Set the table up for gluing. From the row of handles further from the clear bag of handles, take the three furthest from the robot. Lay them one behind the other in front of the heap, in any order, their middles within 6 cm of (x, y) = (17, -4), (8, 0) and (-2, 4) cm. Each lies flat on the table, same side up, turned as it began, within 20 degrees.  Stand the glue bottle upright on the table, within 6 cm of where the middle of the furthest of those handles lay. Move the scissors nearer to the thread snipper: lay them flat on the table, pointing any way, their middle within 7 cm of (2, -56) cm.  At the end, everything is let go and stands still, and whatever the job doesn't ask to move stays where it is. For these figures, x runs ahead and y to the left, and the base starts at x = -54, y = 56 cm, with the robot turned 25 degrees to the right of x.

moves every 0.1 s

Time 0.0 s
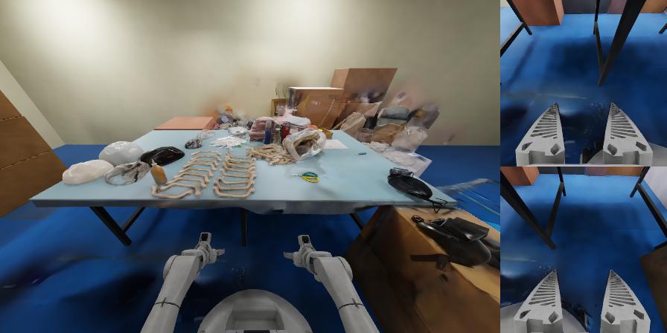C533 R569709351501586551600499501119e557604232 L451706354498584554600501501119e442604232 E500533

R510494497500504504460 L499496500501501500484 B500500502 E497500
R519488494501509508460 L498493500502501500484
R537475493503515513460 L496487499503502500493
R550463495505518517478 L495482499504502500500
R560453501508517514488 L493477499505503500500
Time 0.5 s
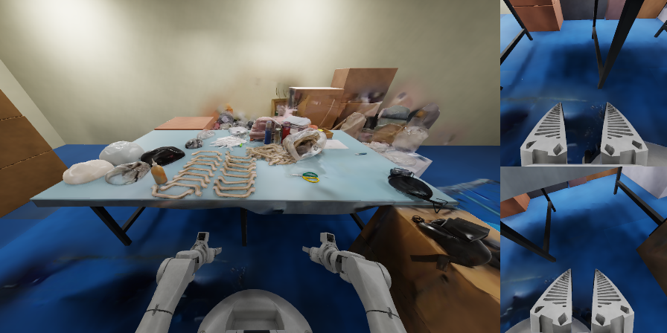C533 R589695352497582557596519478053e560605231 L450700354500582558600502498102e439603227 E500533

R560448506510515512500 L493474498506503499500
R560445507511514510500 L492473498507503499500
R560443509512513508500 L493474498507504500500
R559440510514512506500 L493474497506504500500
R560439509515512505500 L493474497506504499500
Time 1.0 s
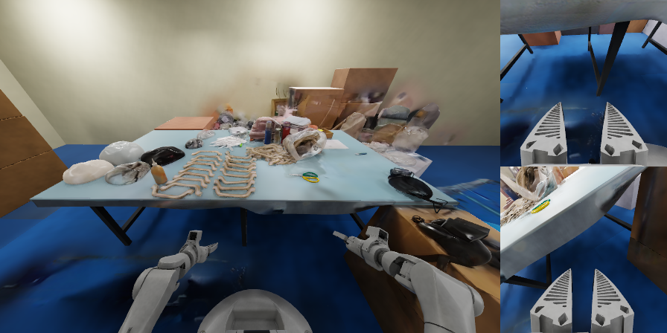C533 R620669354501569572585538463052e565605234 L446688354504575566600501493102e434600218 E500533

R560438505515511504500 L494473498506504499500
R560438503516511503500e517501507 L494473497506504499500
R560438499517511503500e515500504 L495473497506504499500
R565438494518512502500 L496473497506504499500
R563438490520513502500 L497473497506504499500
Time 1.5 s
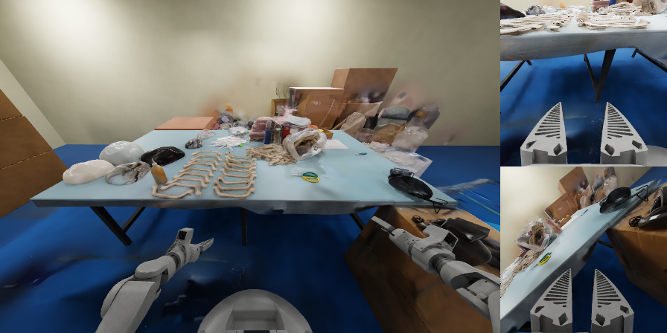C533 R653638352515546587573554459052e572605238 L443674353510568573599501486102e429595209 E500533

R562438487521513502500 L497473497506505499500
R560442480522514502500 L497473496505505499500
R559443475524514501500 L497472496505505499500
R556449468526515501500e498500509 L499472497505505499500
R556453463527516501500 L499473496505505499500
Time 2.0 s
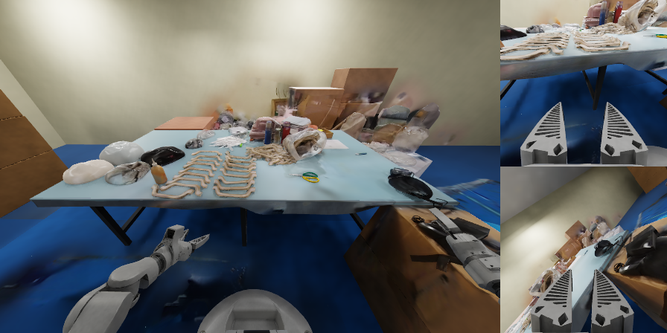C533 R684608340537509592562572468052e574605243 L441660351517561578598501478102e424589202 E500533

R552462455528517500500 L499472496506505498500
R548466451530518499500 L499472496505505498500
R541477446530521499500 L500473495505505499500
R535483443530522499500 L501472495505505499500
R525495442530525498500 L502473495505506498500
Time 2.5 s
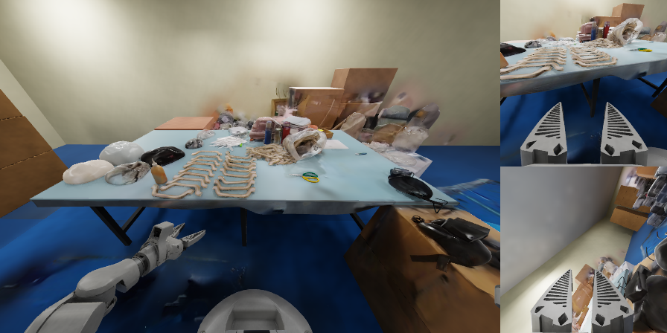C533 R709593308568462563556582490052e570603258 L440644349526552581595500469102e420583196 E500533

R520502442529527498500 L502472495505506498500
R511511446527530500500 L501472495504506499500
R506516447525532501500 L502472495504506499500
R499521453523533505500 L503472495504506498500
R497523456522533508500 L503473495504506498500
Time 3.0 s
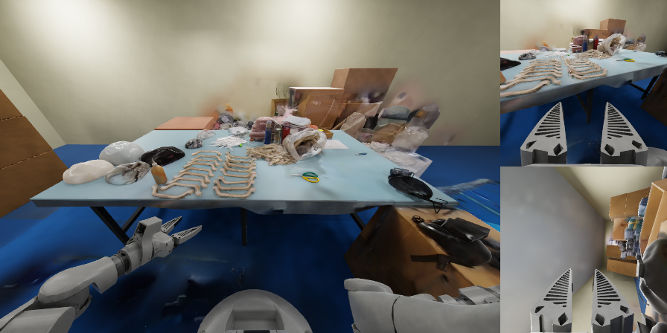C533 R714599281585448504552585496052e570595281 L440632347535546582592500461102e418578193 E500533

R492521464523533510500 L504472495504506498500
R491520469524532512500 L504472494504506498500
R490515478528529513500 L504472494504506498500
R489512483530527514500 L504473494504506498500
R489507491534523512500 L505473494504507498500
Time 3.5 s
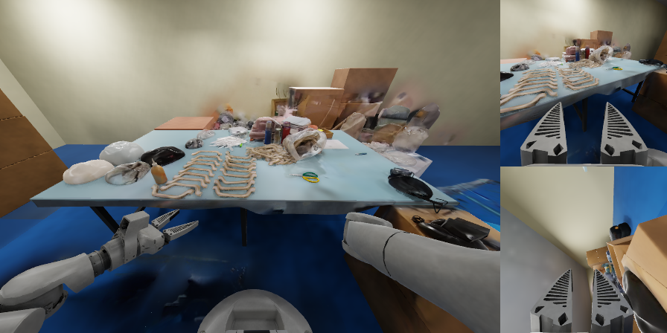C533 R709610264579481441533594513052e579571307 L441618344545539580587500451102e415575191 E500533

R489504494536522510500 L505472494503507498500
R490500499538520507500 L505473494503506499500
R491498502539518505500 L506474494503506499500
R492494506539517502500e511432513 L506474494503507498500
R492492507540517500500 L506473494503507498500
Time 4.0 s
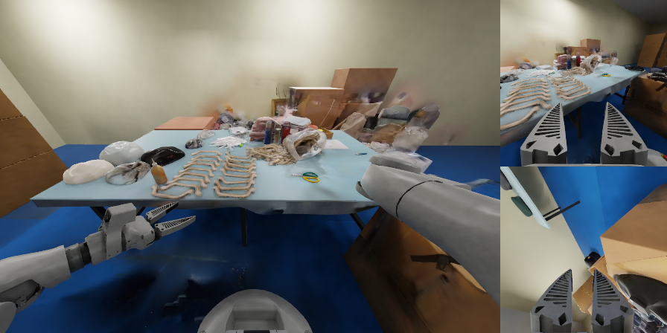C533 R704612263555537425535572560052e586537319 L444604340555533576581500441102e412572191 E500533

R491491504539517498500 L504474494503506498500
R491490503539518496500 L505474494502506498500
R488491500538519495500 L504476495502506498500
R486491496537520495500 L504479495502506498500
R480495492535522495500 L503483496501504498500
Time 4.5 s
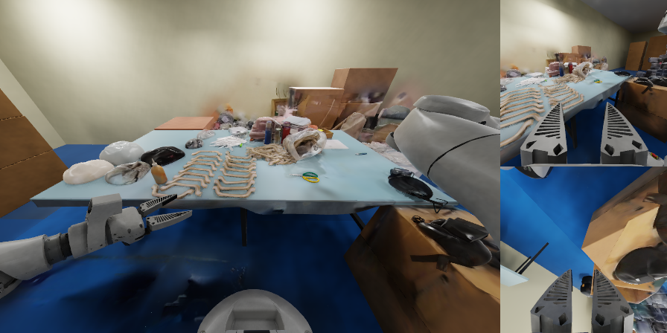C533 R699607263538580453564514576052e592505316 L446590337565528571574500432102e409570193 E500533

R476500489533523495500 L502485497501503499500
R478503491524517497500 L502489497501503499500e490489501
R481504494517512499500 L502492498e490488500
R490503499509506500500 L500498498
R496501501503502500500
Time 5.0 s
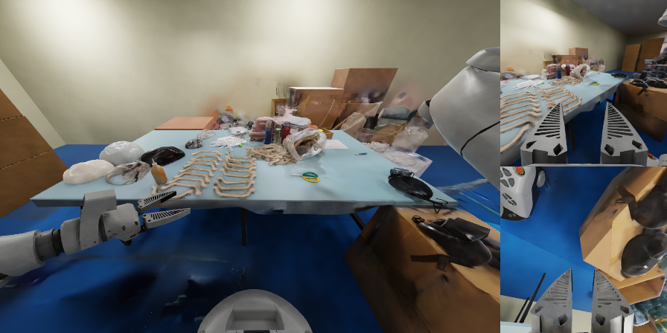C533 R691608259533590472580490560052e595491310 L447587336567526569572500430102e406567193 E500533

R499500503
R500500503 L500498500
R500500502 L500498500
R500500502
R500500502
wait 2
B504497505
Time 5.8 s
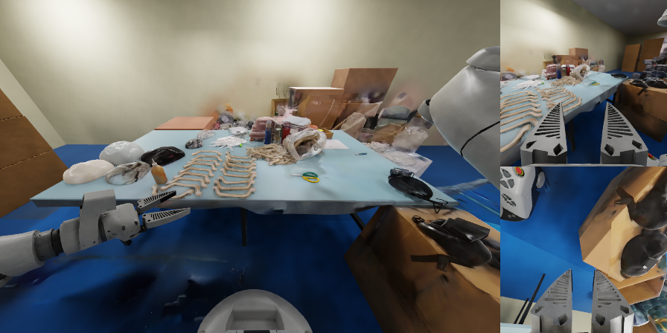C533 R691608260533590472580490560052e595491310 L447586336567526569572500430102e406567193 E500533

B508494510
B512491515
B515488517
B517487518
B517486518
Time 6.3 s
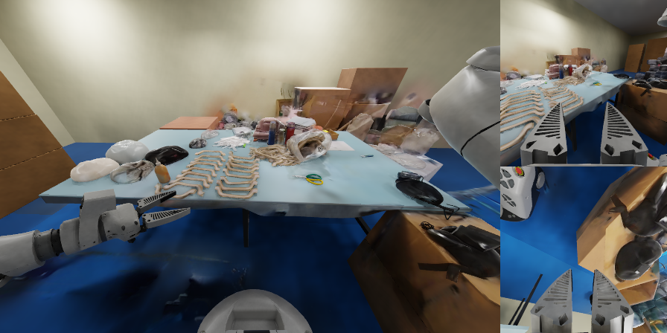C533 R682610257533590472580489560052e586494308 L437589334567526569572500430102e397570191 E500533

B518486518
B518486518
B518486518
B518486518
B518486518
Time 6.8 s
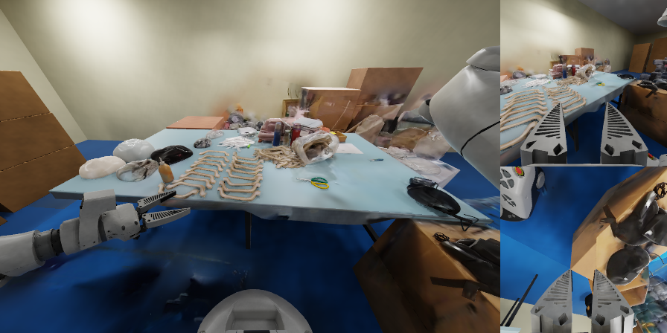C533 R686611258533590472580489559052e590494309 L442589335568526569571500430102e401570193 E500533

B518486518
B518486518
B517486518
B517486518
B517486518
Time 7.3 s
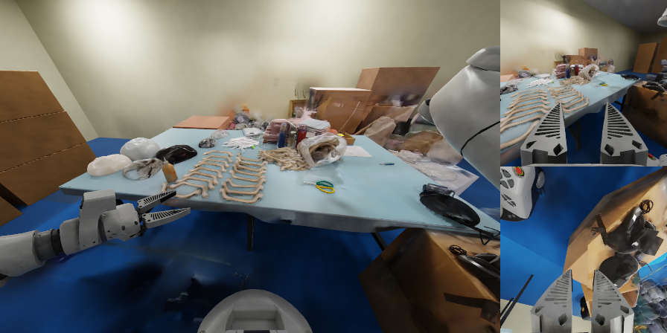C533 R687612260533590472579489560052e590495310 L442590336567526569572500430102e401571193 E500533

B518486518
B518486518
B518486518
B518486518
B518485518
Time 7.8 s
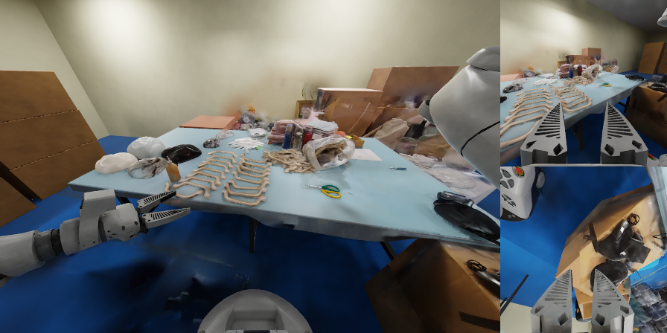C532 R682613258533590472579489560052e586497308 L438592333567526569572500430102e397573190 E500533

B518485518
B517485518
B517486518
B517486518
B517486518
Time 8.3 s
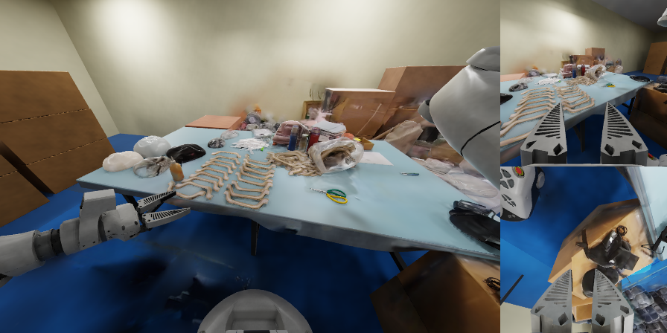C532 R692609257533590472580489560052e596493308 L448588334568526569571500430102e407569191 E500533

B518486518
B518486518
B518485518
B518485518
B517485518
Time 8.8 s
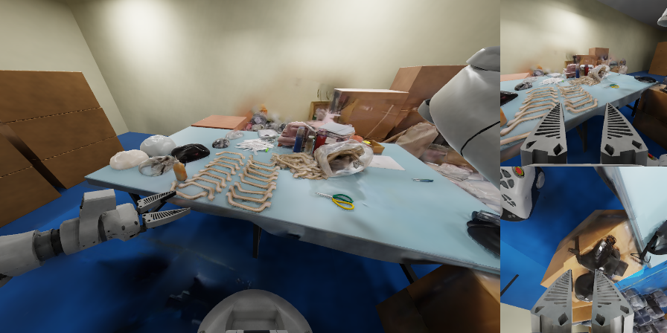C533 R688614256533590473579489560052e591498306 L443593331567526570572500431102e403574188 E500533

B517485518
B517486518
B517486518
B518486518
B518486518
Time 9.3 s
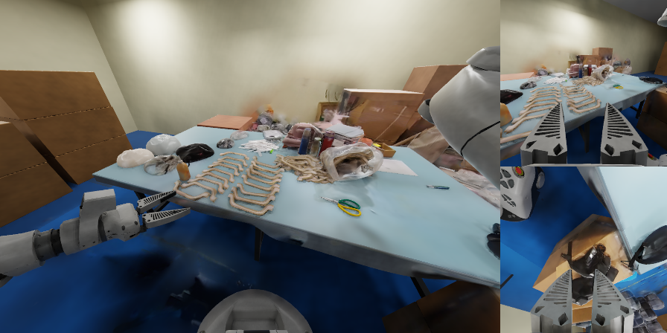C533 R686611259533590472580489560052e590494310 L441589336567526569572500430102e401570193 E500533

B518485518
B517485518
B517485518
B517485518
B517486517
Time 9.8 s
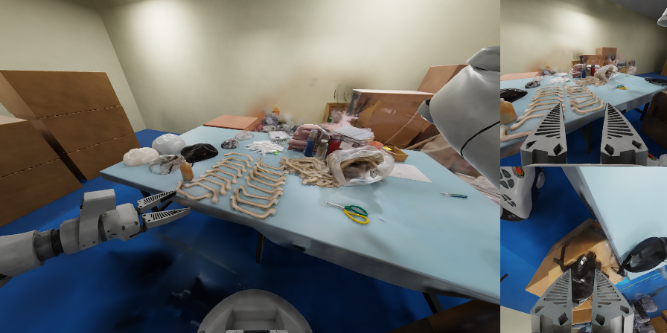C533 R687611259533590472580489560052e591494309 L443589335568526569571500430102e402570192 E500533

B517486518
B517486518
B517486518
B517485518
B517485518
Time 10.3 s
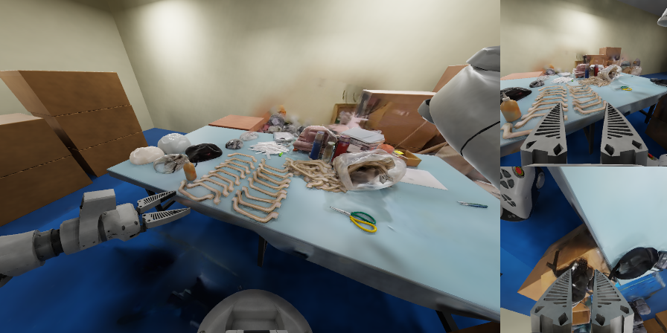C532 R686610258532590472580489558052e590493309 L443588338568526568570500429102e400569196 E500533

B517485518
B517485518
B517485518
B517485518
B517485518
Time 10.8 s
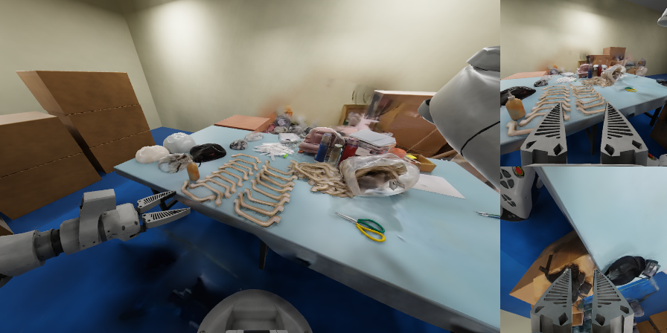C533 R688612258533590472580489559052e591495309 L443590336568526569571500430102e402571193 E500533

B517486518
B517486518
B517486518
B517485518
B517485518
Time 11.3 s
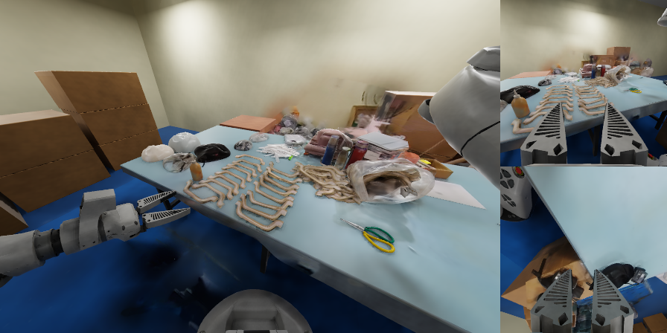C532 R686611259533590472580489559052e590494310 L442589337568526569571500430102e400570194 E500533

B517485518
B517485518
B517485518
B517485518
B517485518
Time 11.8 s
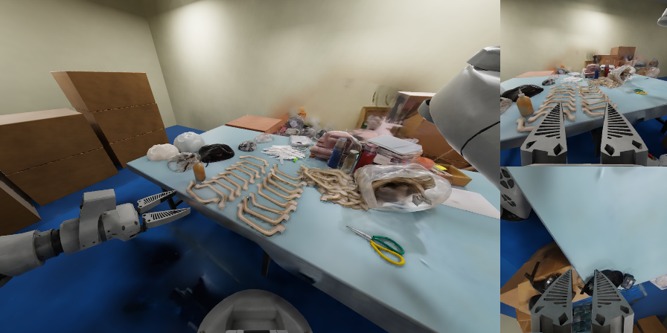C533 R684612258533590472580489559052e587495308 L439590335568526569571500430102e398571192 E500533

B517485518
B517486518
B517486518
B517486518
B516485517
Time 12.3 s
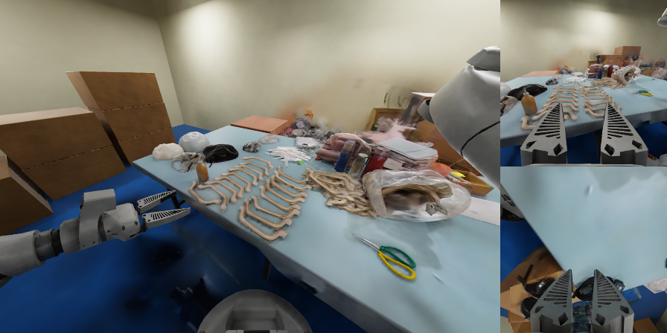C533 R687610259533590472579489560052e590494310 L442589335567526569572500430102e402570192 E500533

B516485518
B516485518
B516485518
B517485518
B517485518
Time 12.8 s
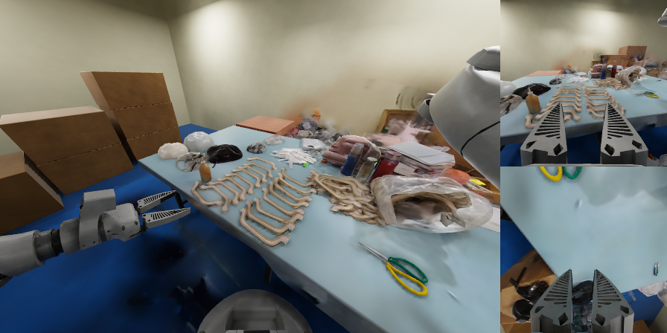C533 R686613257533590472580489559052e590497307 L442592334568526569571500430102e401573191 E500533

B517485518
B513488513
B508491507
B505494503
hold
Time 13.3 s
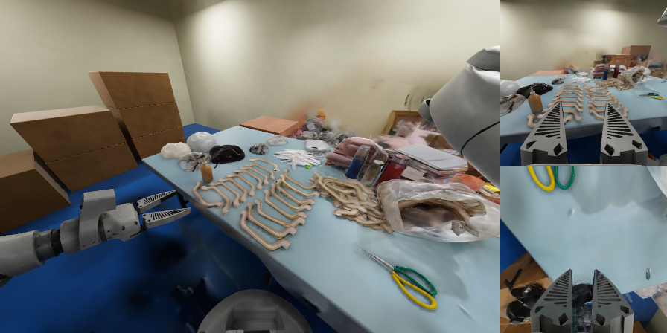C533 R686612256533590472580489559052e590495306 L442590333568526569571500430102e401571190 E500533

hold
hold
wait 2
R493503505502500502500
R486506510504499504500
R472512520507497508500
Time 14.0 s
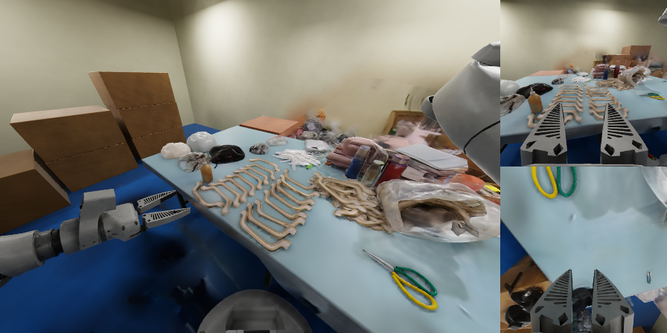C533 R682613259529593476580490560052e590493305 L442590333568526569571500430102e401571190 E500533

R462516528510496510500
R454519536512496513500
R449521539513496515500
R446521539514496515500
R446521539514496515500
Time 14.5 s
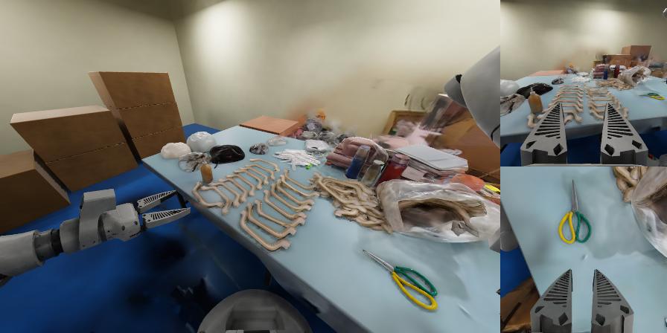C533 R661622274510599496577495563052e593488301 L442590333568526569571500430102e401571190 E500533

R448521538513496515500
R451521537512496514500e523489478
R459523531510497512500e525492477
R470523526508499509500
R482527513505499506500
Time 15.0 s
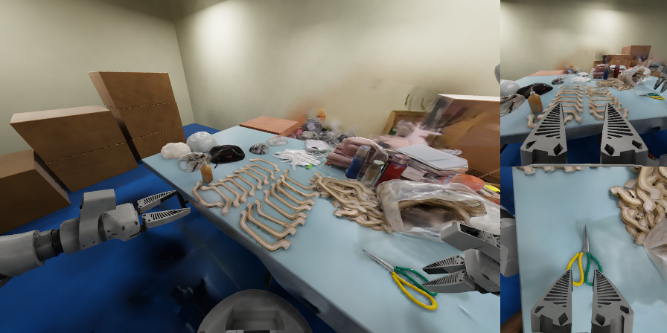C533 R637635293486598517574499567052e604487293 L442590333568526569571500430102e401571190 E500533

R490528506502499503500e521513491
R494524499e516509491
R502517497
R502509498
R501504496
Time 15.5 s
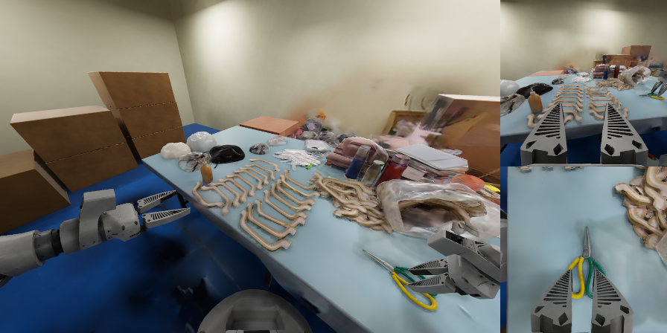C533 R635643295483597519574500568052e609491291 L442590333568526569571500430102e401571190 E500533

R501503496
R502503496
R502503496
R501502496
R500501497
R500501498
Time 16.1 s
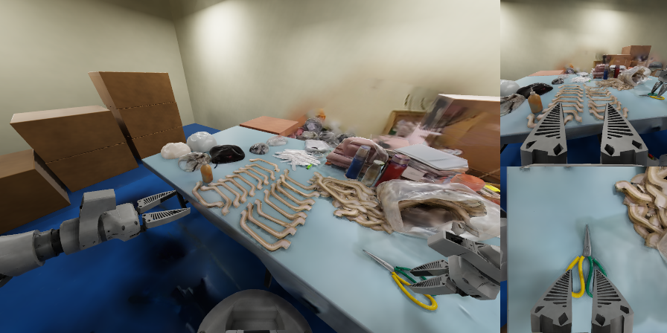C533 R635643294484597518574500568052e609491291 L442590333568526569571500430102e401571190 E500533

hold
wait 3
R501500500
R502500501499500499500
R503500501
R503499502499501499500
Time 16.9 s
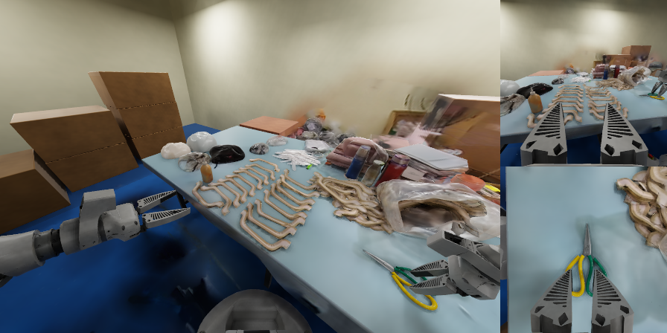C533 R636643294485597516573500568052e608491291 L442590333568526569571500430102e401571190 E500533

R503500502498501498500
R502501502
R502501502499500499500
R503501501499500499500
R503501501499500499500
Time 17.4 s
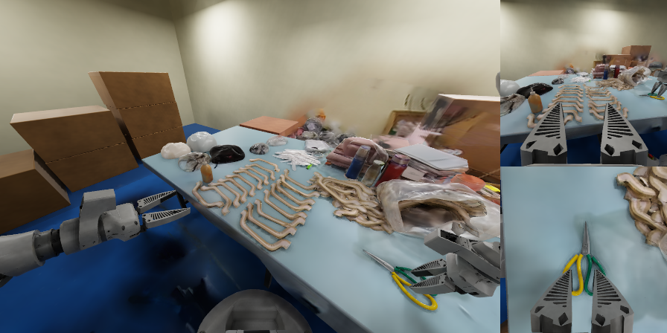C533 R636644294487598514574500568052e607491293 L442590333568526569571500430102e401571190 E500533

R503501502499501499500
R502501502
R501502501
R501503501
R501502501
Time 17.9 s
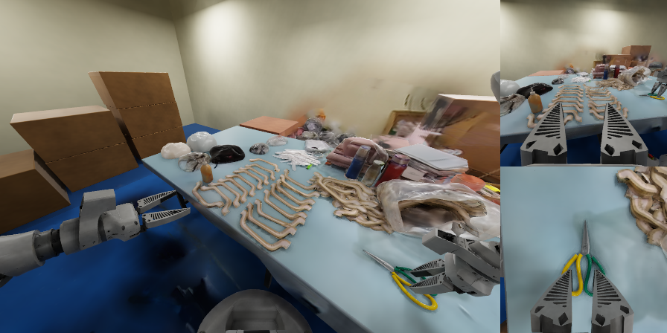C533 R637645294487598513574501567052e606491294 L442590333568526569571500430102e401571190 E500533

R502501501
R501502501
R501502501
R502502501
R502502501
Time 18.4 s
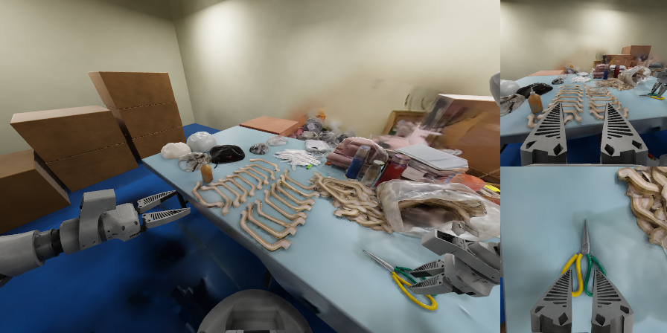C533 R637646294487598513574501567052e607492294 L442590333568526569571500430102e401571190 E500533

R501501502
R501501502
R502502502
R502502501
R502502501
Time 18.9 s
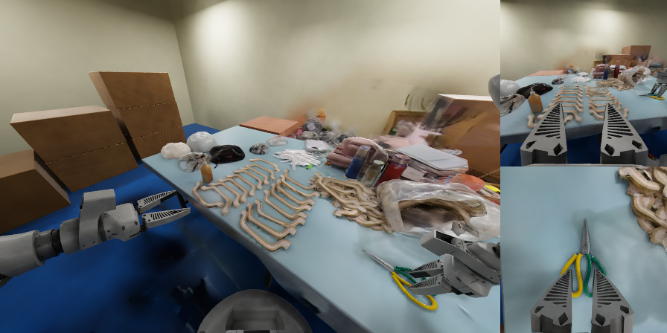C533 R637647294487598513574501567052e607492294 L442590333568526569571500430102e401571190 E500533

R501502501
R501502501
R502502501
R502502502
R501502502
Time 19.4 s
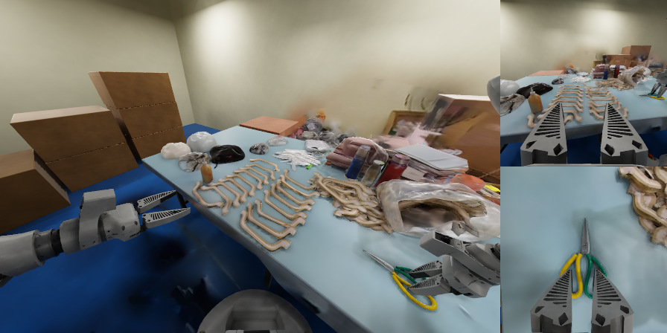C533 R637648294487598513574501567052e607493294 L442590333568526569571500430102e401571190 E500533

R501501501
R502501501
R501502501
R501502501
R500500500
hold
R500499500
R500498500
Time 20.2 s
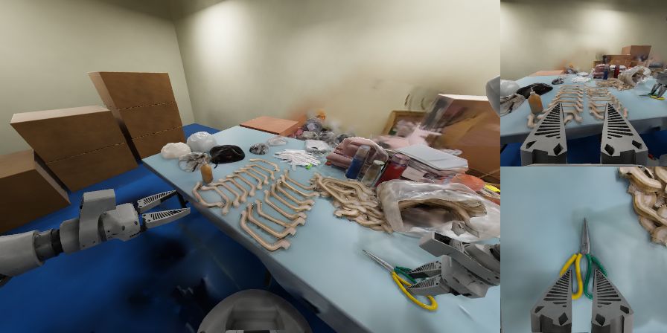C533 R637648294488598513574500567052e608493294 L442590333568526569571500430102e401571190 E500533

R500497500
R500497500
R500498501
R499498501
R499498501
R500498502
R500499502
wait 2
R500499501500500500495
R500499501500500500495
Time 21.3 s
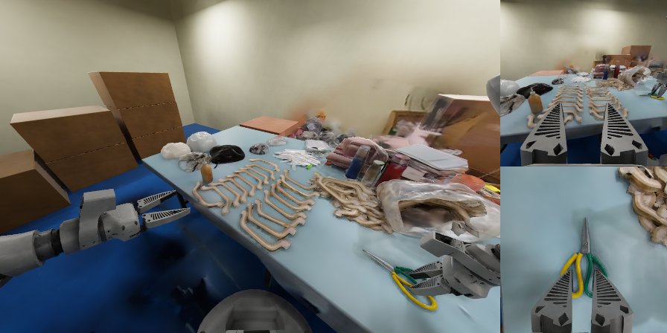C533 R637647294488598513574500567049e607493294 L442590333568526569571500430102e401571190 E500533

R500500501500500500490
R500500500500500500490
R500500500500500500490
R500500500500500500490
R500500500500500500490
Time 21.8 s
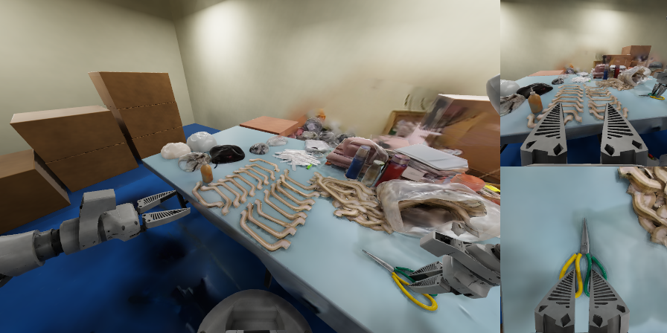C533 R637647294488598513574500567033e607493294 L442590333568526569571500430102e401571190 E500533

R500500500500500500490
R500500500500500500495
R500500500500500500495
R500500500500500500495
R500500500500500500505
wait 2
R500492500
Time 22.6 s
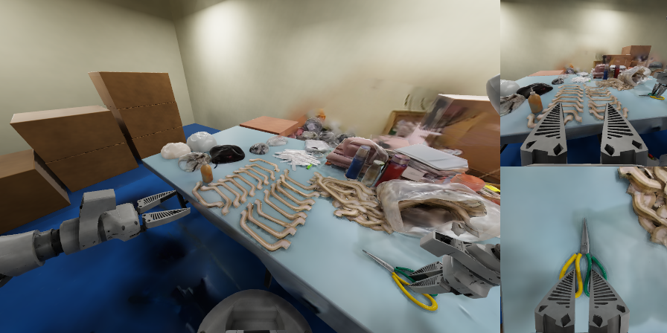C533 R637647294488598513574500567033e607492293 L442590333568526569571500430102e401571190 E500533

R500484500
R508474498501505501500
R518468494501510501500
R532477489501518501500
R542488483501524501500
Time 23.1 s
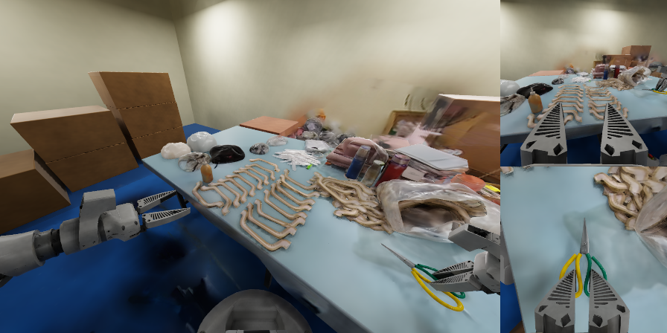C533 R645636291489598515583501556033e608485288 L442590333568526569571500430102e401571190 E500533

R548496476501527500500
R548500476501527500500
R547501475500527501500
R547501475500527501500
R547501475501527500500
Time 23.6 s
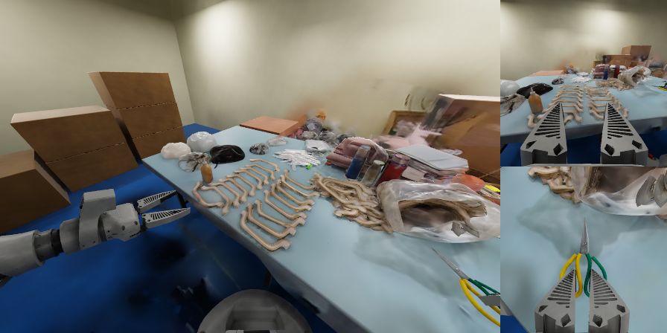C533 R670634281498598521599500511033e619486273 L442590333568526569571500430102e401571190 E500533

R547502475501526500500
R546502475500526501500
R547501474500527501500
R547501474500527501500
R546502474501527501500
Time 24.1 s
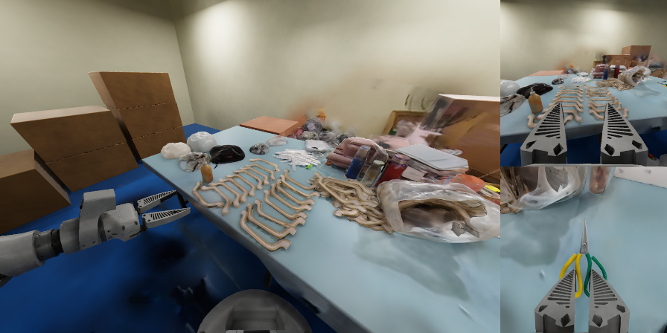C533 R699633269509597521592500461033e627493261 L442590333568526569571500430102e401571190 E500533

R544503474500527500500
R542505472500526500500
R535512476500522501500
R529519479499519501500
R517526483499512501500
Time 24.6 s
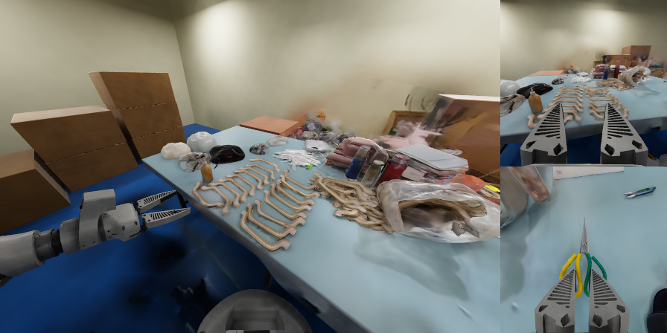C533 R718636261517597518572501431033e633506253 L442590333568526569571500430102e401571190 E500533

R508529485499507501500e507532476
R501525488499504501500e504523481
R498518494
R497510497
R497504494
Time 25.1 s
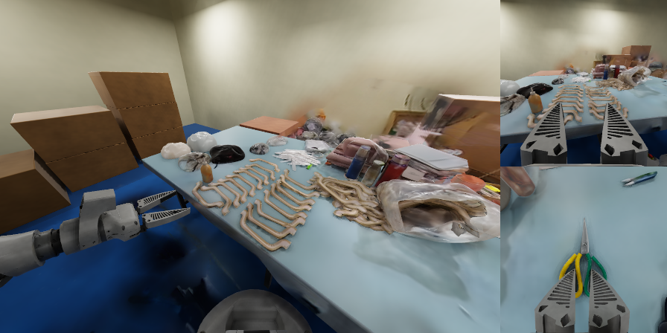C533 R720645259518597518568501427033e635516245 L442590333568526569571500430102e401571190 E500533

R497502495
R498502495
R498502496
R497502496
R498502497
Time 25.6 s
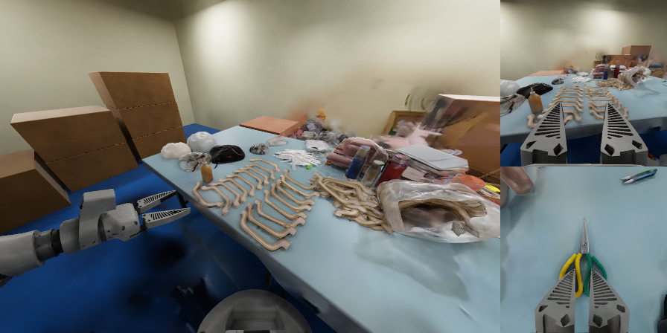C533 R720646258518597517568501426033e635516245 L442590333568526569571500430102e401571190 E500533

R499501498
hold
hold
hold
R500495501500500500520
R500490501500500500520
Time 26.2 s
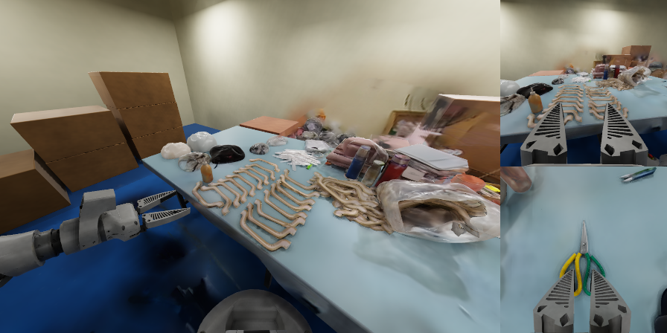C533 R720645256517597516568500426045e634514246 L442590333568526569571500430102e401571190 E500533

R500479504501499500513
R501471507
R497460515502496500500
R492453518502493500500
R477459530501484500500
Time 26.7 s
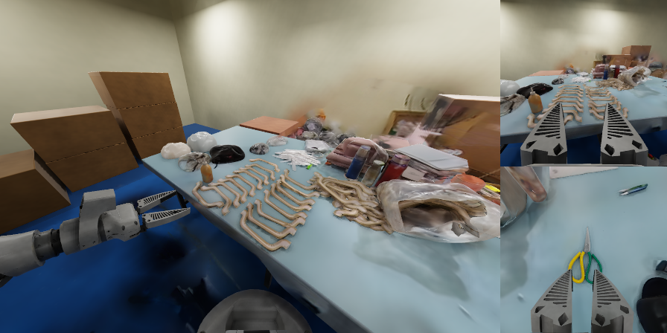C533 R715629258514598516573501431051e631501253 L442590333568526569571500430102e401571190 E500533

R464468537499476501500e481454522
R456478542499472501500e479460521
R455485544499471501500
R453489543499470501500
R453490542498470500500
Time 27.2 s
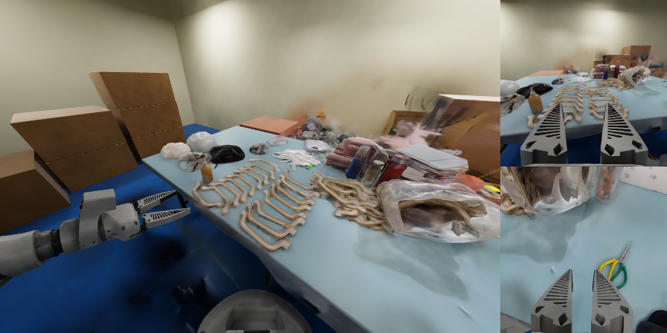C533 R691621274503599514597501474051e621484264 L442590333568526569571500430102e401571190 E500533

R452490542498470500500
R452490541498470500500
R452491538498471499500
R452492538497471499500
R451492538497470498500
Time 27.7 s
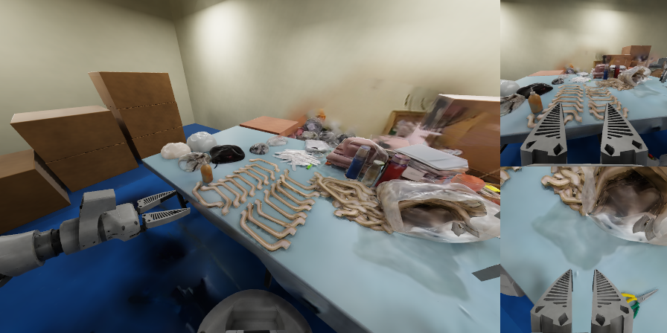C533 R668619290497600508598502521051e609474275 L442590333568526569571500430102e401571190 E500533

R452492537497470498500
R450491537498471498500
R451492537498471498500
R456493533498474498500
R463493529499478498500
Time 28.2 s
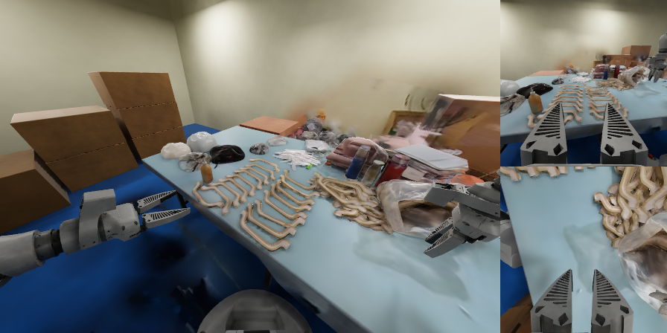C533 R641616308498600500573501568051e589468286 L442590333568526569571500430102e401571190 E500533

R473495521499484498500
R481496516500489499500
R489497509501494500500
R495498505
R497499504
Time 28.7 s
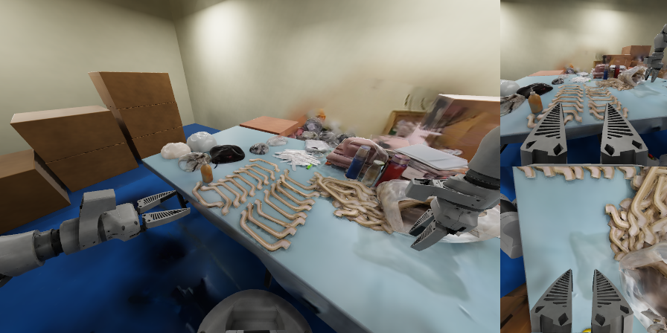C533 R635615312500600499564501577051e582467288 L442590333568526569571500430102e401571190 E500533

R497499504
R497499504
R497498504
R499498503
R499499502
hold
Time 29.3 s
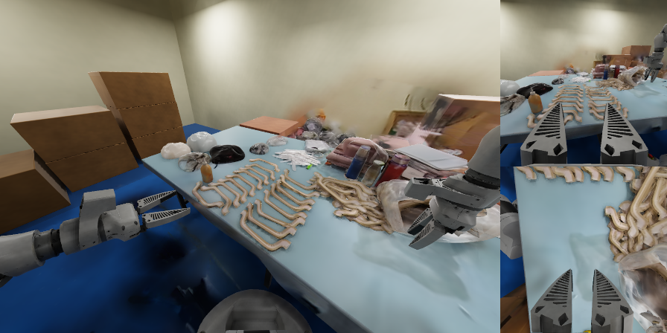C533 R635614313500600500563500578051e582467289 L442590333568526569571500430102e401571190 E500533

hold
B504501501
B507505503
B511508504
B514511504
B515513504
B516514504
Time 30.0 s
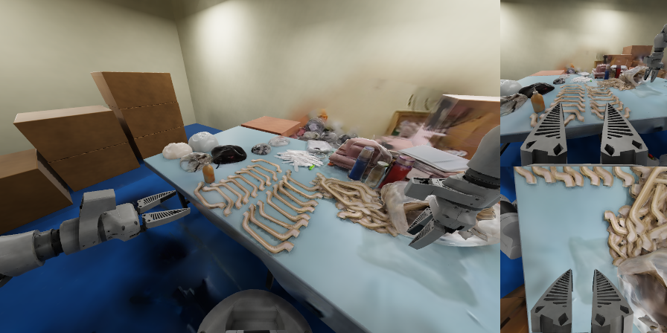C533 R633617317500600500564500577051e580469293 L440592339568526568570500429102e397573197 E500533

B516515504
B517515505
B517515505
B517514504
B517514504
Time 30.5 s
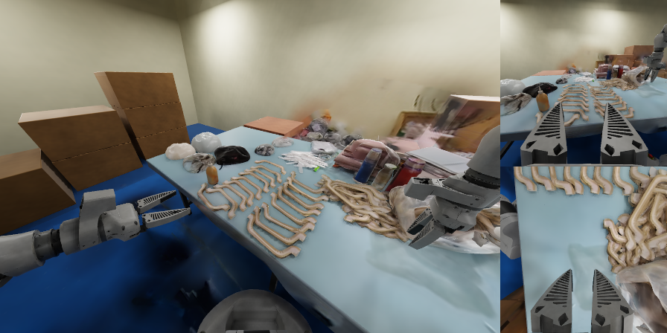C533 R634615316500600500562500578051e582468290 L441590333567526570572500431102e402571190 E500533

B517514504
B517514505
B517515505
B517515505
B517515504
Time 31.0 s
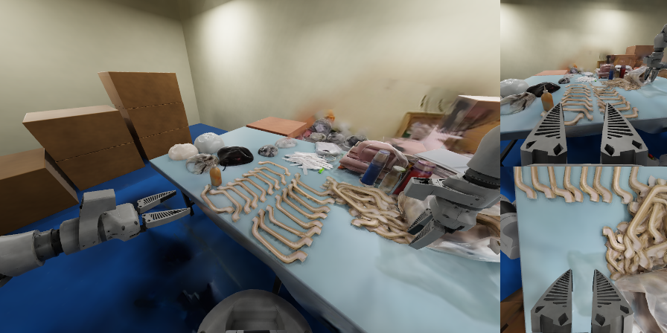C532 R634615312500600500563500578051e582468287 L441591331568526569571500430102e400572189 E500533

B517514504
B516514504
B516514504
B516514504
B517514504
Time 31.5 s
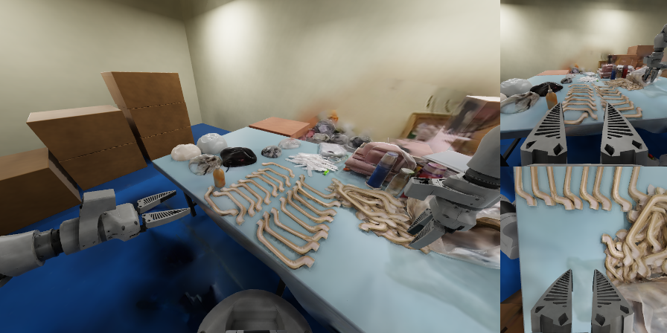C532 R635614316500600500563500578051e583467291 L442589335567526569572500430102e402570192 E500533

B517514504
B517514505
B517515505
B517515505
B517515504
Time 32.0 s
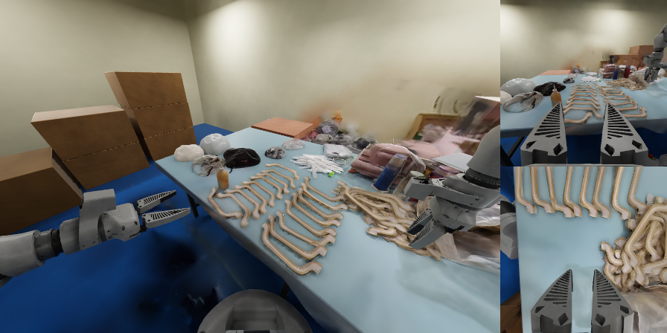C532 R635614319500600500564500577051e583467295 L443590340568526568571500429102e401571198 E500533

B517514504
B517514504
B517514504
B516514505
B516514505
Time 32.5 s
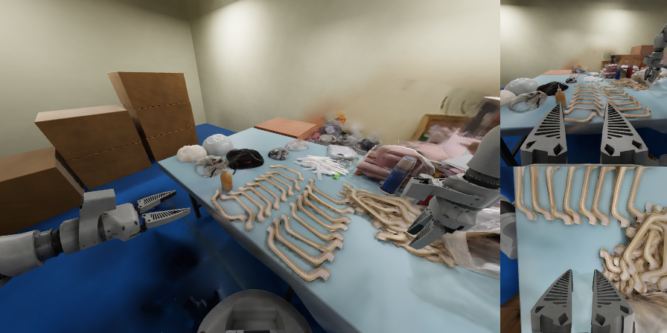C533 R636616316500600500563500578051e583468291 L443591335567526569572500430102e403572192 E500533

B516514505
B517514504
B517515504
B517515504
B517515504
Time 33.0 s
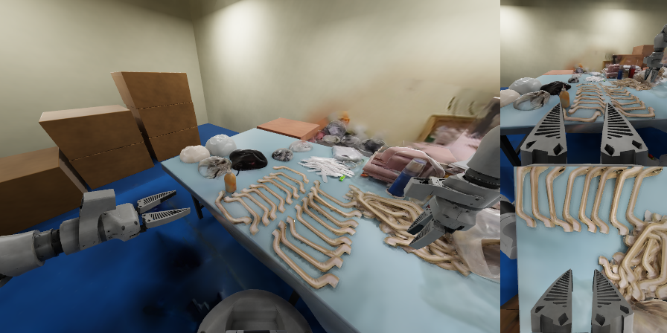C532 R633613316500600500563500578051e581466291 L441589335568526569571500430102e400570192 E500533

B517514504
B517514505
B517514505
B517514505
B517514504
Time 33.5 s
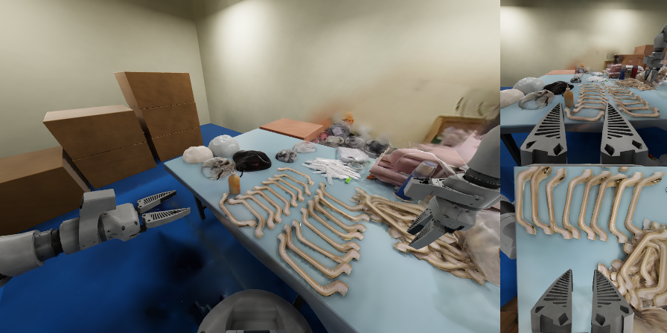C533 R631615311500600500564500577051e579467286 L439590332568526568571500429102e396571190 E500533

B517514504
B517514504
B516514504
B516515504
B516515504
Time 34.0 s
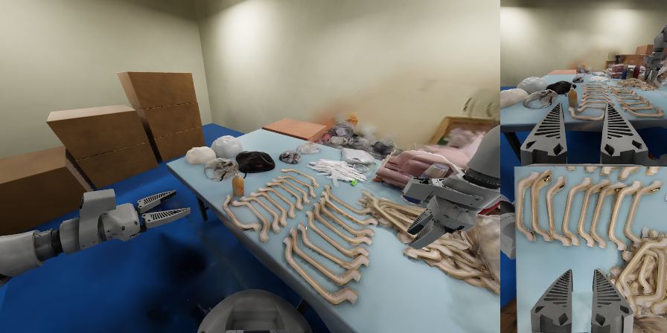C533 R636618318500600500562500578051e583470293 L443593336567526570572500431102e403574193 E500533

B517515505
B517515505
B517514504
B517514504
B517514504
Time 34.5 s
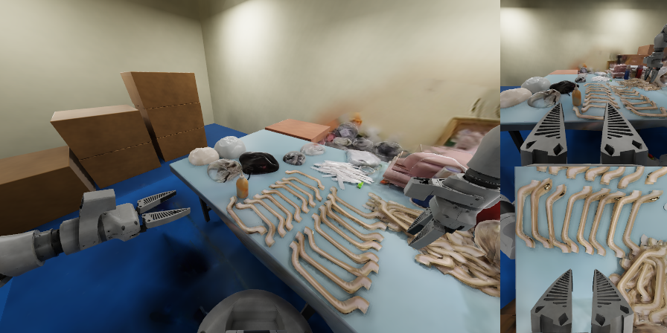C533 R634613315500600500564500577051e582466291 L441589336568526568571500429102e399570194 E500533

B516514504
B516514505
B516514505
B517514505
B517514504
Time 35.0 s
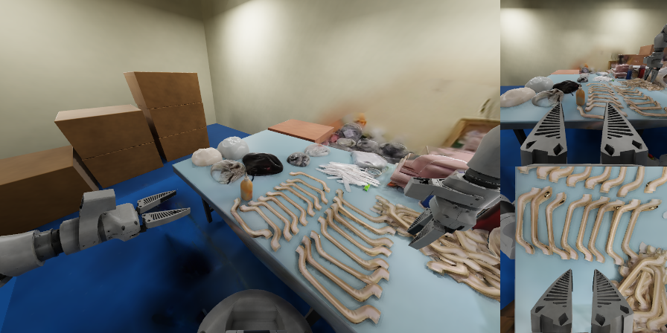C533 R637615314500600500564500577051e585468289 L445590335568526568571500429102e402572192 E500533

B517514504
B517514504
B517514504
B517514504
B517515504
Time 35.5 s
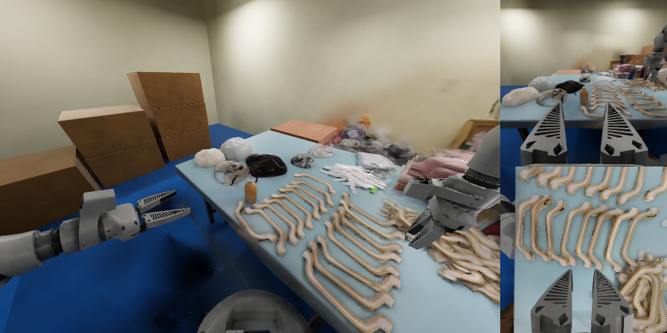C533 R633614316500600500564500577051e580467291 L440590337568526568571500429102e398571195 E500533

B518511503
B519507502
B521504501
B522501501
B522500501
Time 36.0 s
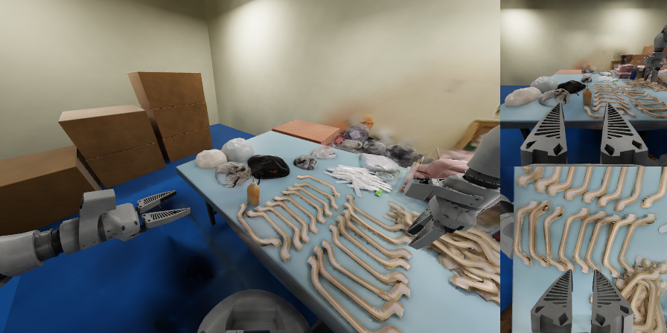C533 R636614317500600500563500578051e584467292 L443590336567526569572500430102e402571193 E500533

B522499501
B522499501
B522499500
B523500500
B523500500
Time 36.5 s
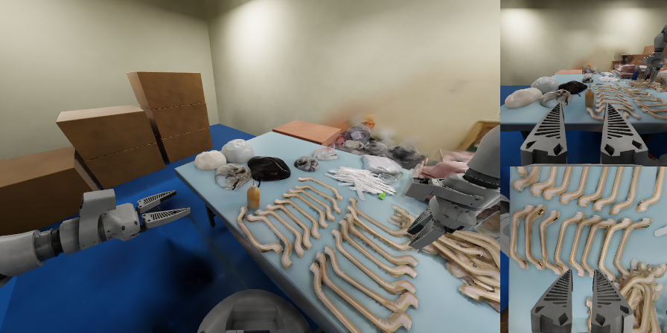C533 R637614319500600500561500579051e586467293 L444589334566526571573500432102e407570191 E500533

B523500500
B523499500
B523499500
B523499500
B522499500
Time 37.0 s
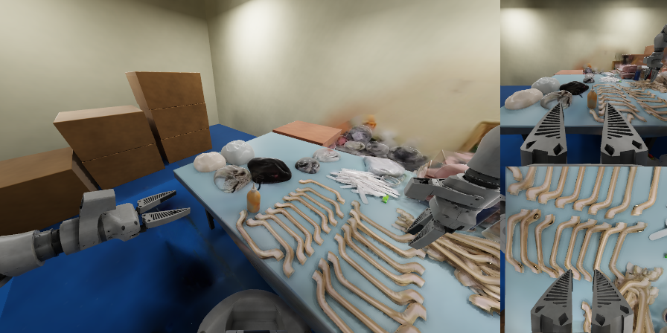C533 R632614314500600500564500577051e580467290 L440590335568526568571500429102e398571193 E500533

B522499500
B522500500
B522500500
B523500500
B523499501
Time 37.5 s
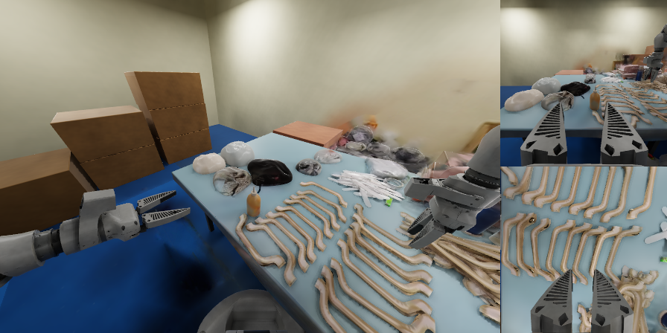C534 R638614321500600500562500578051e586467296 L445590339567526570572500431102e405571196 E500533

B523499500
B523499500
B523499500
B522499500
B522499500
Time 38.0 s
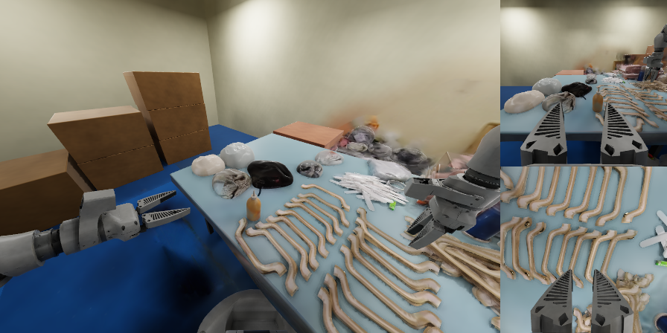C533 R633613312500600500563500578052e581466287 L441589331567526569571500430102e400570188 E500533

B522500500
B522500500
B523500500
B523499500
B523499500
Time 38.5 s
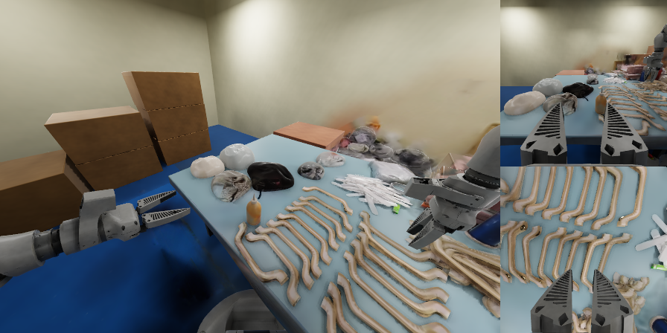C533 R636613316500600500563500578052e584466291 L443589335568526569571500430102e402570193 E500533

B523499500
B523499500
B523500500
B522500500
B522500500
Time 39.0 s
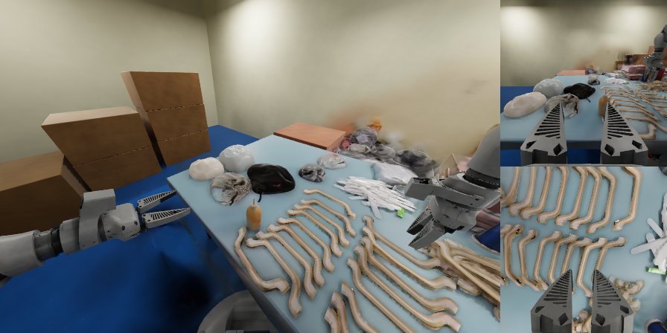C533 R637613318500600500563500578052e585466293 L444589337568526569571500430102e403570195 E500533

B522499500
B522499500
B523499500
B523499500
B523499500
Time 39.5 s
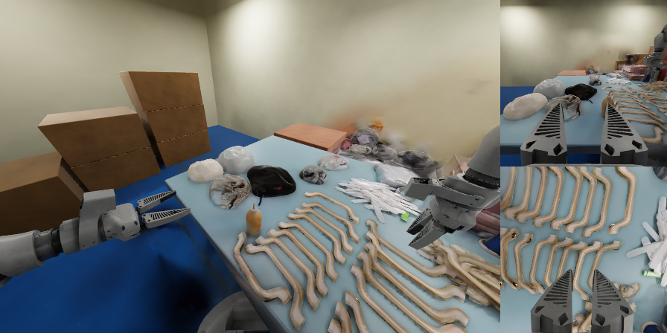C533 R635614314500600500564500577052e582467290 L442589335568526569571500430102e400570193 E500533

B523499500
B523500500
B522500500
B522500500
B522499500
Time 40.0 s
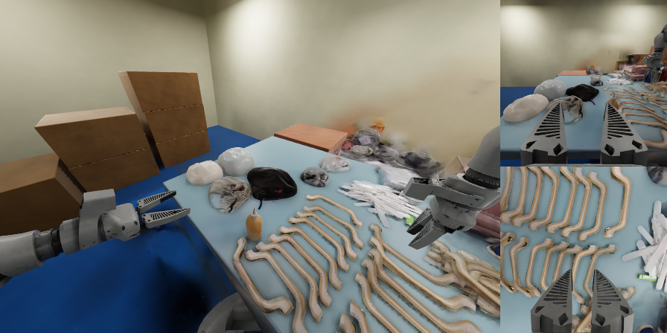C533 R633616317500600500563500578052e581469292 L440591336567526569572500430102e400572194 E500533

B522499500
B523499500
B523499500
B518500500
B513500500
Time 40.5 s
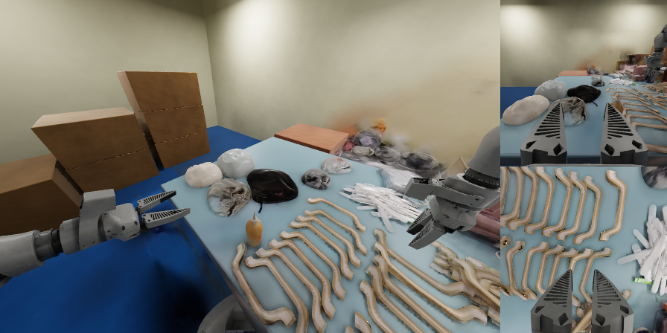C533 R636616316500600500563500578052e584469290 L444592335568526569571500430102e403573192 E500533

B508500500
hold
hold
hold
hold
R498502509500501500491
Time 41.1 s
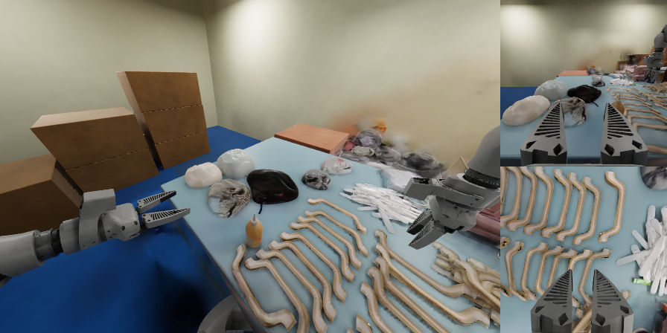C533 R634614316499600500563500577050e582467291 L441589335568526569571500430102e400570192 E500533

R496505517499501500491
R494510530499502499495
R492514540499503499500
R489517549498503499500
R488519556498503499500
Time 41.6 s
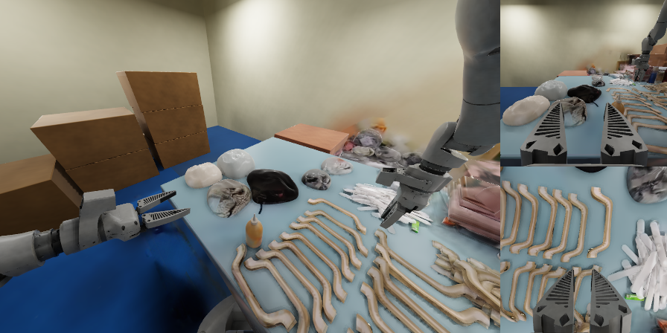C533 R627619338499600501566500575042e580474299 L441589335568526569571500430102e400570192 E500533

R488520558498503498500
R488521558498504498500
R487524555498503499500
R488527553498503499500
R490533542498503499500
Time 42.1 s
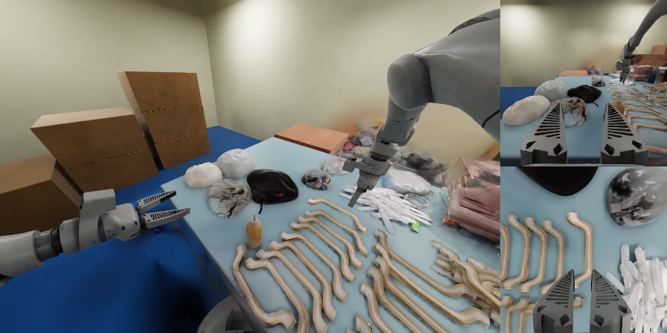C533 R620628369500600501570499571042e579492311 L441589335568526569571500430102e400570192 E500533

R492538531498503499500
R496539515
R499538503
R501529497
R501522496
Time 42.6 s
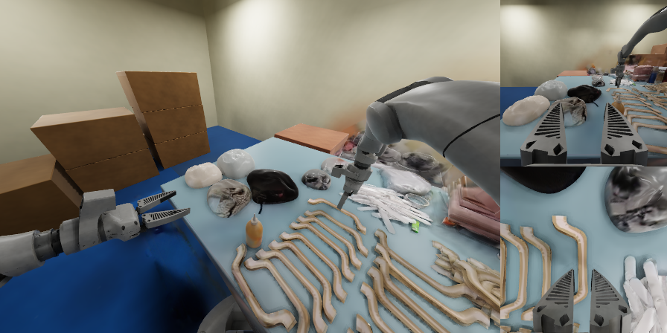C533 R618643377501600500571500570042e582508316 L441589335568526569571500430102e400570192 E500533

R501512496
R501506496
R501504497
R501504497
R501503497
R501503497
R500502498
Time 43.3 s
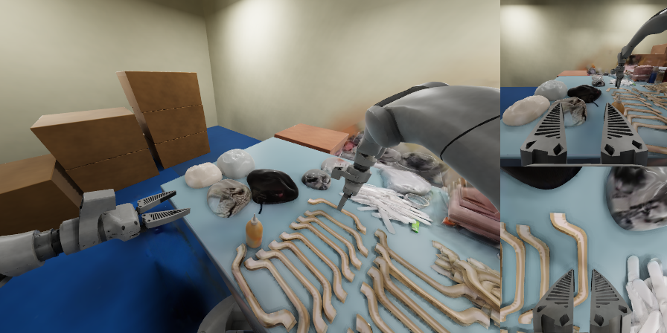C533 R618645376501600499571500570042e582510316 L441589335568526569571500430102e400570192 E500533

R500502499
hold
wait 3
R500501500
R500502500
R500503500
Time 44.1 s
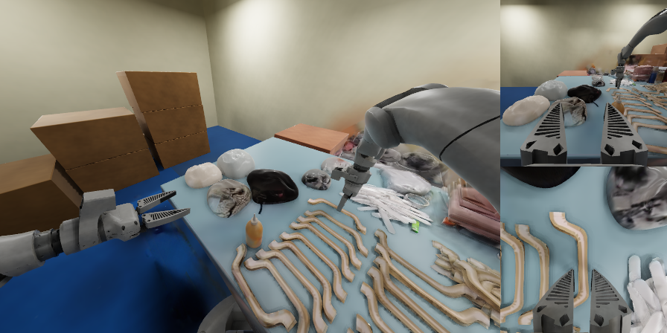C533 R618646376501600499572500570042e582510316 L441589335568526569571500430102e400570192 E500533

R500503500
R501503500
R501502500500499500500
R500503500
R500503500
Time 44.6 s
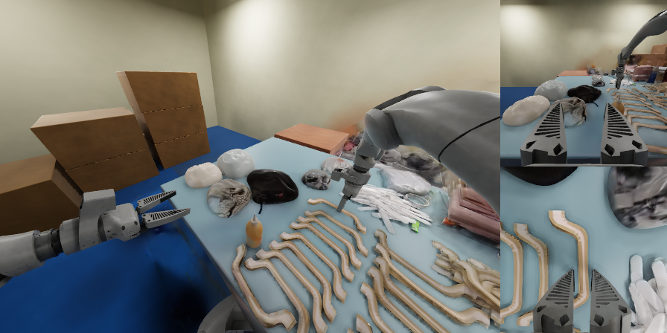C533 R618647375501600499572501570042e583511316 L441589335568526569571500430102e400570192 E500533

R500502501
R500502501
R499502501
hold
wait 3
R498500502501498501495
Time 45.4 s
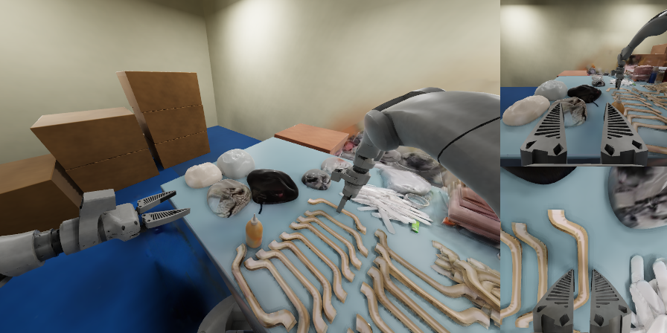C533 R618648375501600499571500570042e583512317 L441589335568526569571500430102e400570192 E500533

R498499502502497501495
R500498501501498501490
R500498501500499501490
R500499501500500500490
R500500500500500500490
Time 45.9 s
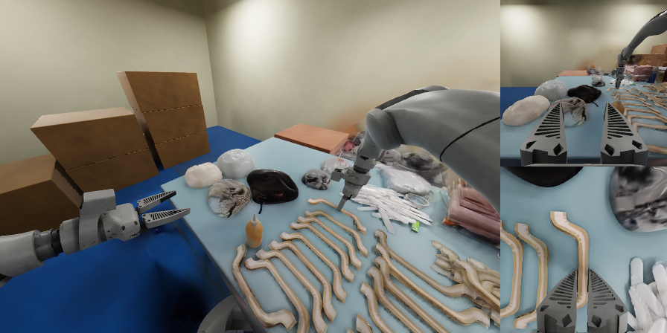C533 R618647376499600500570500572024e583511316 L441589335568526569571500430102e400570192 E500533

R500500499500500500490
R500500500500500500490
R500500500500500500495
R500500500500500500495
R501494499499501499495
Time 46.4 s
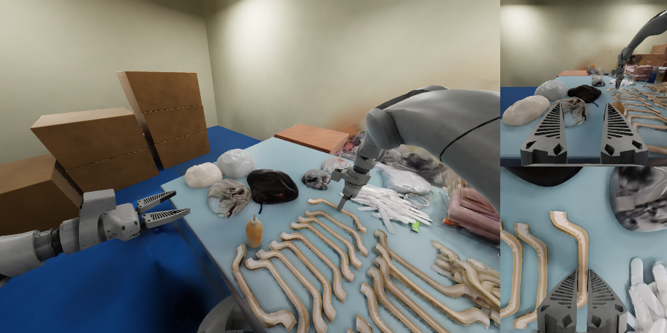C533 R618648376499600500570500572023e583511316 L441589335568526569571500430102e400570192 E500533

R502488498499502499505
R503475497
R505465497
R510460485
R515459472
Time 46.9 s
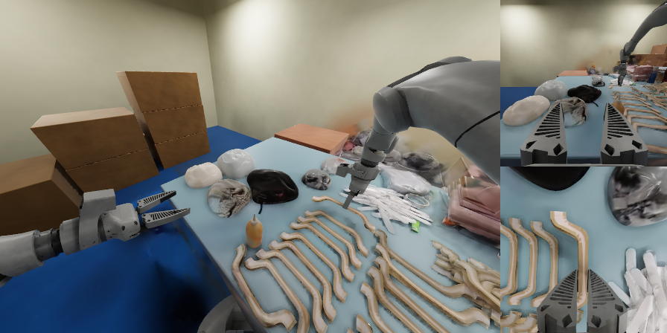C533 R620635369500600498571501570023e581500313 L441589335568526569571500430102e400570192 E500533

R520468457
R523478447
R524485441
R524487441
R523489441
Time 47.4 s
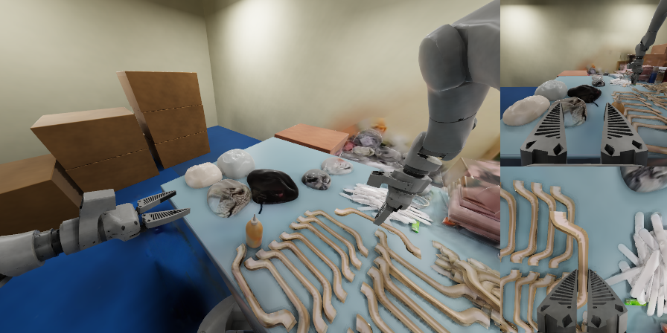C533 R633627339501600498571501571023e583482304 L441589335568526569571500430102e400570192 E500533

R523490441
R522492441
R522493441
R522495441502500501500
R522496441
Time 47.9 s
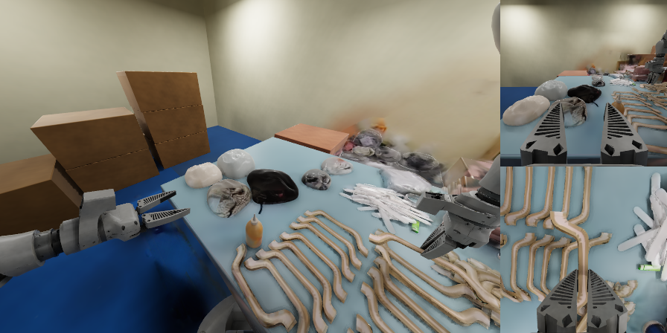C533 R647624306501600499570500571023e592475294 L441589335568526569571500430102e400570192 E500533

R522498441
R523500441
R522502440
R523503441
R524504441e532512476
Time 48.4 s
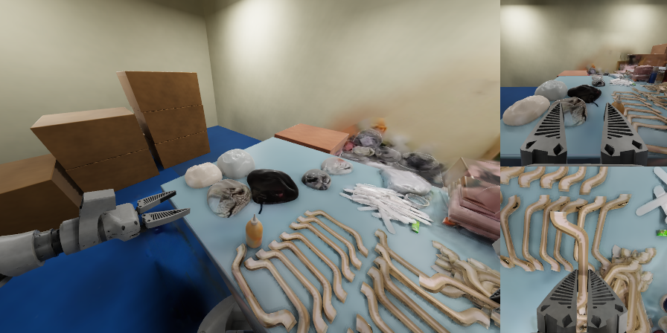C533 R660624273501600499570500571023e606476282 L441589335568526569571500430102e400570192 E500533

R524505440e533514473
R524507437
R524508438501500501500
R524509440
R524511440
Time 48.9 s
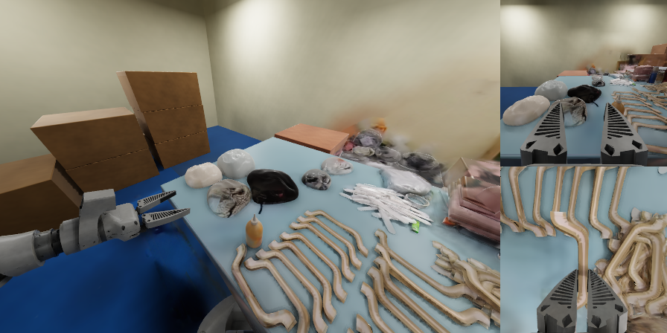C533 R672626244501600499570500572023e620482267 L441589335568526569571500430102e400570192 E500533

R523511440
R522511440
R520516446
R517520453
R512528466
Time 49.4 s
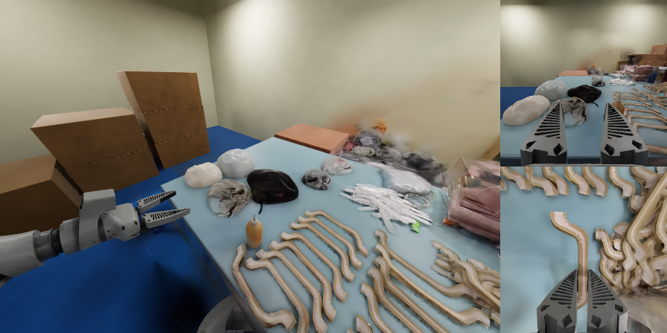C533 R685631212501600499570500571023e630496242 L441589335568526569571500430102e400570192 E500533

R507535477
R503534489
R499532498e501521478
R502524500e500513483
R503517503
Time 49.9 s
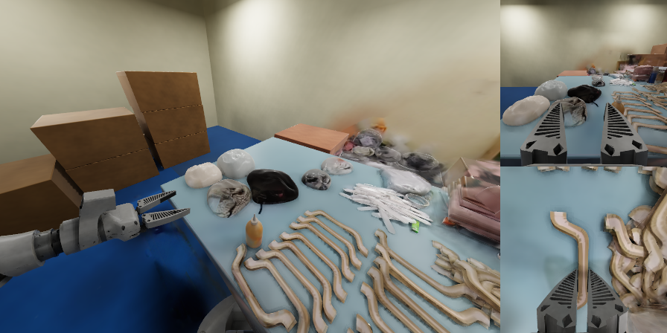C533 R686647207499600500570500571023e632508230 L441589335568526569571500430102e400570192 E500533

R503508501
R503503498
R503502499
R503501499
R503501499
R503501499
R503501499
R503501499
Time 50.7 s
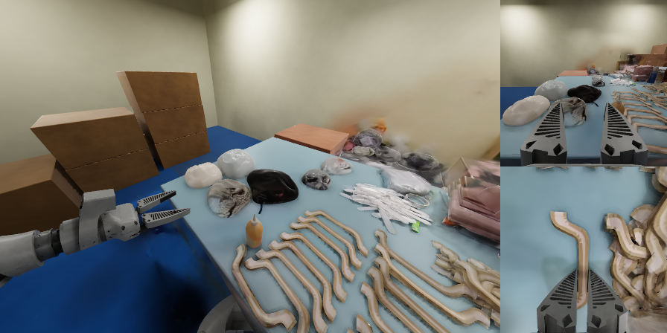C533 R686648207499600500570500572023e633509230 L441589335568526569571500430102e400570192 E500533

R502495500500500500520
R502488501500500500520
R500476506500500500512
R498467509
R492467526
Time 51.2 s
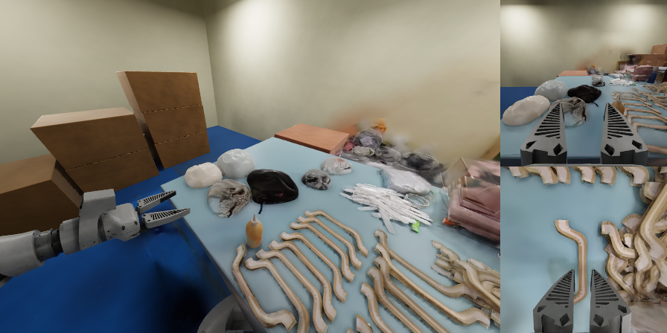C533 R684639211498600501570501571041e631501235 L441589335568526569571500430102e400570192 E500533

R486470542e489455532
R485475547e485456539
R483482554499501498500
R480486553498501498500
R481486553498501498500
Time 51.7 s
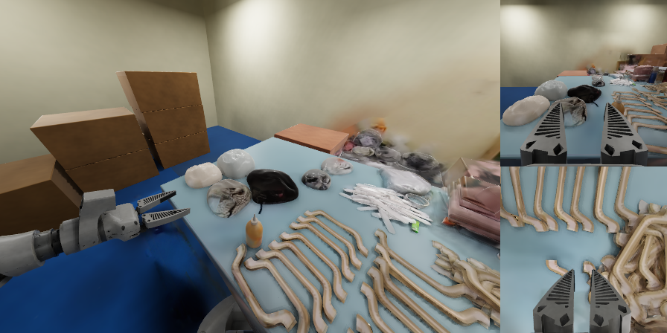C533 R671631240498600502571500571041e624483254 L441589335568526569571500430102e400570192 E500533

R480487553498501498500
R480489554497501498500e473482547
R478491553497501498500e471486547
R477492552498501498500
R476494552
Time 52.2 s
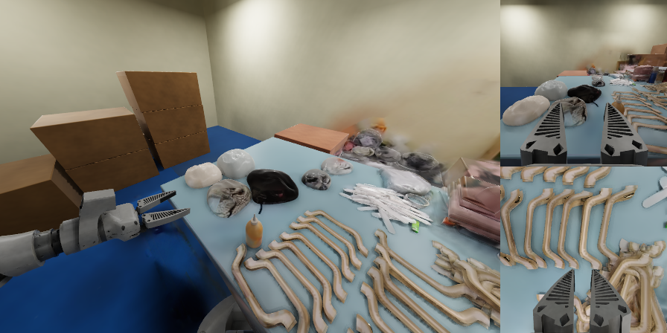C533 R659628268498600502572500570041e612475273 L441589335568526569571500430102e400570192 E500533

R476496553498501499500
R474498552498501498500
R474499552498501498500e465497533
R472500551
R472502551
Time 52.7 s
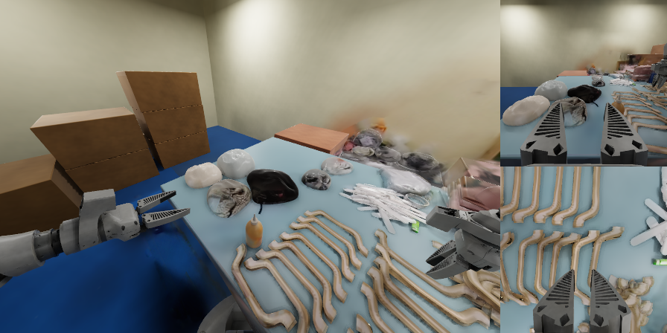C533 R642628299498600502573500568041e596473289 L441589335568526569571500430102e400570192 E500533

R471504550498501498500
R471505550498502498500
R471506551
R471506552
R472507550
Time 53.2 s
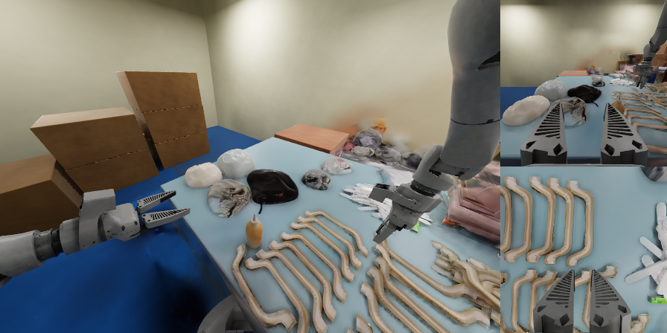C533 R623631327498600500574501567041e582476299 L441589335568526569571500430102e400570192 E500533

R472508549499501498500
R476512542
R481516536
R489522522
R494527511
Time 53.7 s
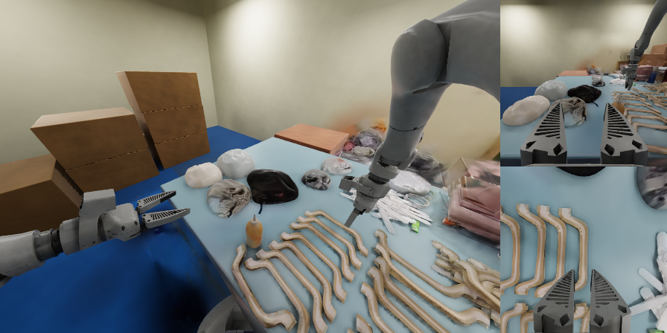C533 R610639348499600500574500567041e575485308 L441589335568526569571500430102e400570192 E500533

R499523503
R502517499
R503509499
R502504500
R502501500
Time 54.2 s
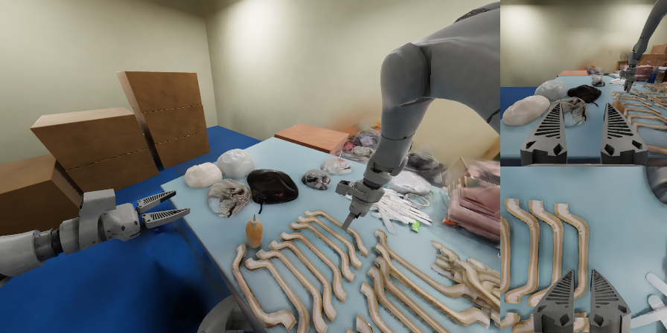C533 R609645349500600500574501567041e576490311 L441589335568526569571500430102e400570192 E500533

hold
hold
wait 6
R500501500500501500500
R500502499
R500502499500502500500
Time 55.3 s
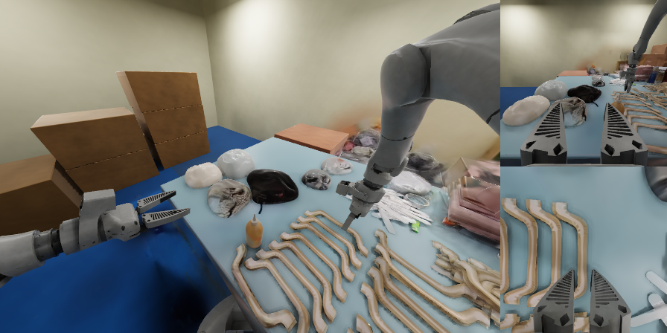C533 R610645349500600500575500566041e576490311 L441589335568526569571500430102e400570192 E500533

R499503499
R499503498
R499503498
R499503498500501500500
R499503499
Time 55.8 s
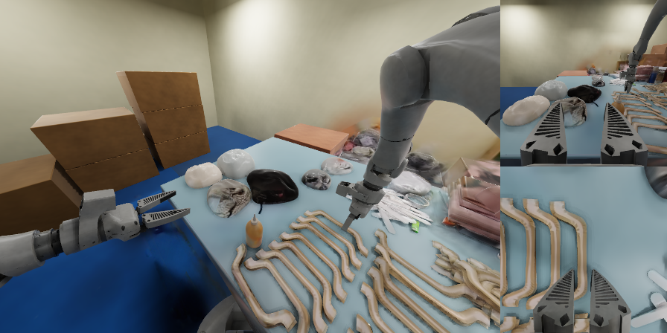C533 R610646348500600500576500565041e576491311 L441589335568526569571500430102e400570192 E500533

R499503498500501501500
R499503498
R499503500
R499502501
R498501501
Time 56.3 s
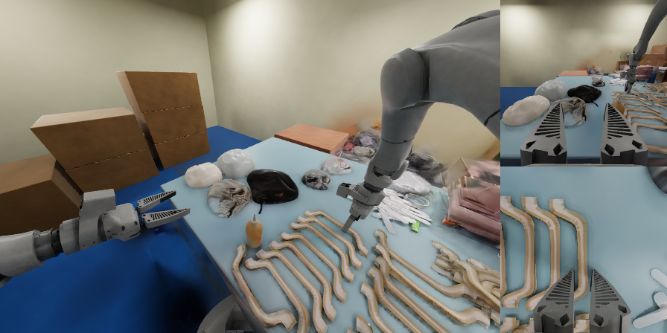C533 R610648348500600500577500564041e577491311 L441589335568526569571500430102e400570192 E500533

R498500501
R498500502
R498500502
R498500501
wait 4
R500500500500500500495
R500500500500500500495
R500500500500500500490
R500500500500500500490
R500500500500500500490
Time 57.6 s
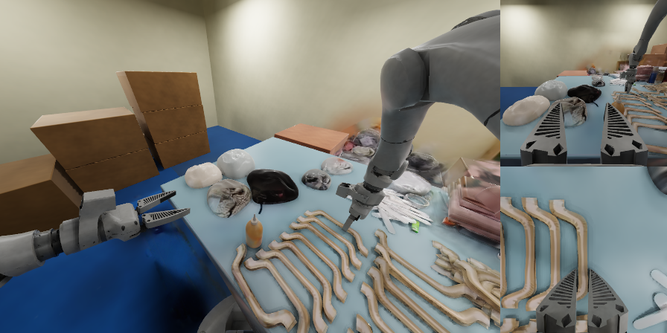C533 R610648348500600500577500564026e577492311 L441589335568526569571500430102e400570192 E500533

R500500500500500500490
R500500500500500500490
R500500501500500500490
R500500501500500500495
R500500500500500500495
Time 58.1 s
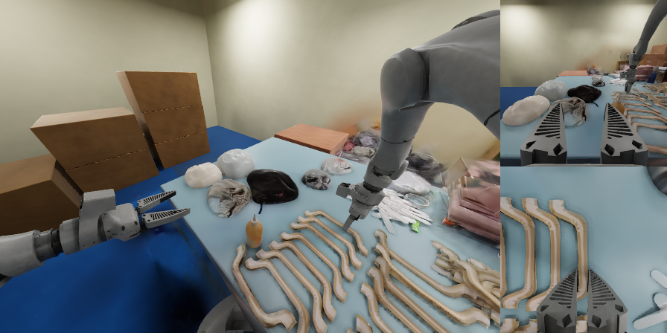C533 R610648348500600500577500564024e577492311 L441589335568526569571500430102e400570192 E500533

R500500500500500500495
R500500500500500499505
hold
hold
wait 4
R502494499
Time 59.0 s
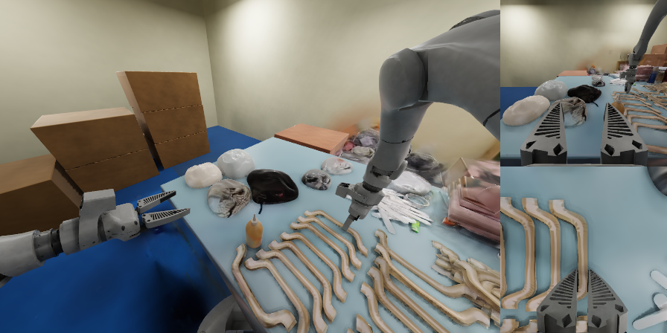C533 R610647348500600500577500564024e576491311 L441589335568526569571500430102e400570192 E500533

R502488499
R503476498
R506467496
R514462484
R521460472
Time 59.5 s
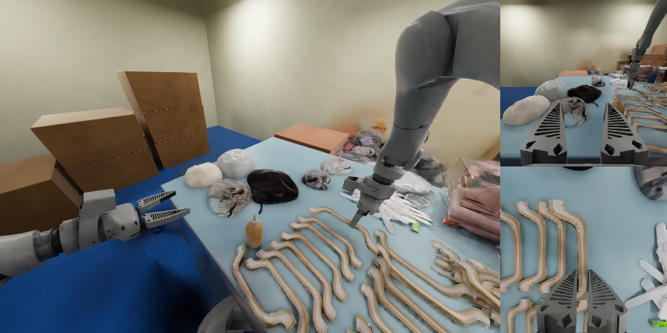C533 R613635343500600499577500564024e576482305 L441589335568526569571500430102e400570192 E500533

R525470460500499501500
R530480451
R531488445501499501500
R530491445
R530492445
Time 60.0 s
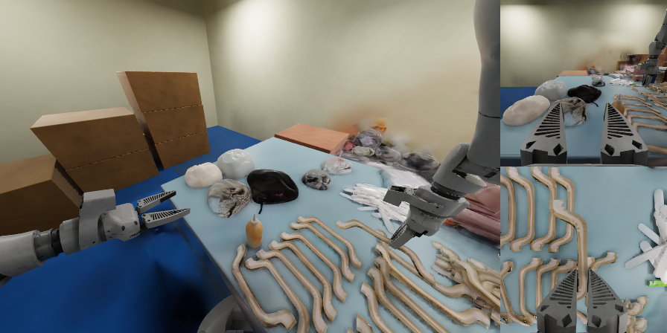C533 R630626315500600499576501565024e584472294 L441589335568526569571500430102e400570192 E500533

R530493445501499501500
R528494445
R527495444
R526496443501499501500
R524498443
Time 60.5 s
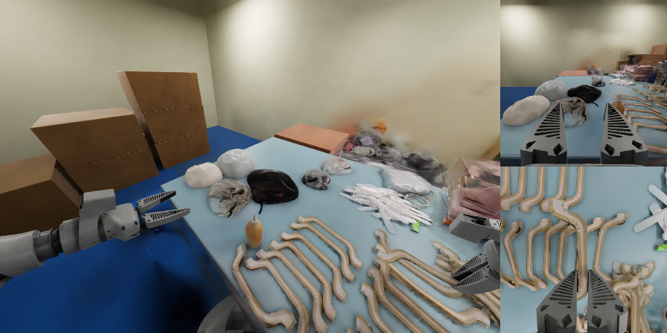C533 R645623287501600498574501567024e595469285 L441589335568526569571500430102e400570192 E500533

R523499443
R522500442501499501500
R520502441
R519503441
R517504440501499501500e528512470
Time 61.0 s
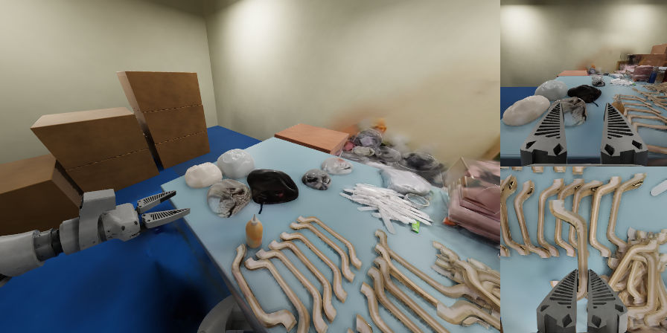C533 R659622252501600498573501568024e611472268 L441589335568526569571500430102e400570192 E500533

R516506439e527514468
R513508438
R511509438502499501500
R510510439
R509512440
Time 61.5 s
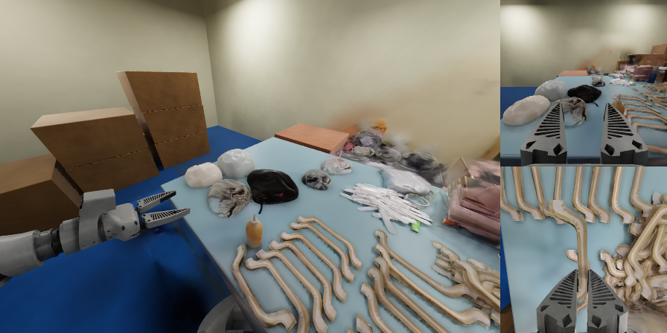C533 R668625218501600498572500570024e622479249 L441589335568526569571500430102e400570192 E500533

R508512441501499501500
R507513441e516530461
R507517448e515534463
R504522452502499502500
R501530467502498502500
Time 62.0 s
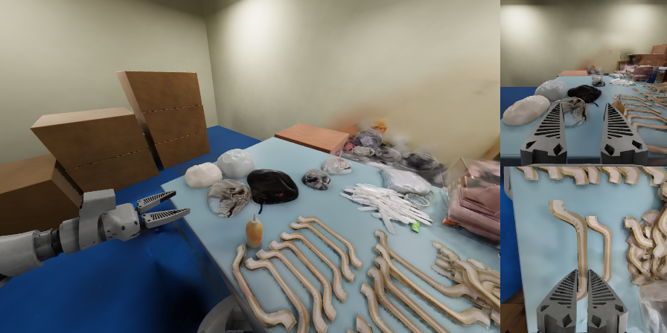C533 R674629189502600498571500570024e629492231 L441589335568526569571500430102e400570192 E500533

R498538482502498502500
R498536493
R497533501
R498523500e500509486
R500516497e499503486
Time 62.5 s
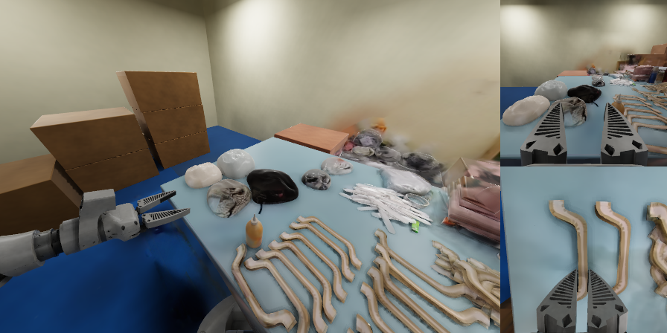C533 R672644183499600499570502571024e631505223 L441589335568526569571500430102e400570192 E500533

R503510504
R502504501
R502501498
R502500497
R502500497
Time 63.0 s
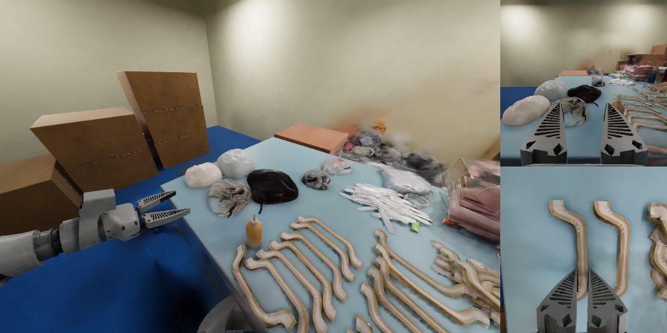C533 R673646184499600500570500571024e631505221 L441589335568526569571500430102e400570192 E500533

R501500498
hold
hold
hold
hold
R500493500500500500519
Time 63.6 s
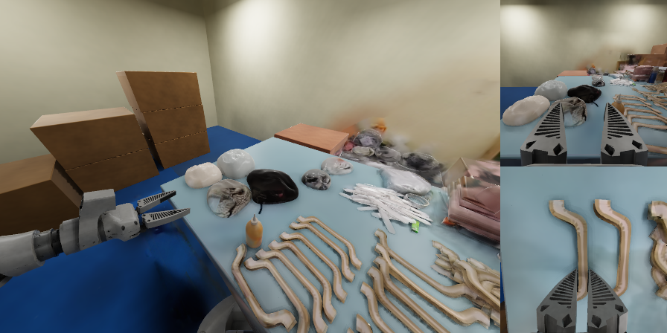C533 R673646184500600500570500571027e631504221 L441589335568526569571500430102e400570192 E500533

R501487500500500500519
R500476507500500500511
R495467515
R493466530e490458521
R492472545498501500500e488456531
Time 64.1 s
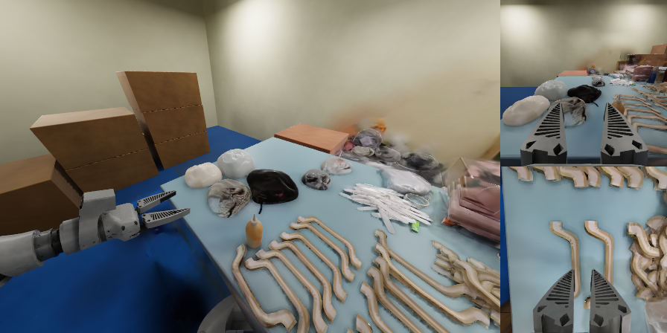C533 R670636197499600502570500571041e628492227 L441589335568526569571500430102e400570192 E500533

R492477553498502499500
R492482556498502499500
R490485558497502499500
R489486558497502499500
R487487557
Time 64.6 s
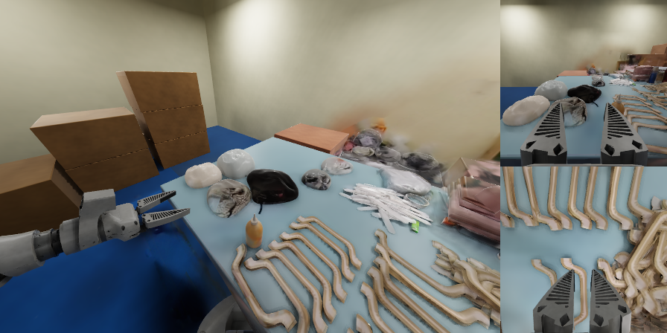C533 R664630231499600501572500569041e621477248 L441589335568526569571500430102e400570192 E500533

R485489559e480484551
R481491559498501499500e477487553
R478493556498502499500
R475496555
R473497556
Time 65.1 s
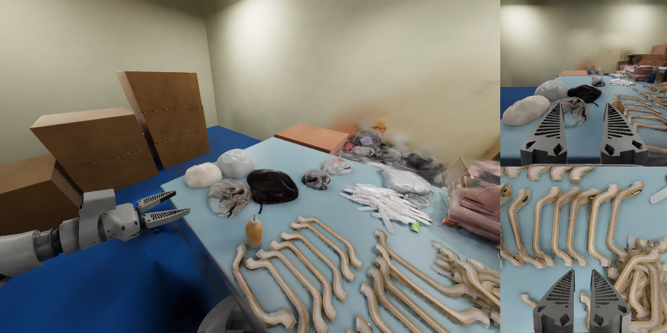C533 R654627262500600502574499568041e611471268 L441589335568526569571500430102e400570192 E500533

R469499555498501500500
R467500554e465497541
R465502552498501499500e463499540
R463504550
R461505548498501499500
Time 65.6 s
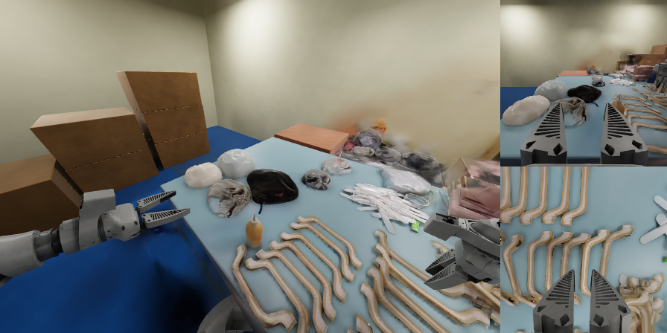C533 R633628296499600501575500566041e592469287 L441589335568526569571500430102e400570192 E500533

R460506548
R459507548
R459507548499501499500
R461507548
R462508548
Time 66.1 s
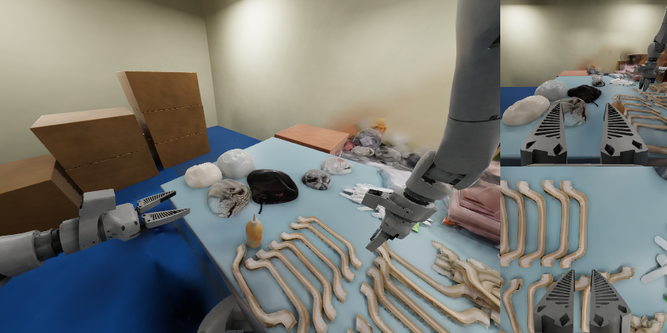C533 R610632322499600501577500564041e577471297 L441589335568526569571500430102e400570192 E500533

R466512542499501499500
R471516536
R481523523
R489529513
R496526503e509519512
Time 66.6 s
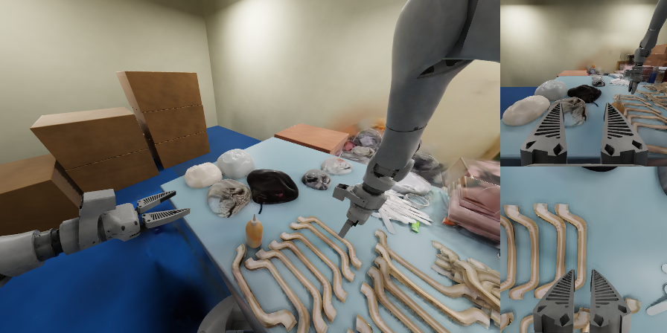C533 R598641337500600501577499564041e571479305 L441589335568526569571500430102e400570192 E500533

R499521498e511514508
R500511497
R499505497
R500503499
R500503499
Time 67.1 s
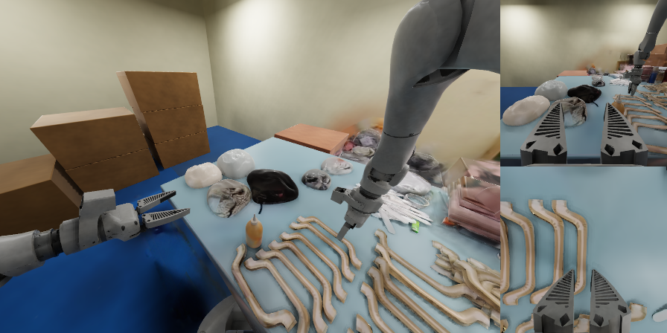C533 R598644337500600500577500563041e573482306 L441589335568526569571500430102e400570192 E500533

R500503498
R500502498
R500501499
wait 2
R499501499
R498502499500501500500
R498502499
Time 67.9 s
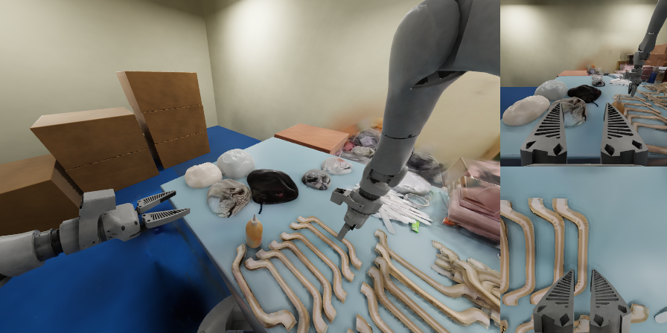C533 R598645336500600500577500563041e573482307 L441589335568526569571500430102e400570192 E500533

R499502499500502500500
R499502499
R499502499
R499502499500502500500
R500503499
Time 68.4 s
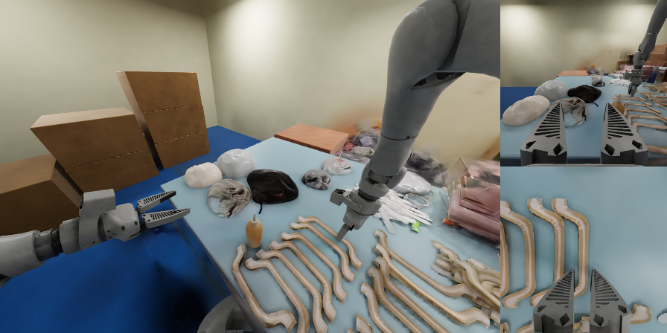C533 R597646336500600500579500562041e573483307 L441589335568526569571500430102e400570192 E500533

R500503499
R499503499
hold
R499501500
R499502501
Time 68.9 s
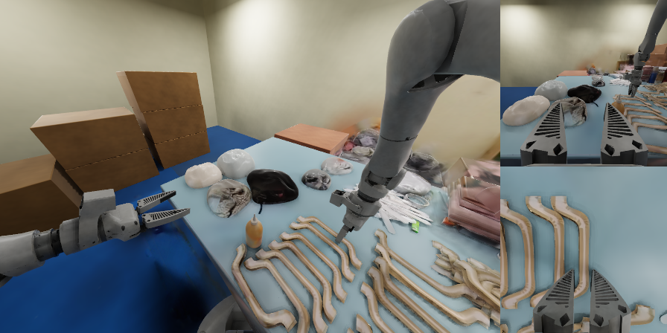C533 R597647336500600500579500562041e573484307 L441589335568526569571500430102e400570192 E500533

R499502501
hold
hold
R500500502
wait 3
R500500501500501500495
R500500501500501500495
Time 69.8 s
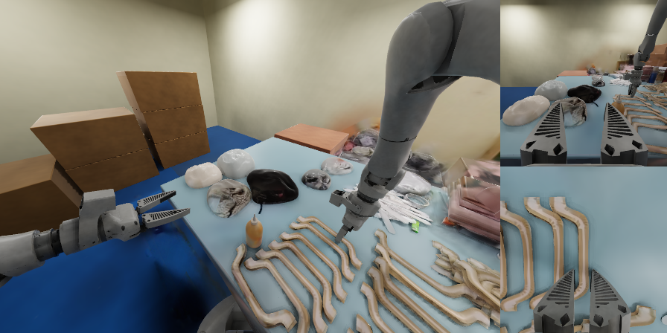C533 R597648336500600500579500561037e573484308 L441589335568526569571500430102e400570192 E500533

R500500499499500500490
R500500498499500500490
R500500498500500500490
R500500498500500500490
R500499500500500500490
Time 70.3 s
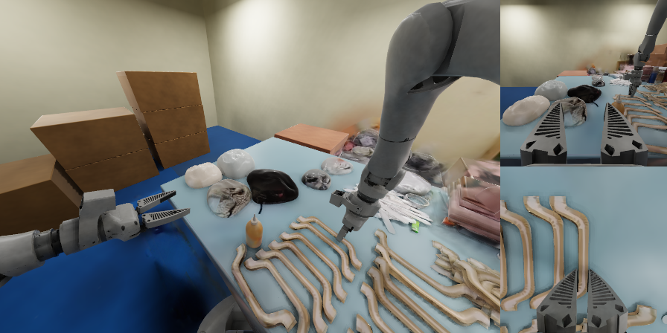C533 R597648336500600500580500561024e573484308 L441589335568526569571500430102e400570192 E500533

R500499501500500500490
R500499501500500500495
R500499501500500500495
R500499501500500500495
R501500501500500500505
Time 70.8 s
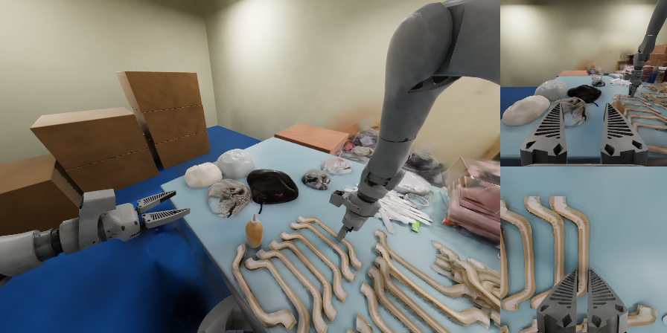C533 R597648336500600500580500561024e573484308 L441589335568526569571500430102e400570192 E500533

R500500500
R500500500
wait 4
R500494499
R500489499
R502477498
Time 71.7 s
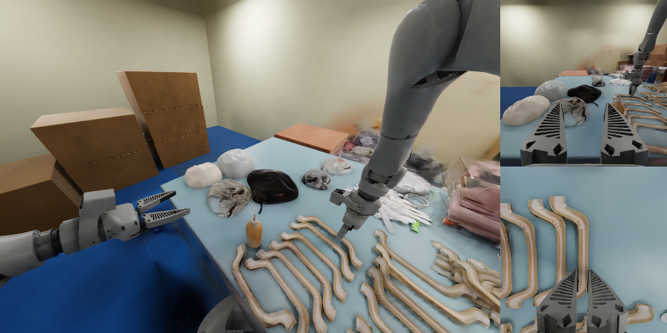C533 R596646336499600500580501561024e573483307 L441589335568526569571500430102e400570192 E500533

R504468497
R513463487501499499500
R521462476
R527472465
R533483457501499501500e524480473
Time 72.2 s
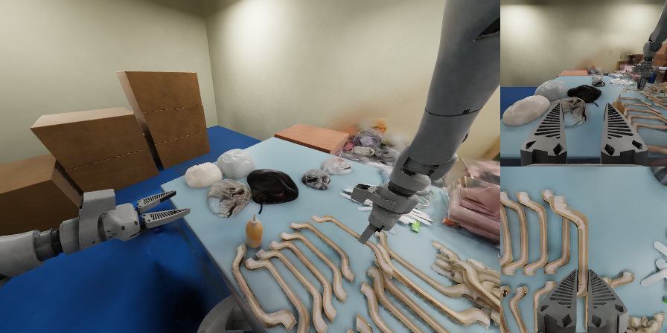C533 R608629321502600498579500562024e575469295 L441589335568526569571500430102e400570192 E500533

R534491452e529486475
R533493452502499502500
R532494451
R531495452
R531496452
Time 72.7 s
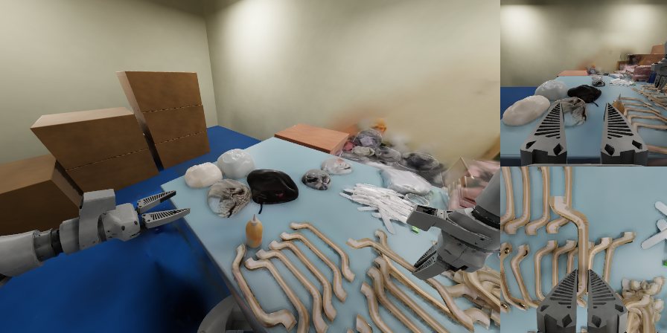C533 R627625296502600498578500563024e588464284 L441589335568526569571500430102e400570192 E500533

R531496452502499502500
R530496451
R529497451e525504479
R527498449502499501500e525506479
R525499446
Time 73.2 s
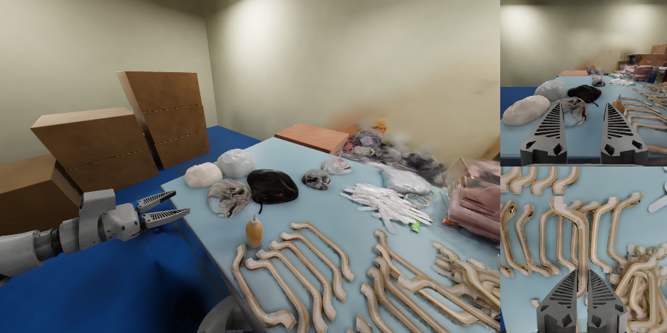C533 R647622263501600498576500565024e602465270 L441589335568526569571500430102e400570192 E500533

R521501445
R519502445502499502500
R515503444
R513504444
R508506443502499501500e520514468
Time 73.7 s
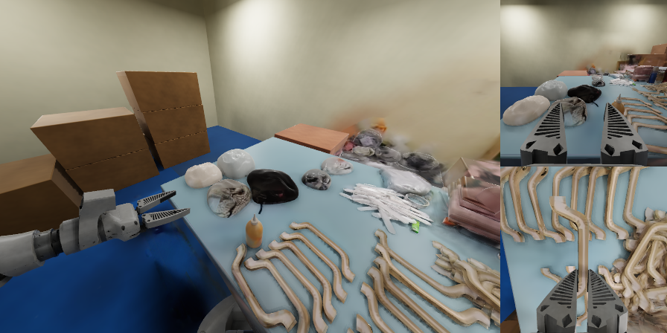C533 R658622230501600498575501566024e614469252 L441589335568526569571500430102e400570192 E500533

R505507443e519516468
R500508441
R498509442502499501500
R495511443503498501500
R493512444503499502500
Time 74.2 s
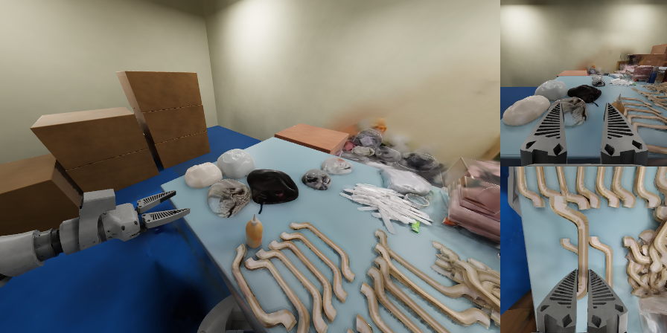C533 R659625195501600497573501568024e621477234 L441589335568526569571500430102e400570192 E500533

R492513445503499502500e513527465
R493513446503499501500e511530466
R492518451
R493523460502499502500
R494531475503499502500
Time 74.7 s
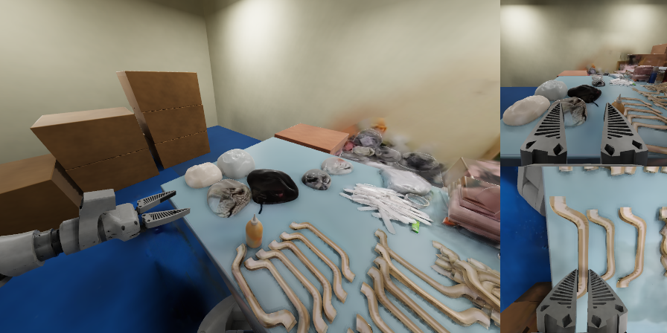C533 R658630164501600496572502569024e626491217 L441589335568526569571500430102e400570192 E500533

R495538486503499501500
R496538501504500501500
R499534506e500517482
R501525507e497508484
R503518507
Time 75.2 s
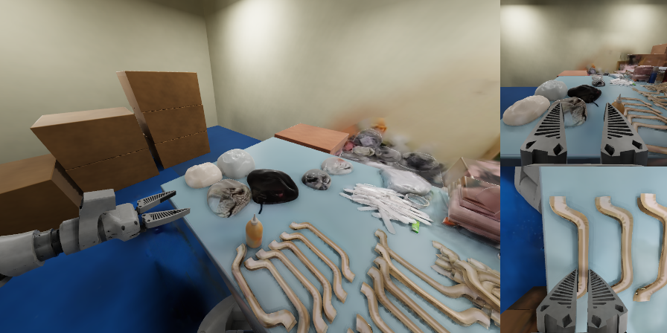C533 R656644162499600499572501570024e627501209 L441589335568526569571500430102e400570192 E500533

R503508503
R501503501
hold
hold
hold
R501495500500500500519 L508503499500504500500
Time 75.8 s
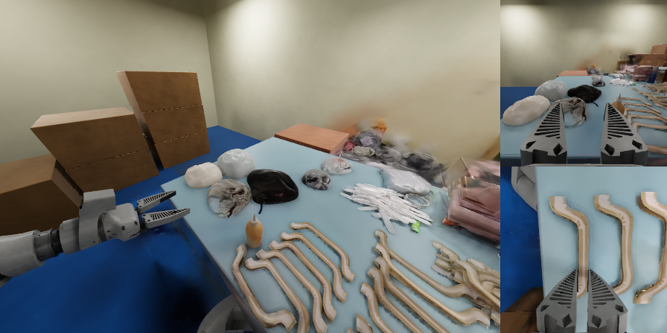C533 R657646163500600500572500569027e627502208 L442590334568526568571500429102e399570193 E500533

R500491501500500500519 L515506498499507501500
R499480500500500500512 L526511496499511502500
R497472498e493478500 L536515493499514502500
R499462496e490474500 L541518492499517503500e475488528
R501455496 L543519492499518503500e472485535
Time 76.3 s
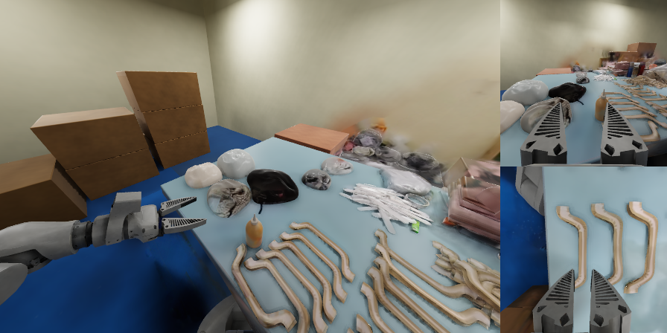C533 R657635163500600500571500570041e624494208 L459597331582530550552499415102e392569203 E500533

R503452493 L544522492499518503500
R507452491 L543523492500518503500
R509458490 L538527495501515503500
R509463491 L533530498501513503500e487495542
R505475496 L522530502501508502500e491494533
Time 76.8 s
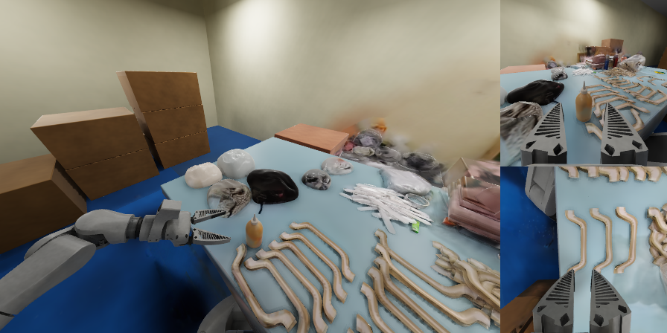C533 R662615157501600499572500570041e620487206 L481612326591533525527499404102e384567222 E500533

R502483499 L511529504501504502500
R499491501 L505523504
R497497501 L502515505
R496499501e496497495 L501508504
R496499501e496497495 L499502502e498496502
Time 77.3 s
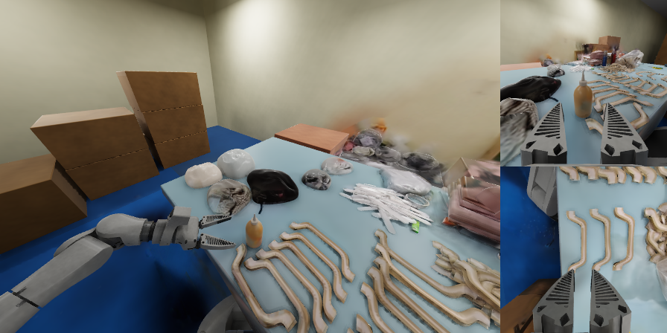C533 R662611156500600499572500570041e619486204 L483621327591534523525500403102e384569228 E500533

R498500503 L499500501e497495501
R498500503
R498500502
R498500501
hold
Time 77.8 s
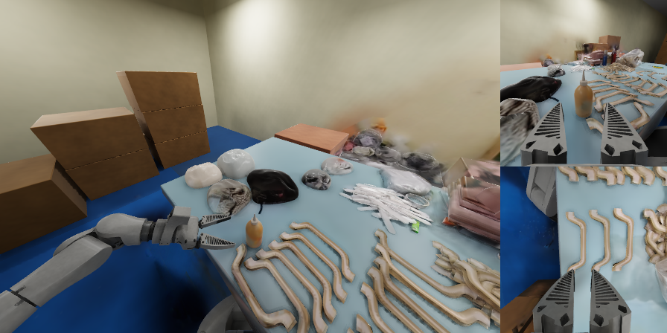C533 R662612157500600500572500570041e618486203 L483621327591534523525500403102e384568229 E500533

hold
hold
hold
L508503502
L516506505
L525508508
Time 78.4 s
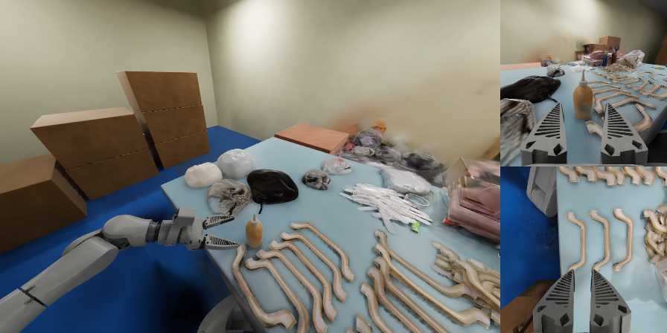C533 R662612157500600500572500570041e618486203 L486622328591534523525499403102e384569230 E500533

L532510510
L535510512
L534509513
L529507512
L525505511
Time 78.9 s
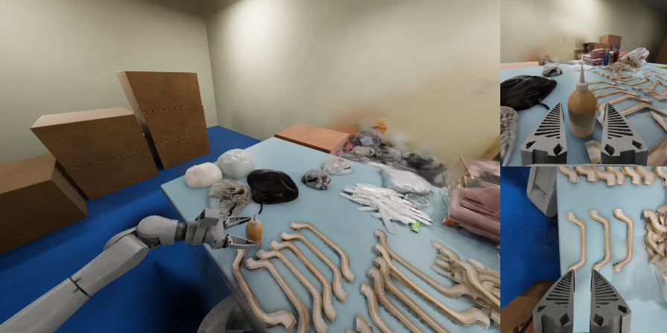C533 R662612157500600500572500570041e618486203 L505629332591534523524499403102e389577238 E500533

L518504509
L513503507
L506502505
L500502503
L499502502
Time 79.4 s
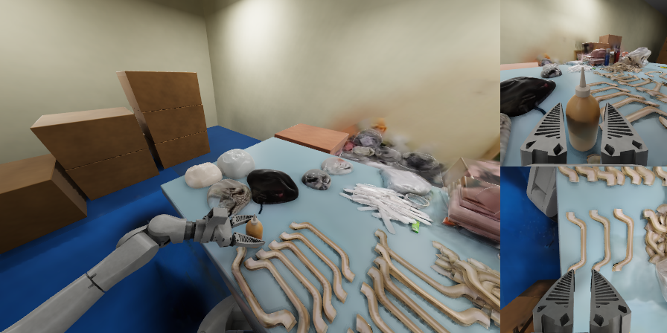C533 R662612157500600500572500570041e618486203 L510629334591533523524500403102e391580241 E500533

L499502501
L499502501
L499502501
hold
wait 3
L500500500500499500495
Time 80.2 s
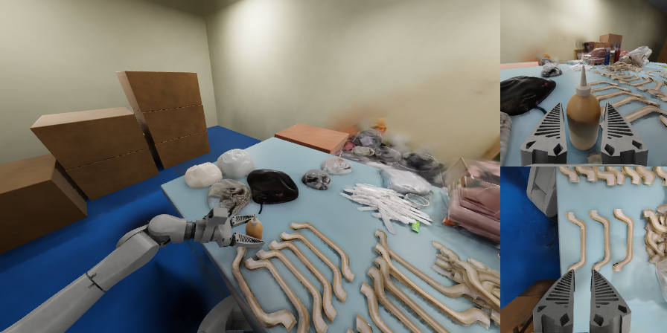C533 R662612157500600500572500570041e618486203 L509630334591534523525500403101e391580241 E500533

L500500500500499500495
L500501499500500500490
L499501500500500500490
L500500500500500500490
L500500500500500500490
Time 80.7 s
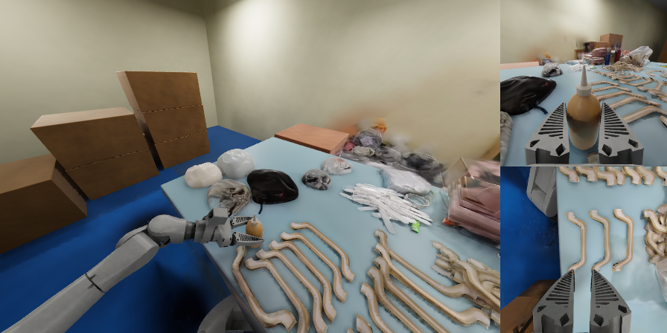C533 R662612157500600500572500570041e618486203 L509630334591534524525500403083e391580241 E500533

L500500500500500500490
L500500500500500500490
L500500500500500500490
L500500500500500500490
L500500500500500500495
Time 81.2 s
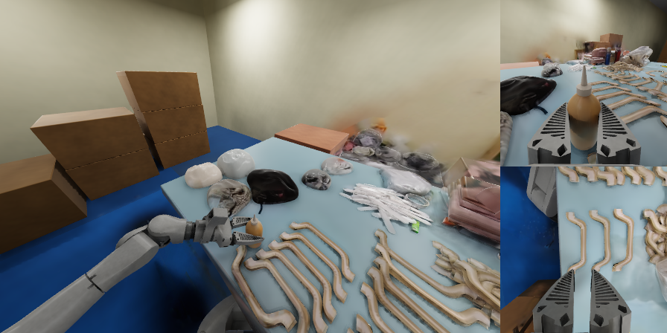C533 R662612157500600500572500570041e618486203 L509630334591534524525500403074e391580241 E500533

L500500500500500500495
L500500500500500500495
L500500500500500500505
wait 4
L500494500
L500488500
L504476501
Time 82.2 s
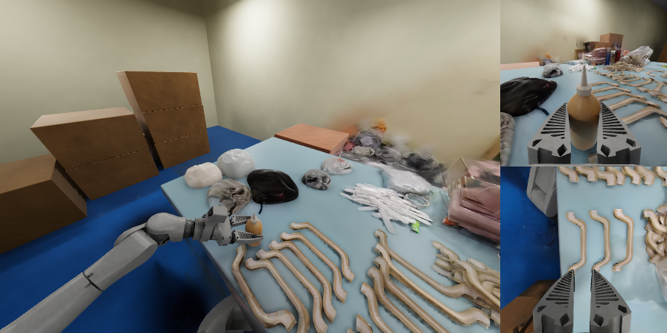C533 R662612157500600500572500570041e618486203 L509627334591535524525500403074e391580242 E500533

L508469502
L526470508
L541474514500499499500
L553479520501498499500
L558486524502498499500
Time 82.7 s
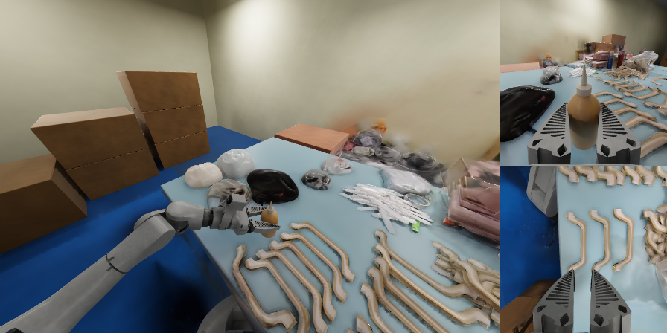C533 R662612157500600500572500570041e618486203 L527618339590535525527499404074e396585252 E500533

L560488527502498499500
L559488529501497499500
L559489528501497499500
L560491526501497499500
L561492526501497499500
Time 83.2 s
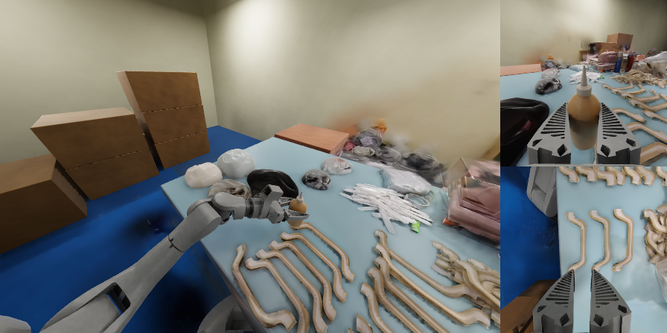C533 R662612157500600500572500570041e618486203 L557617351589535530532499405074e417594271 E500533

L561493526
L561494525501498499500
L561494525501497499500e556499526
L562495523501497499500
L564495522
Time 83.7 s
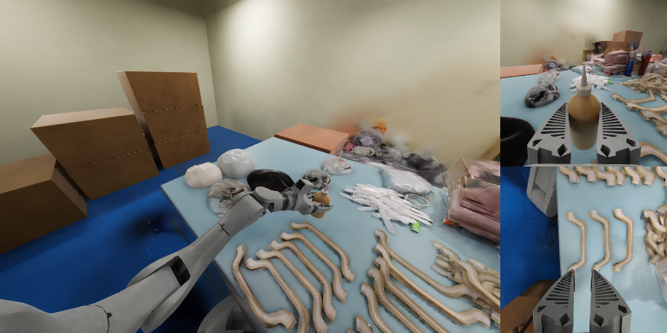C533 R662612157500600500572500570041e618486203 L587619363587535534536500407074e443594285 E500533

L559495520501498498500
L554495520
L545503514500499499500
L537508513
L523514507
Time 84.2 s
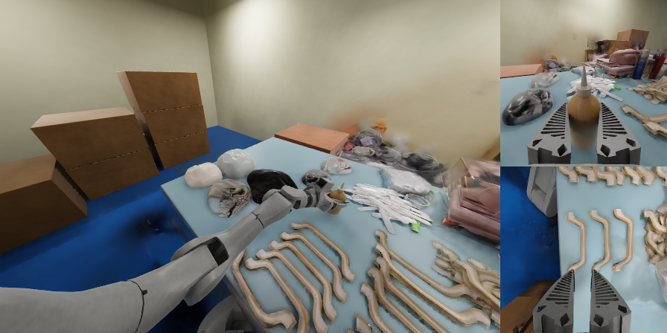C533 R662612157500600500572500570041e618486203 L608623371586535536539499408074e463586293 E500533

L512516503
L505514501
L503509501
L503502500
L502498499
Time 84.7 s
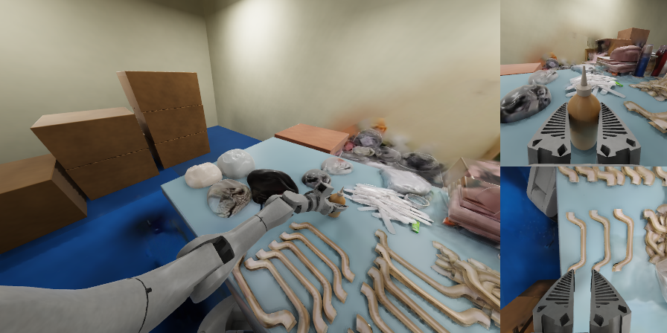C533 R662612157500600500572500570041e618486203 L610630372586535536539499408074e466585293 E500533

L502497499e498497504
L502497500e498497504
L500496501
L501496501
L502498499
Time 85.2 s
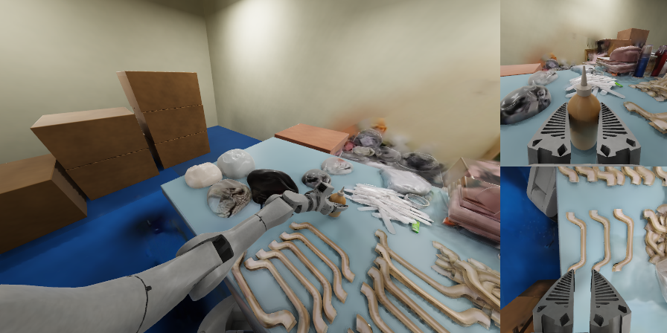C533 R662612157500600500572500570041e618486203 L611629372587534536539500408074e466584294 E500533

hold
hold
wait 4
L497499499500500500533
L494498498500500500533
L489498495499500500520
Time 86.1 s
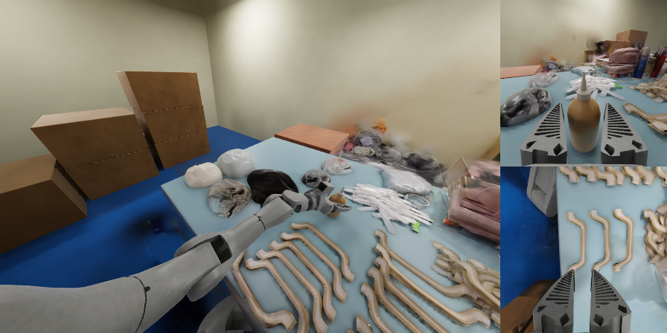C533 R662612157500600500572500570041e618486203 L610627372587533536538500408103e464585294 E500533

L483499493499500501505
L477496491
L472495489
L467491486
L463488484
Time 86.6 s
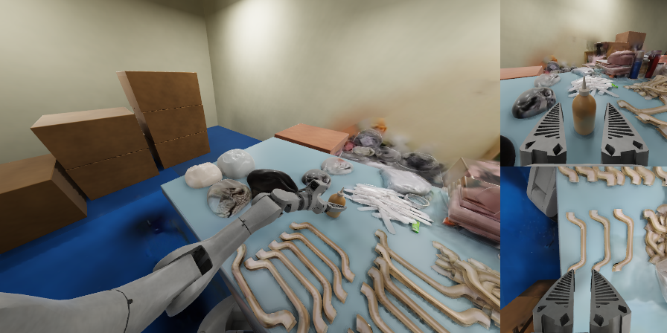C533 R662612157500600500572500570041e618486203 L599622367587533536538500408105e453591290 E500533

L464486485
L466485486
L475489488
L482494491
L491499495
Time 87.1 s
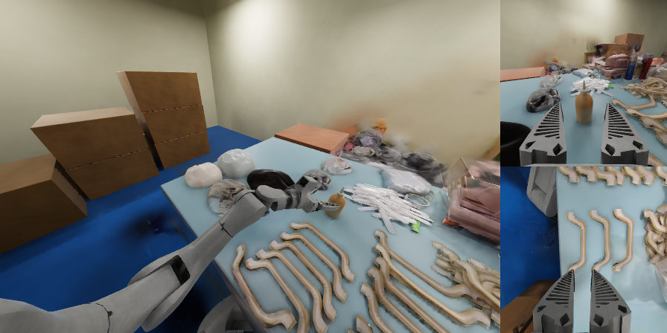C533 R662612157500600500572500570041e618486203 L586613362587533536538500408105e441594285 E500533

L496502498
L498504498
L498504499
L498503499
L499503499
L499502499
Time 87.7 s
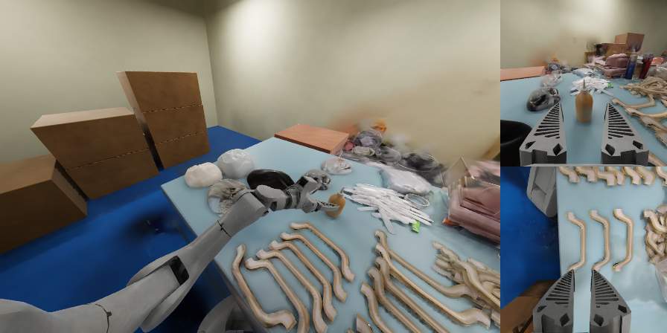C533 R662612157500600500572500570041e618486203 L585613361587534536538500408105e441595284 E500533

hold
hold
hold
hold
hold
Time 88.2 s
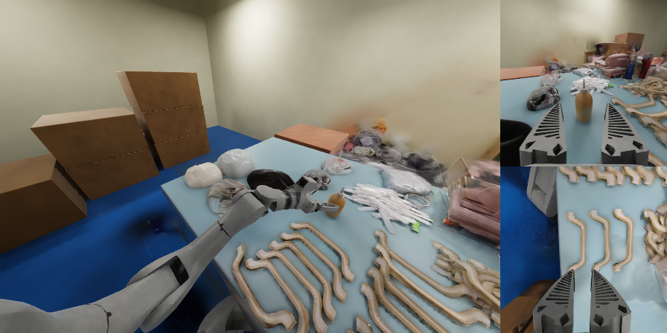C533 R662612157500600500572500570041e618486203 L585613361587534536538500408105e441595284 E500533

hold
hold
hold
hold
hold
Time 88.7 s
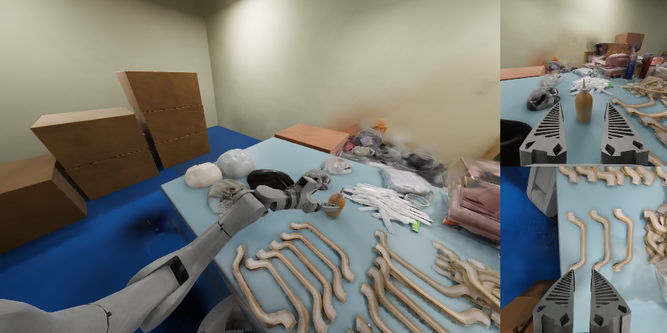C533 R662612157500600500572500570041e618486203 L585613361587534536538500408105e441595284 E500533

hold
hold
hold
hold
hold
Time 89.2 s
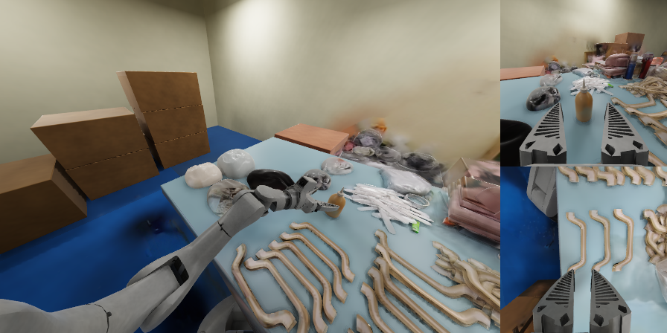C533 R662612157500600500572500570041e618486203 L585613361587534536538500408105e441595284 E500533

done
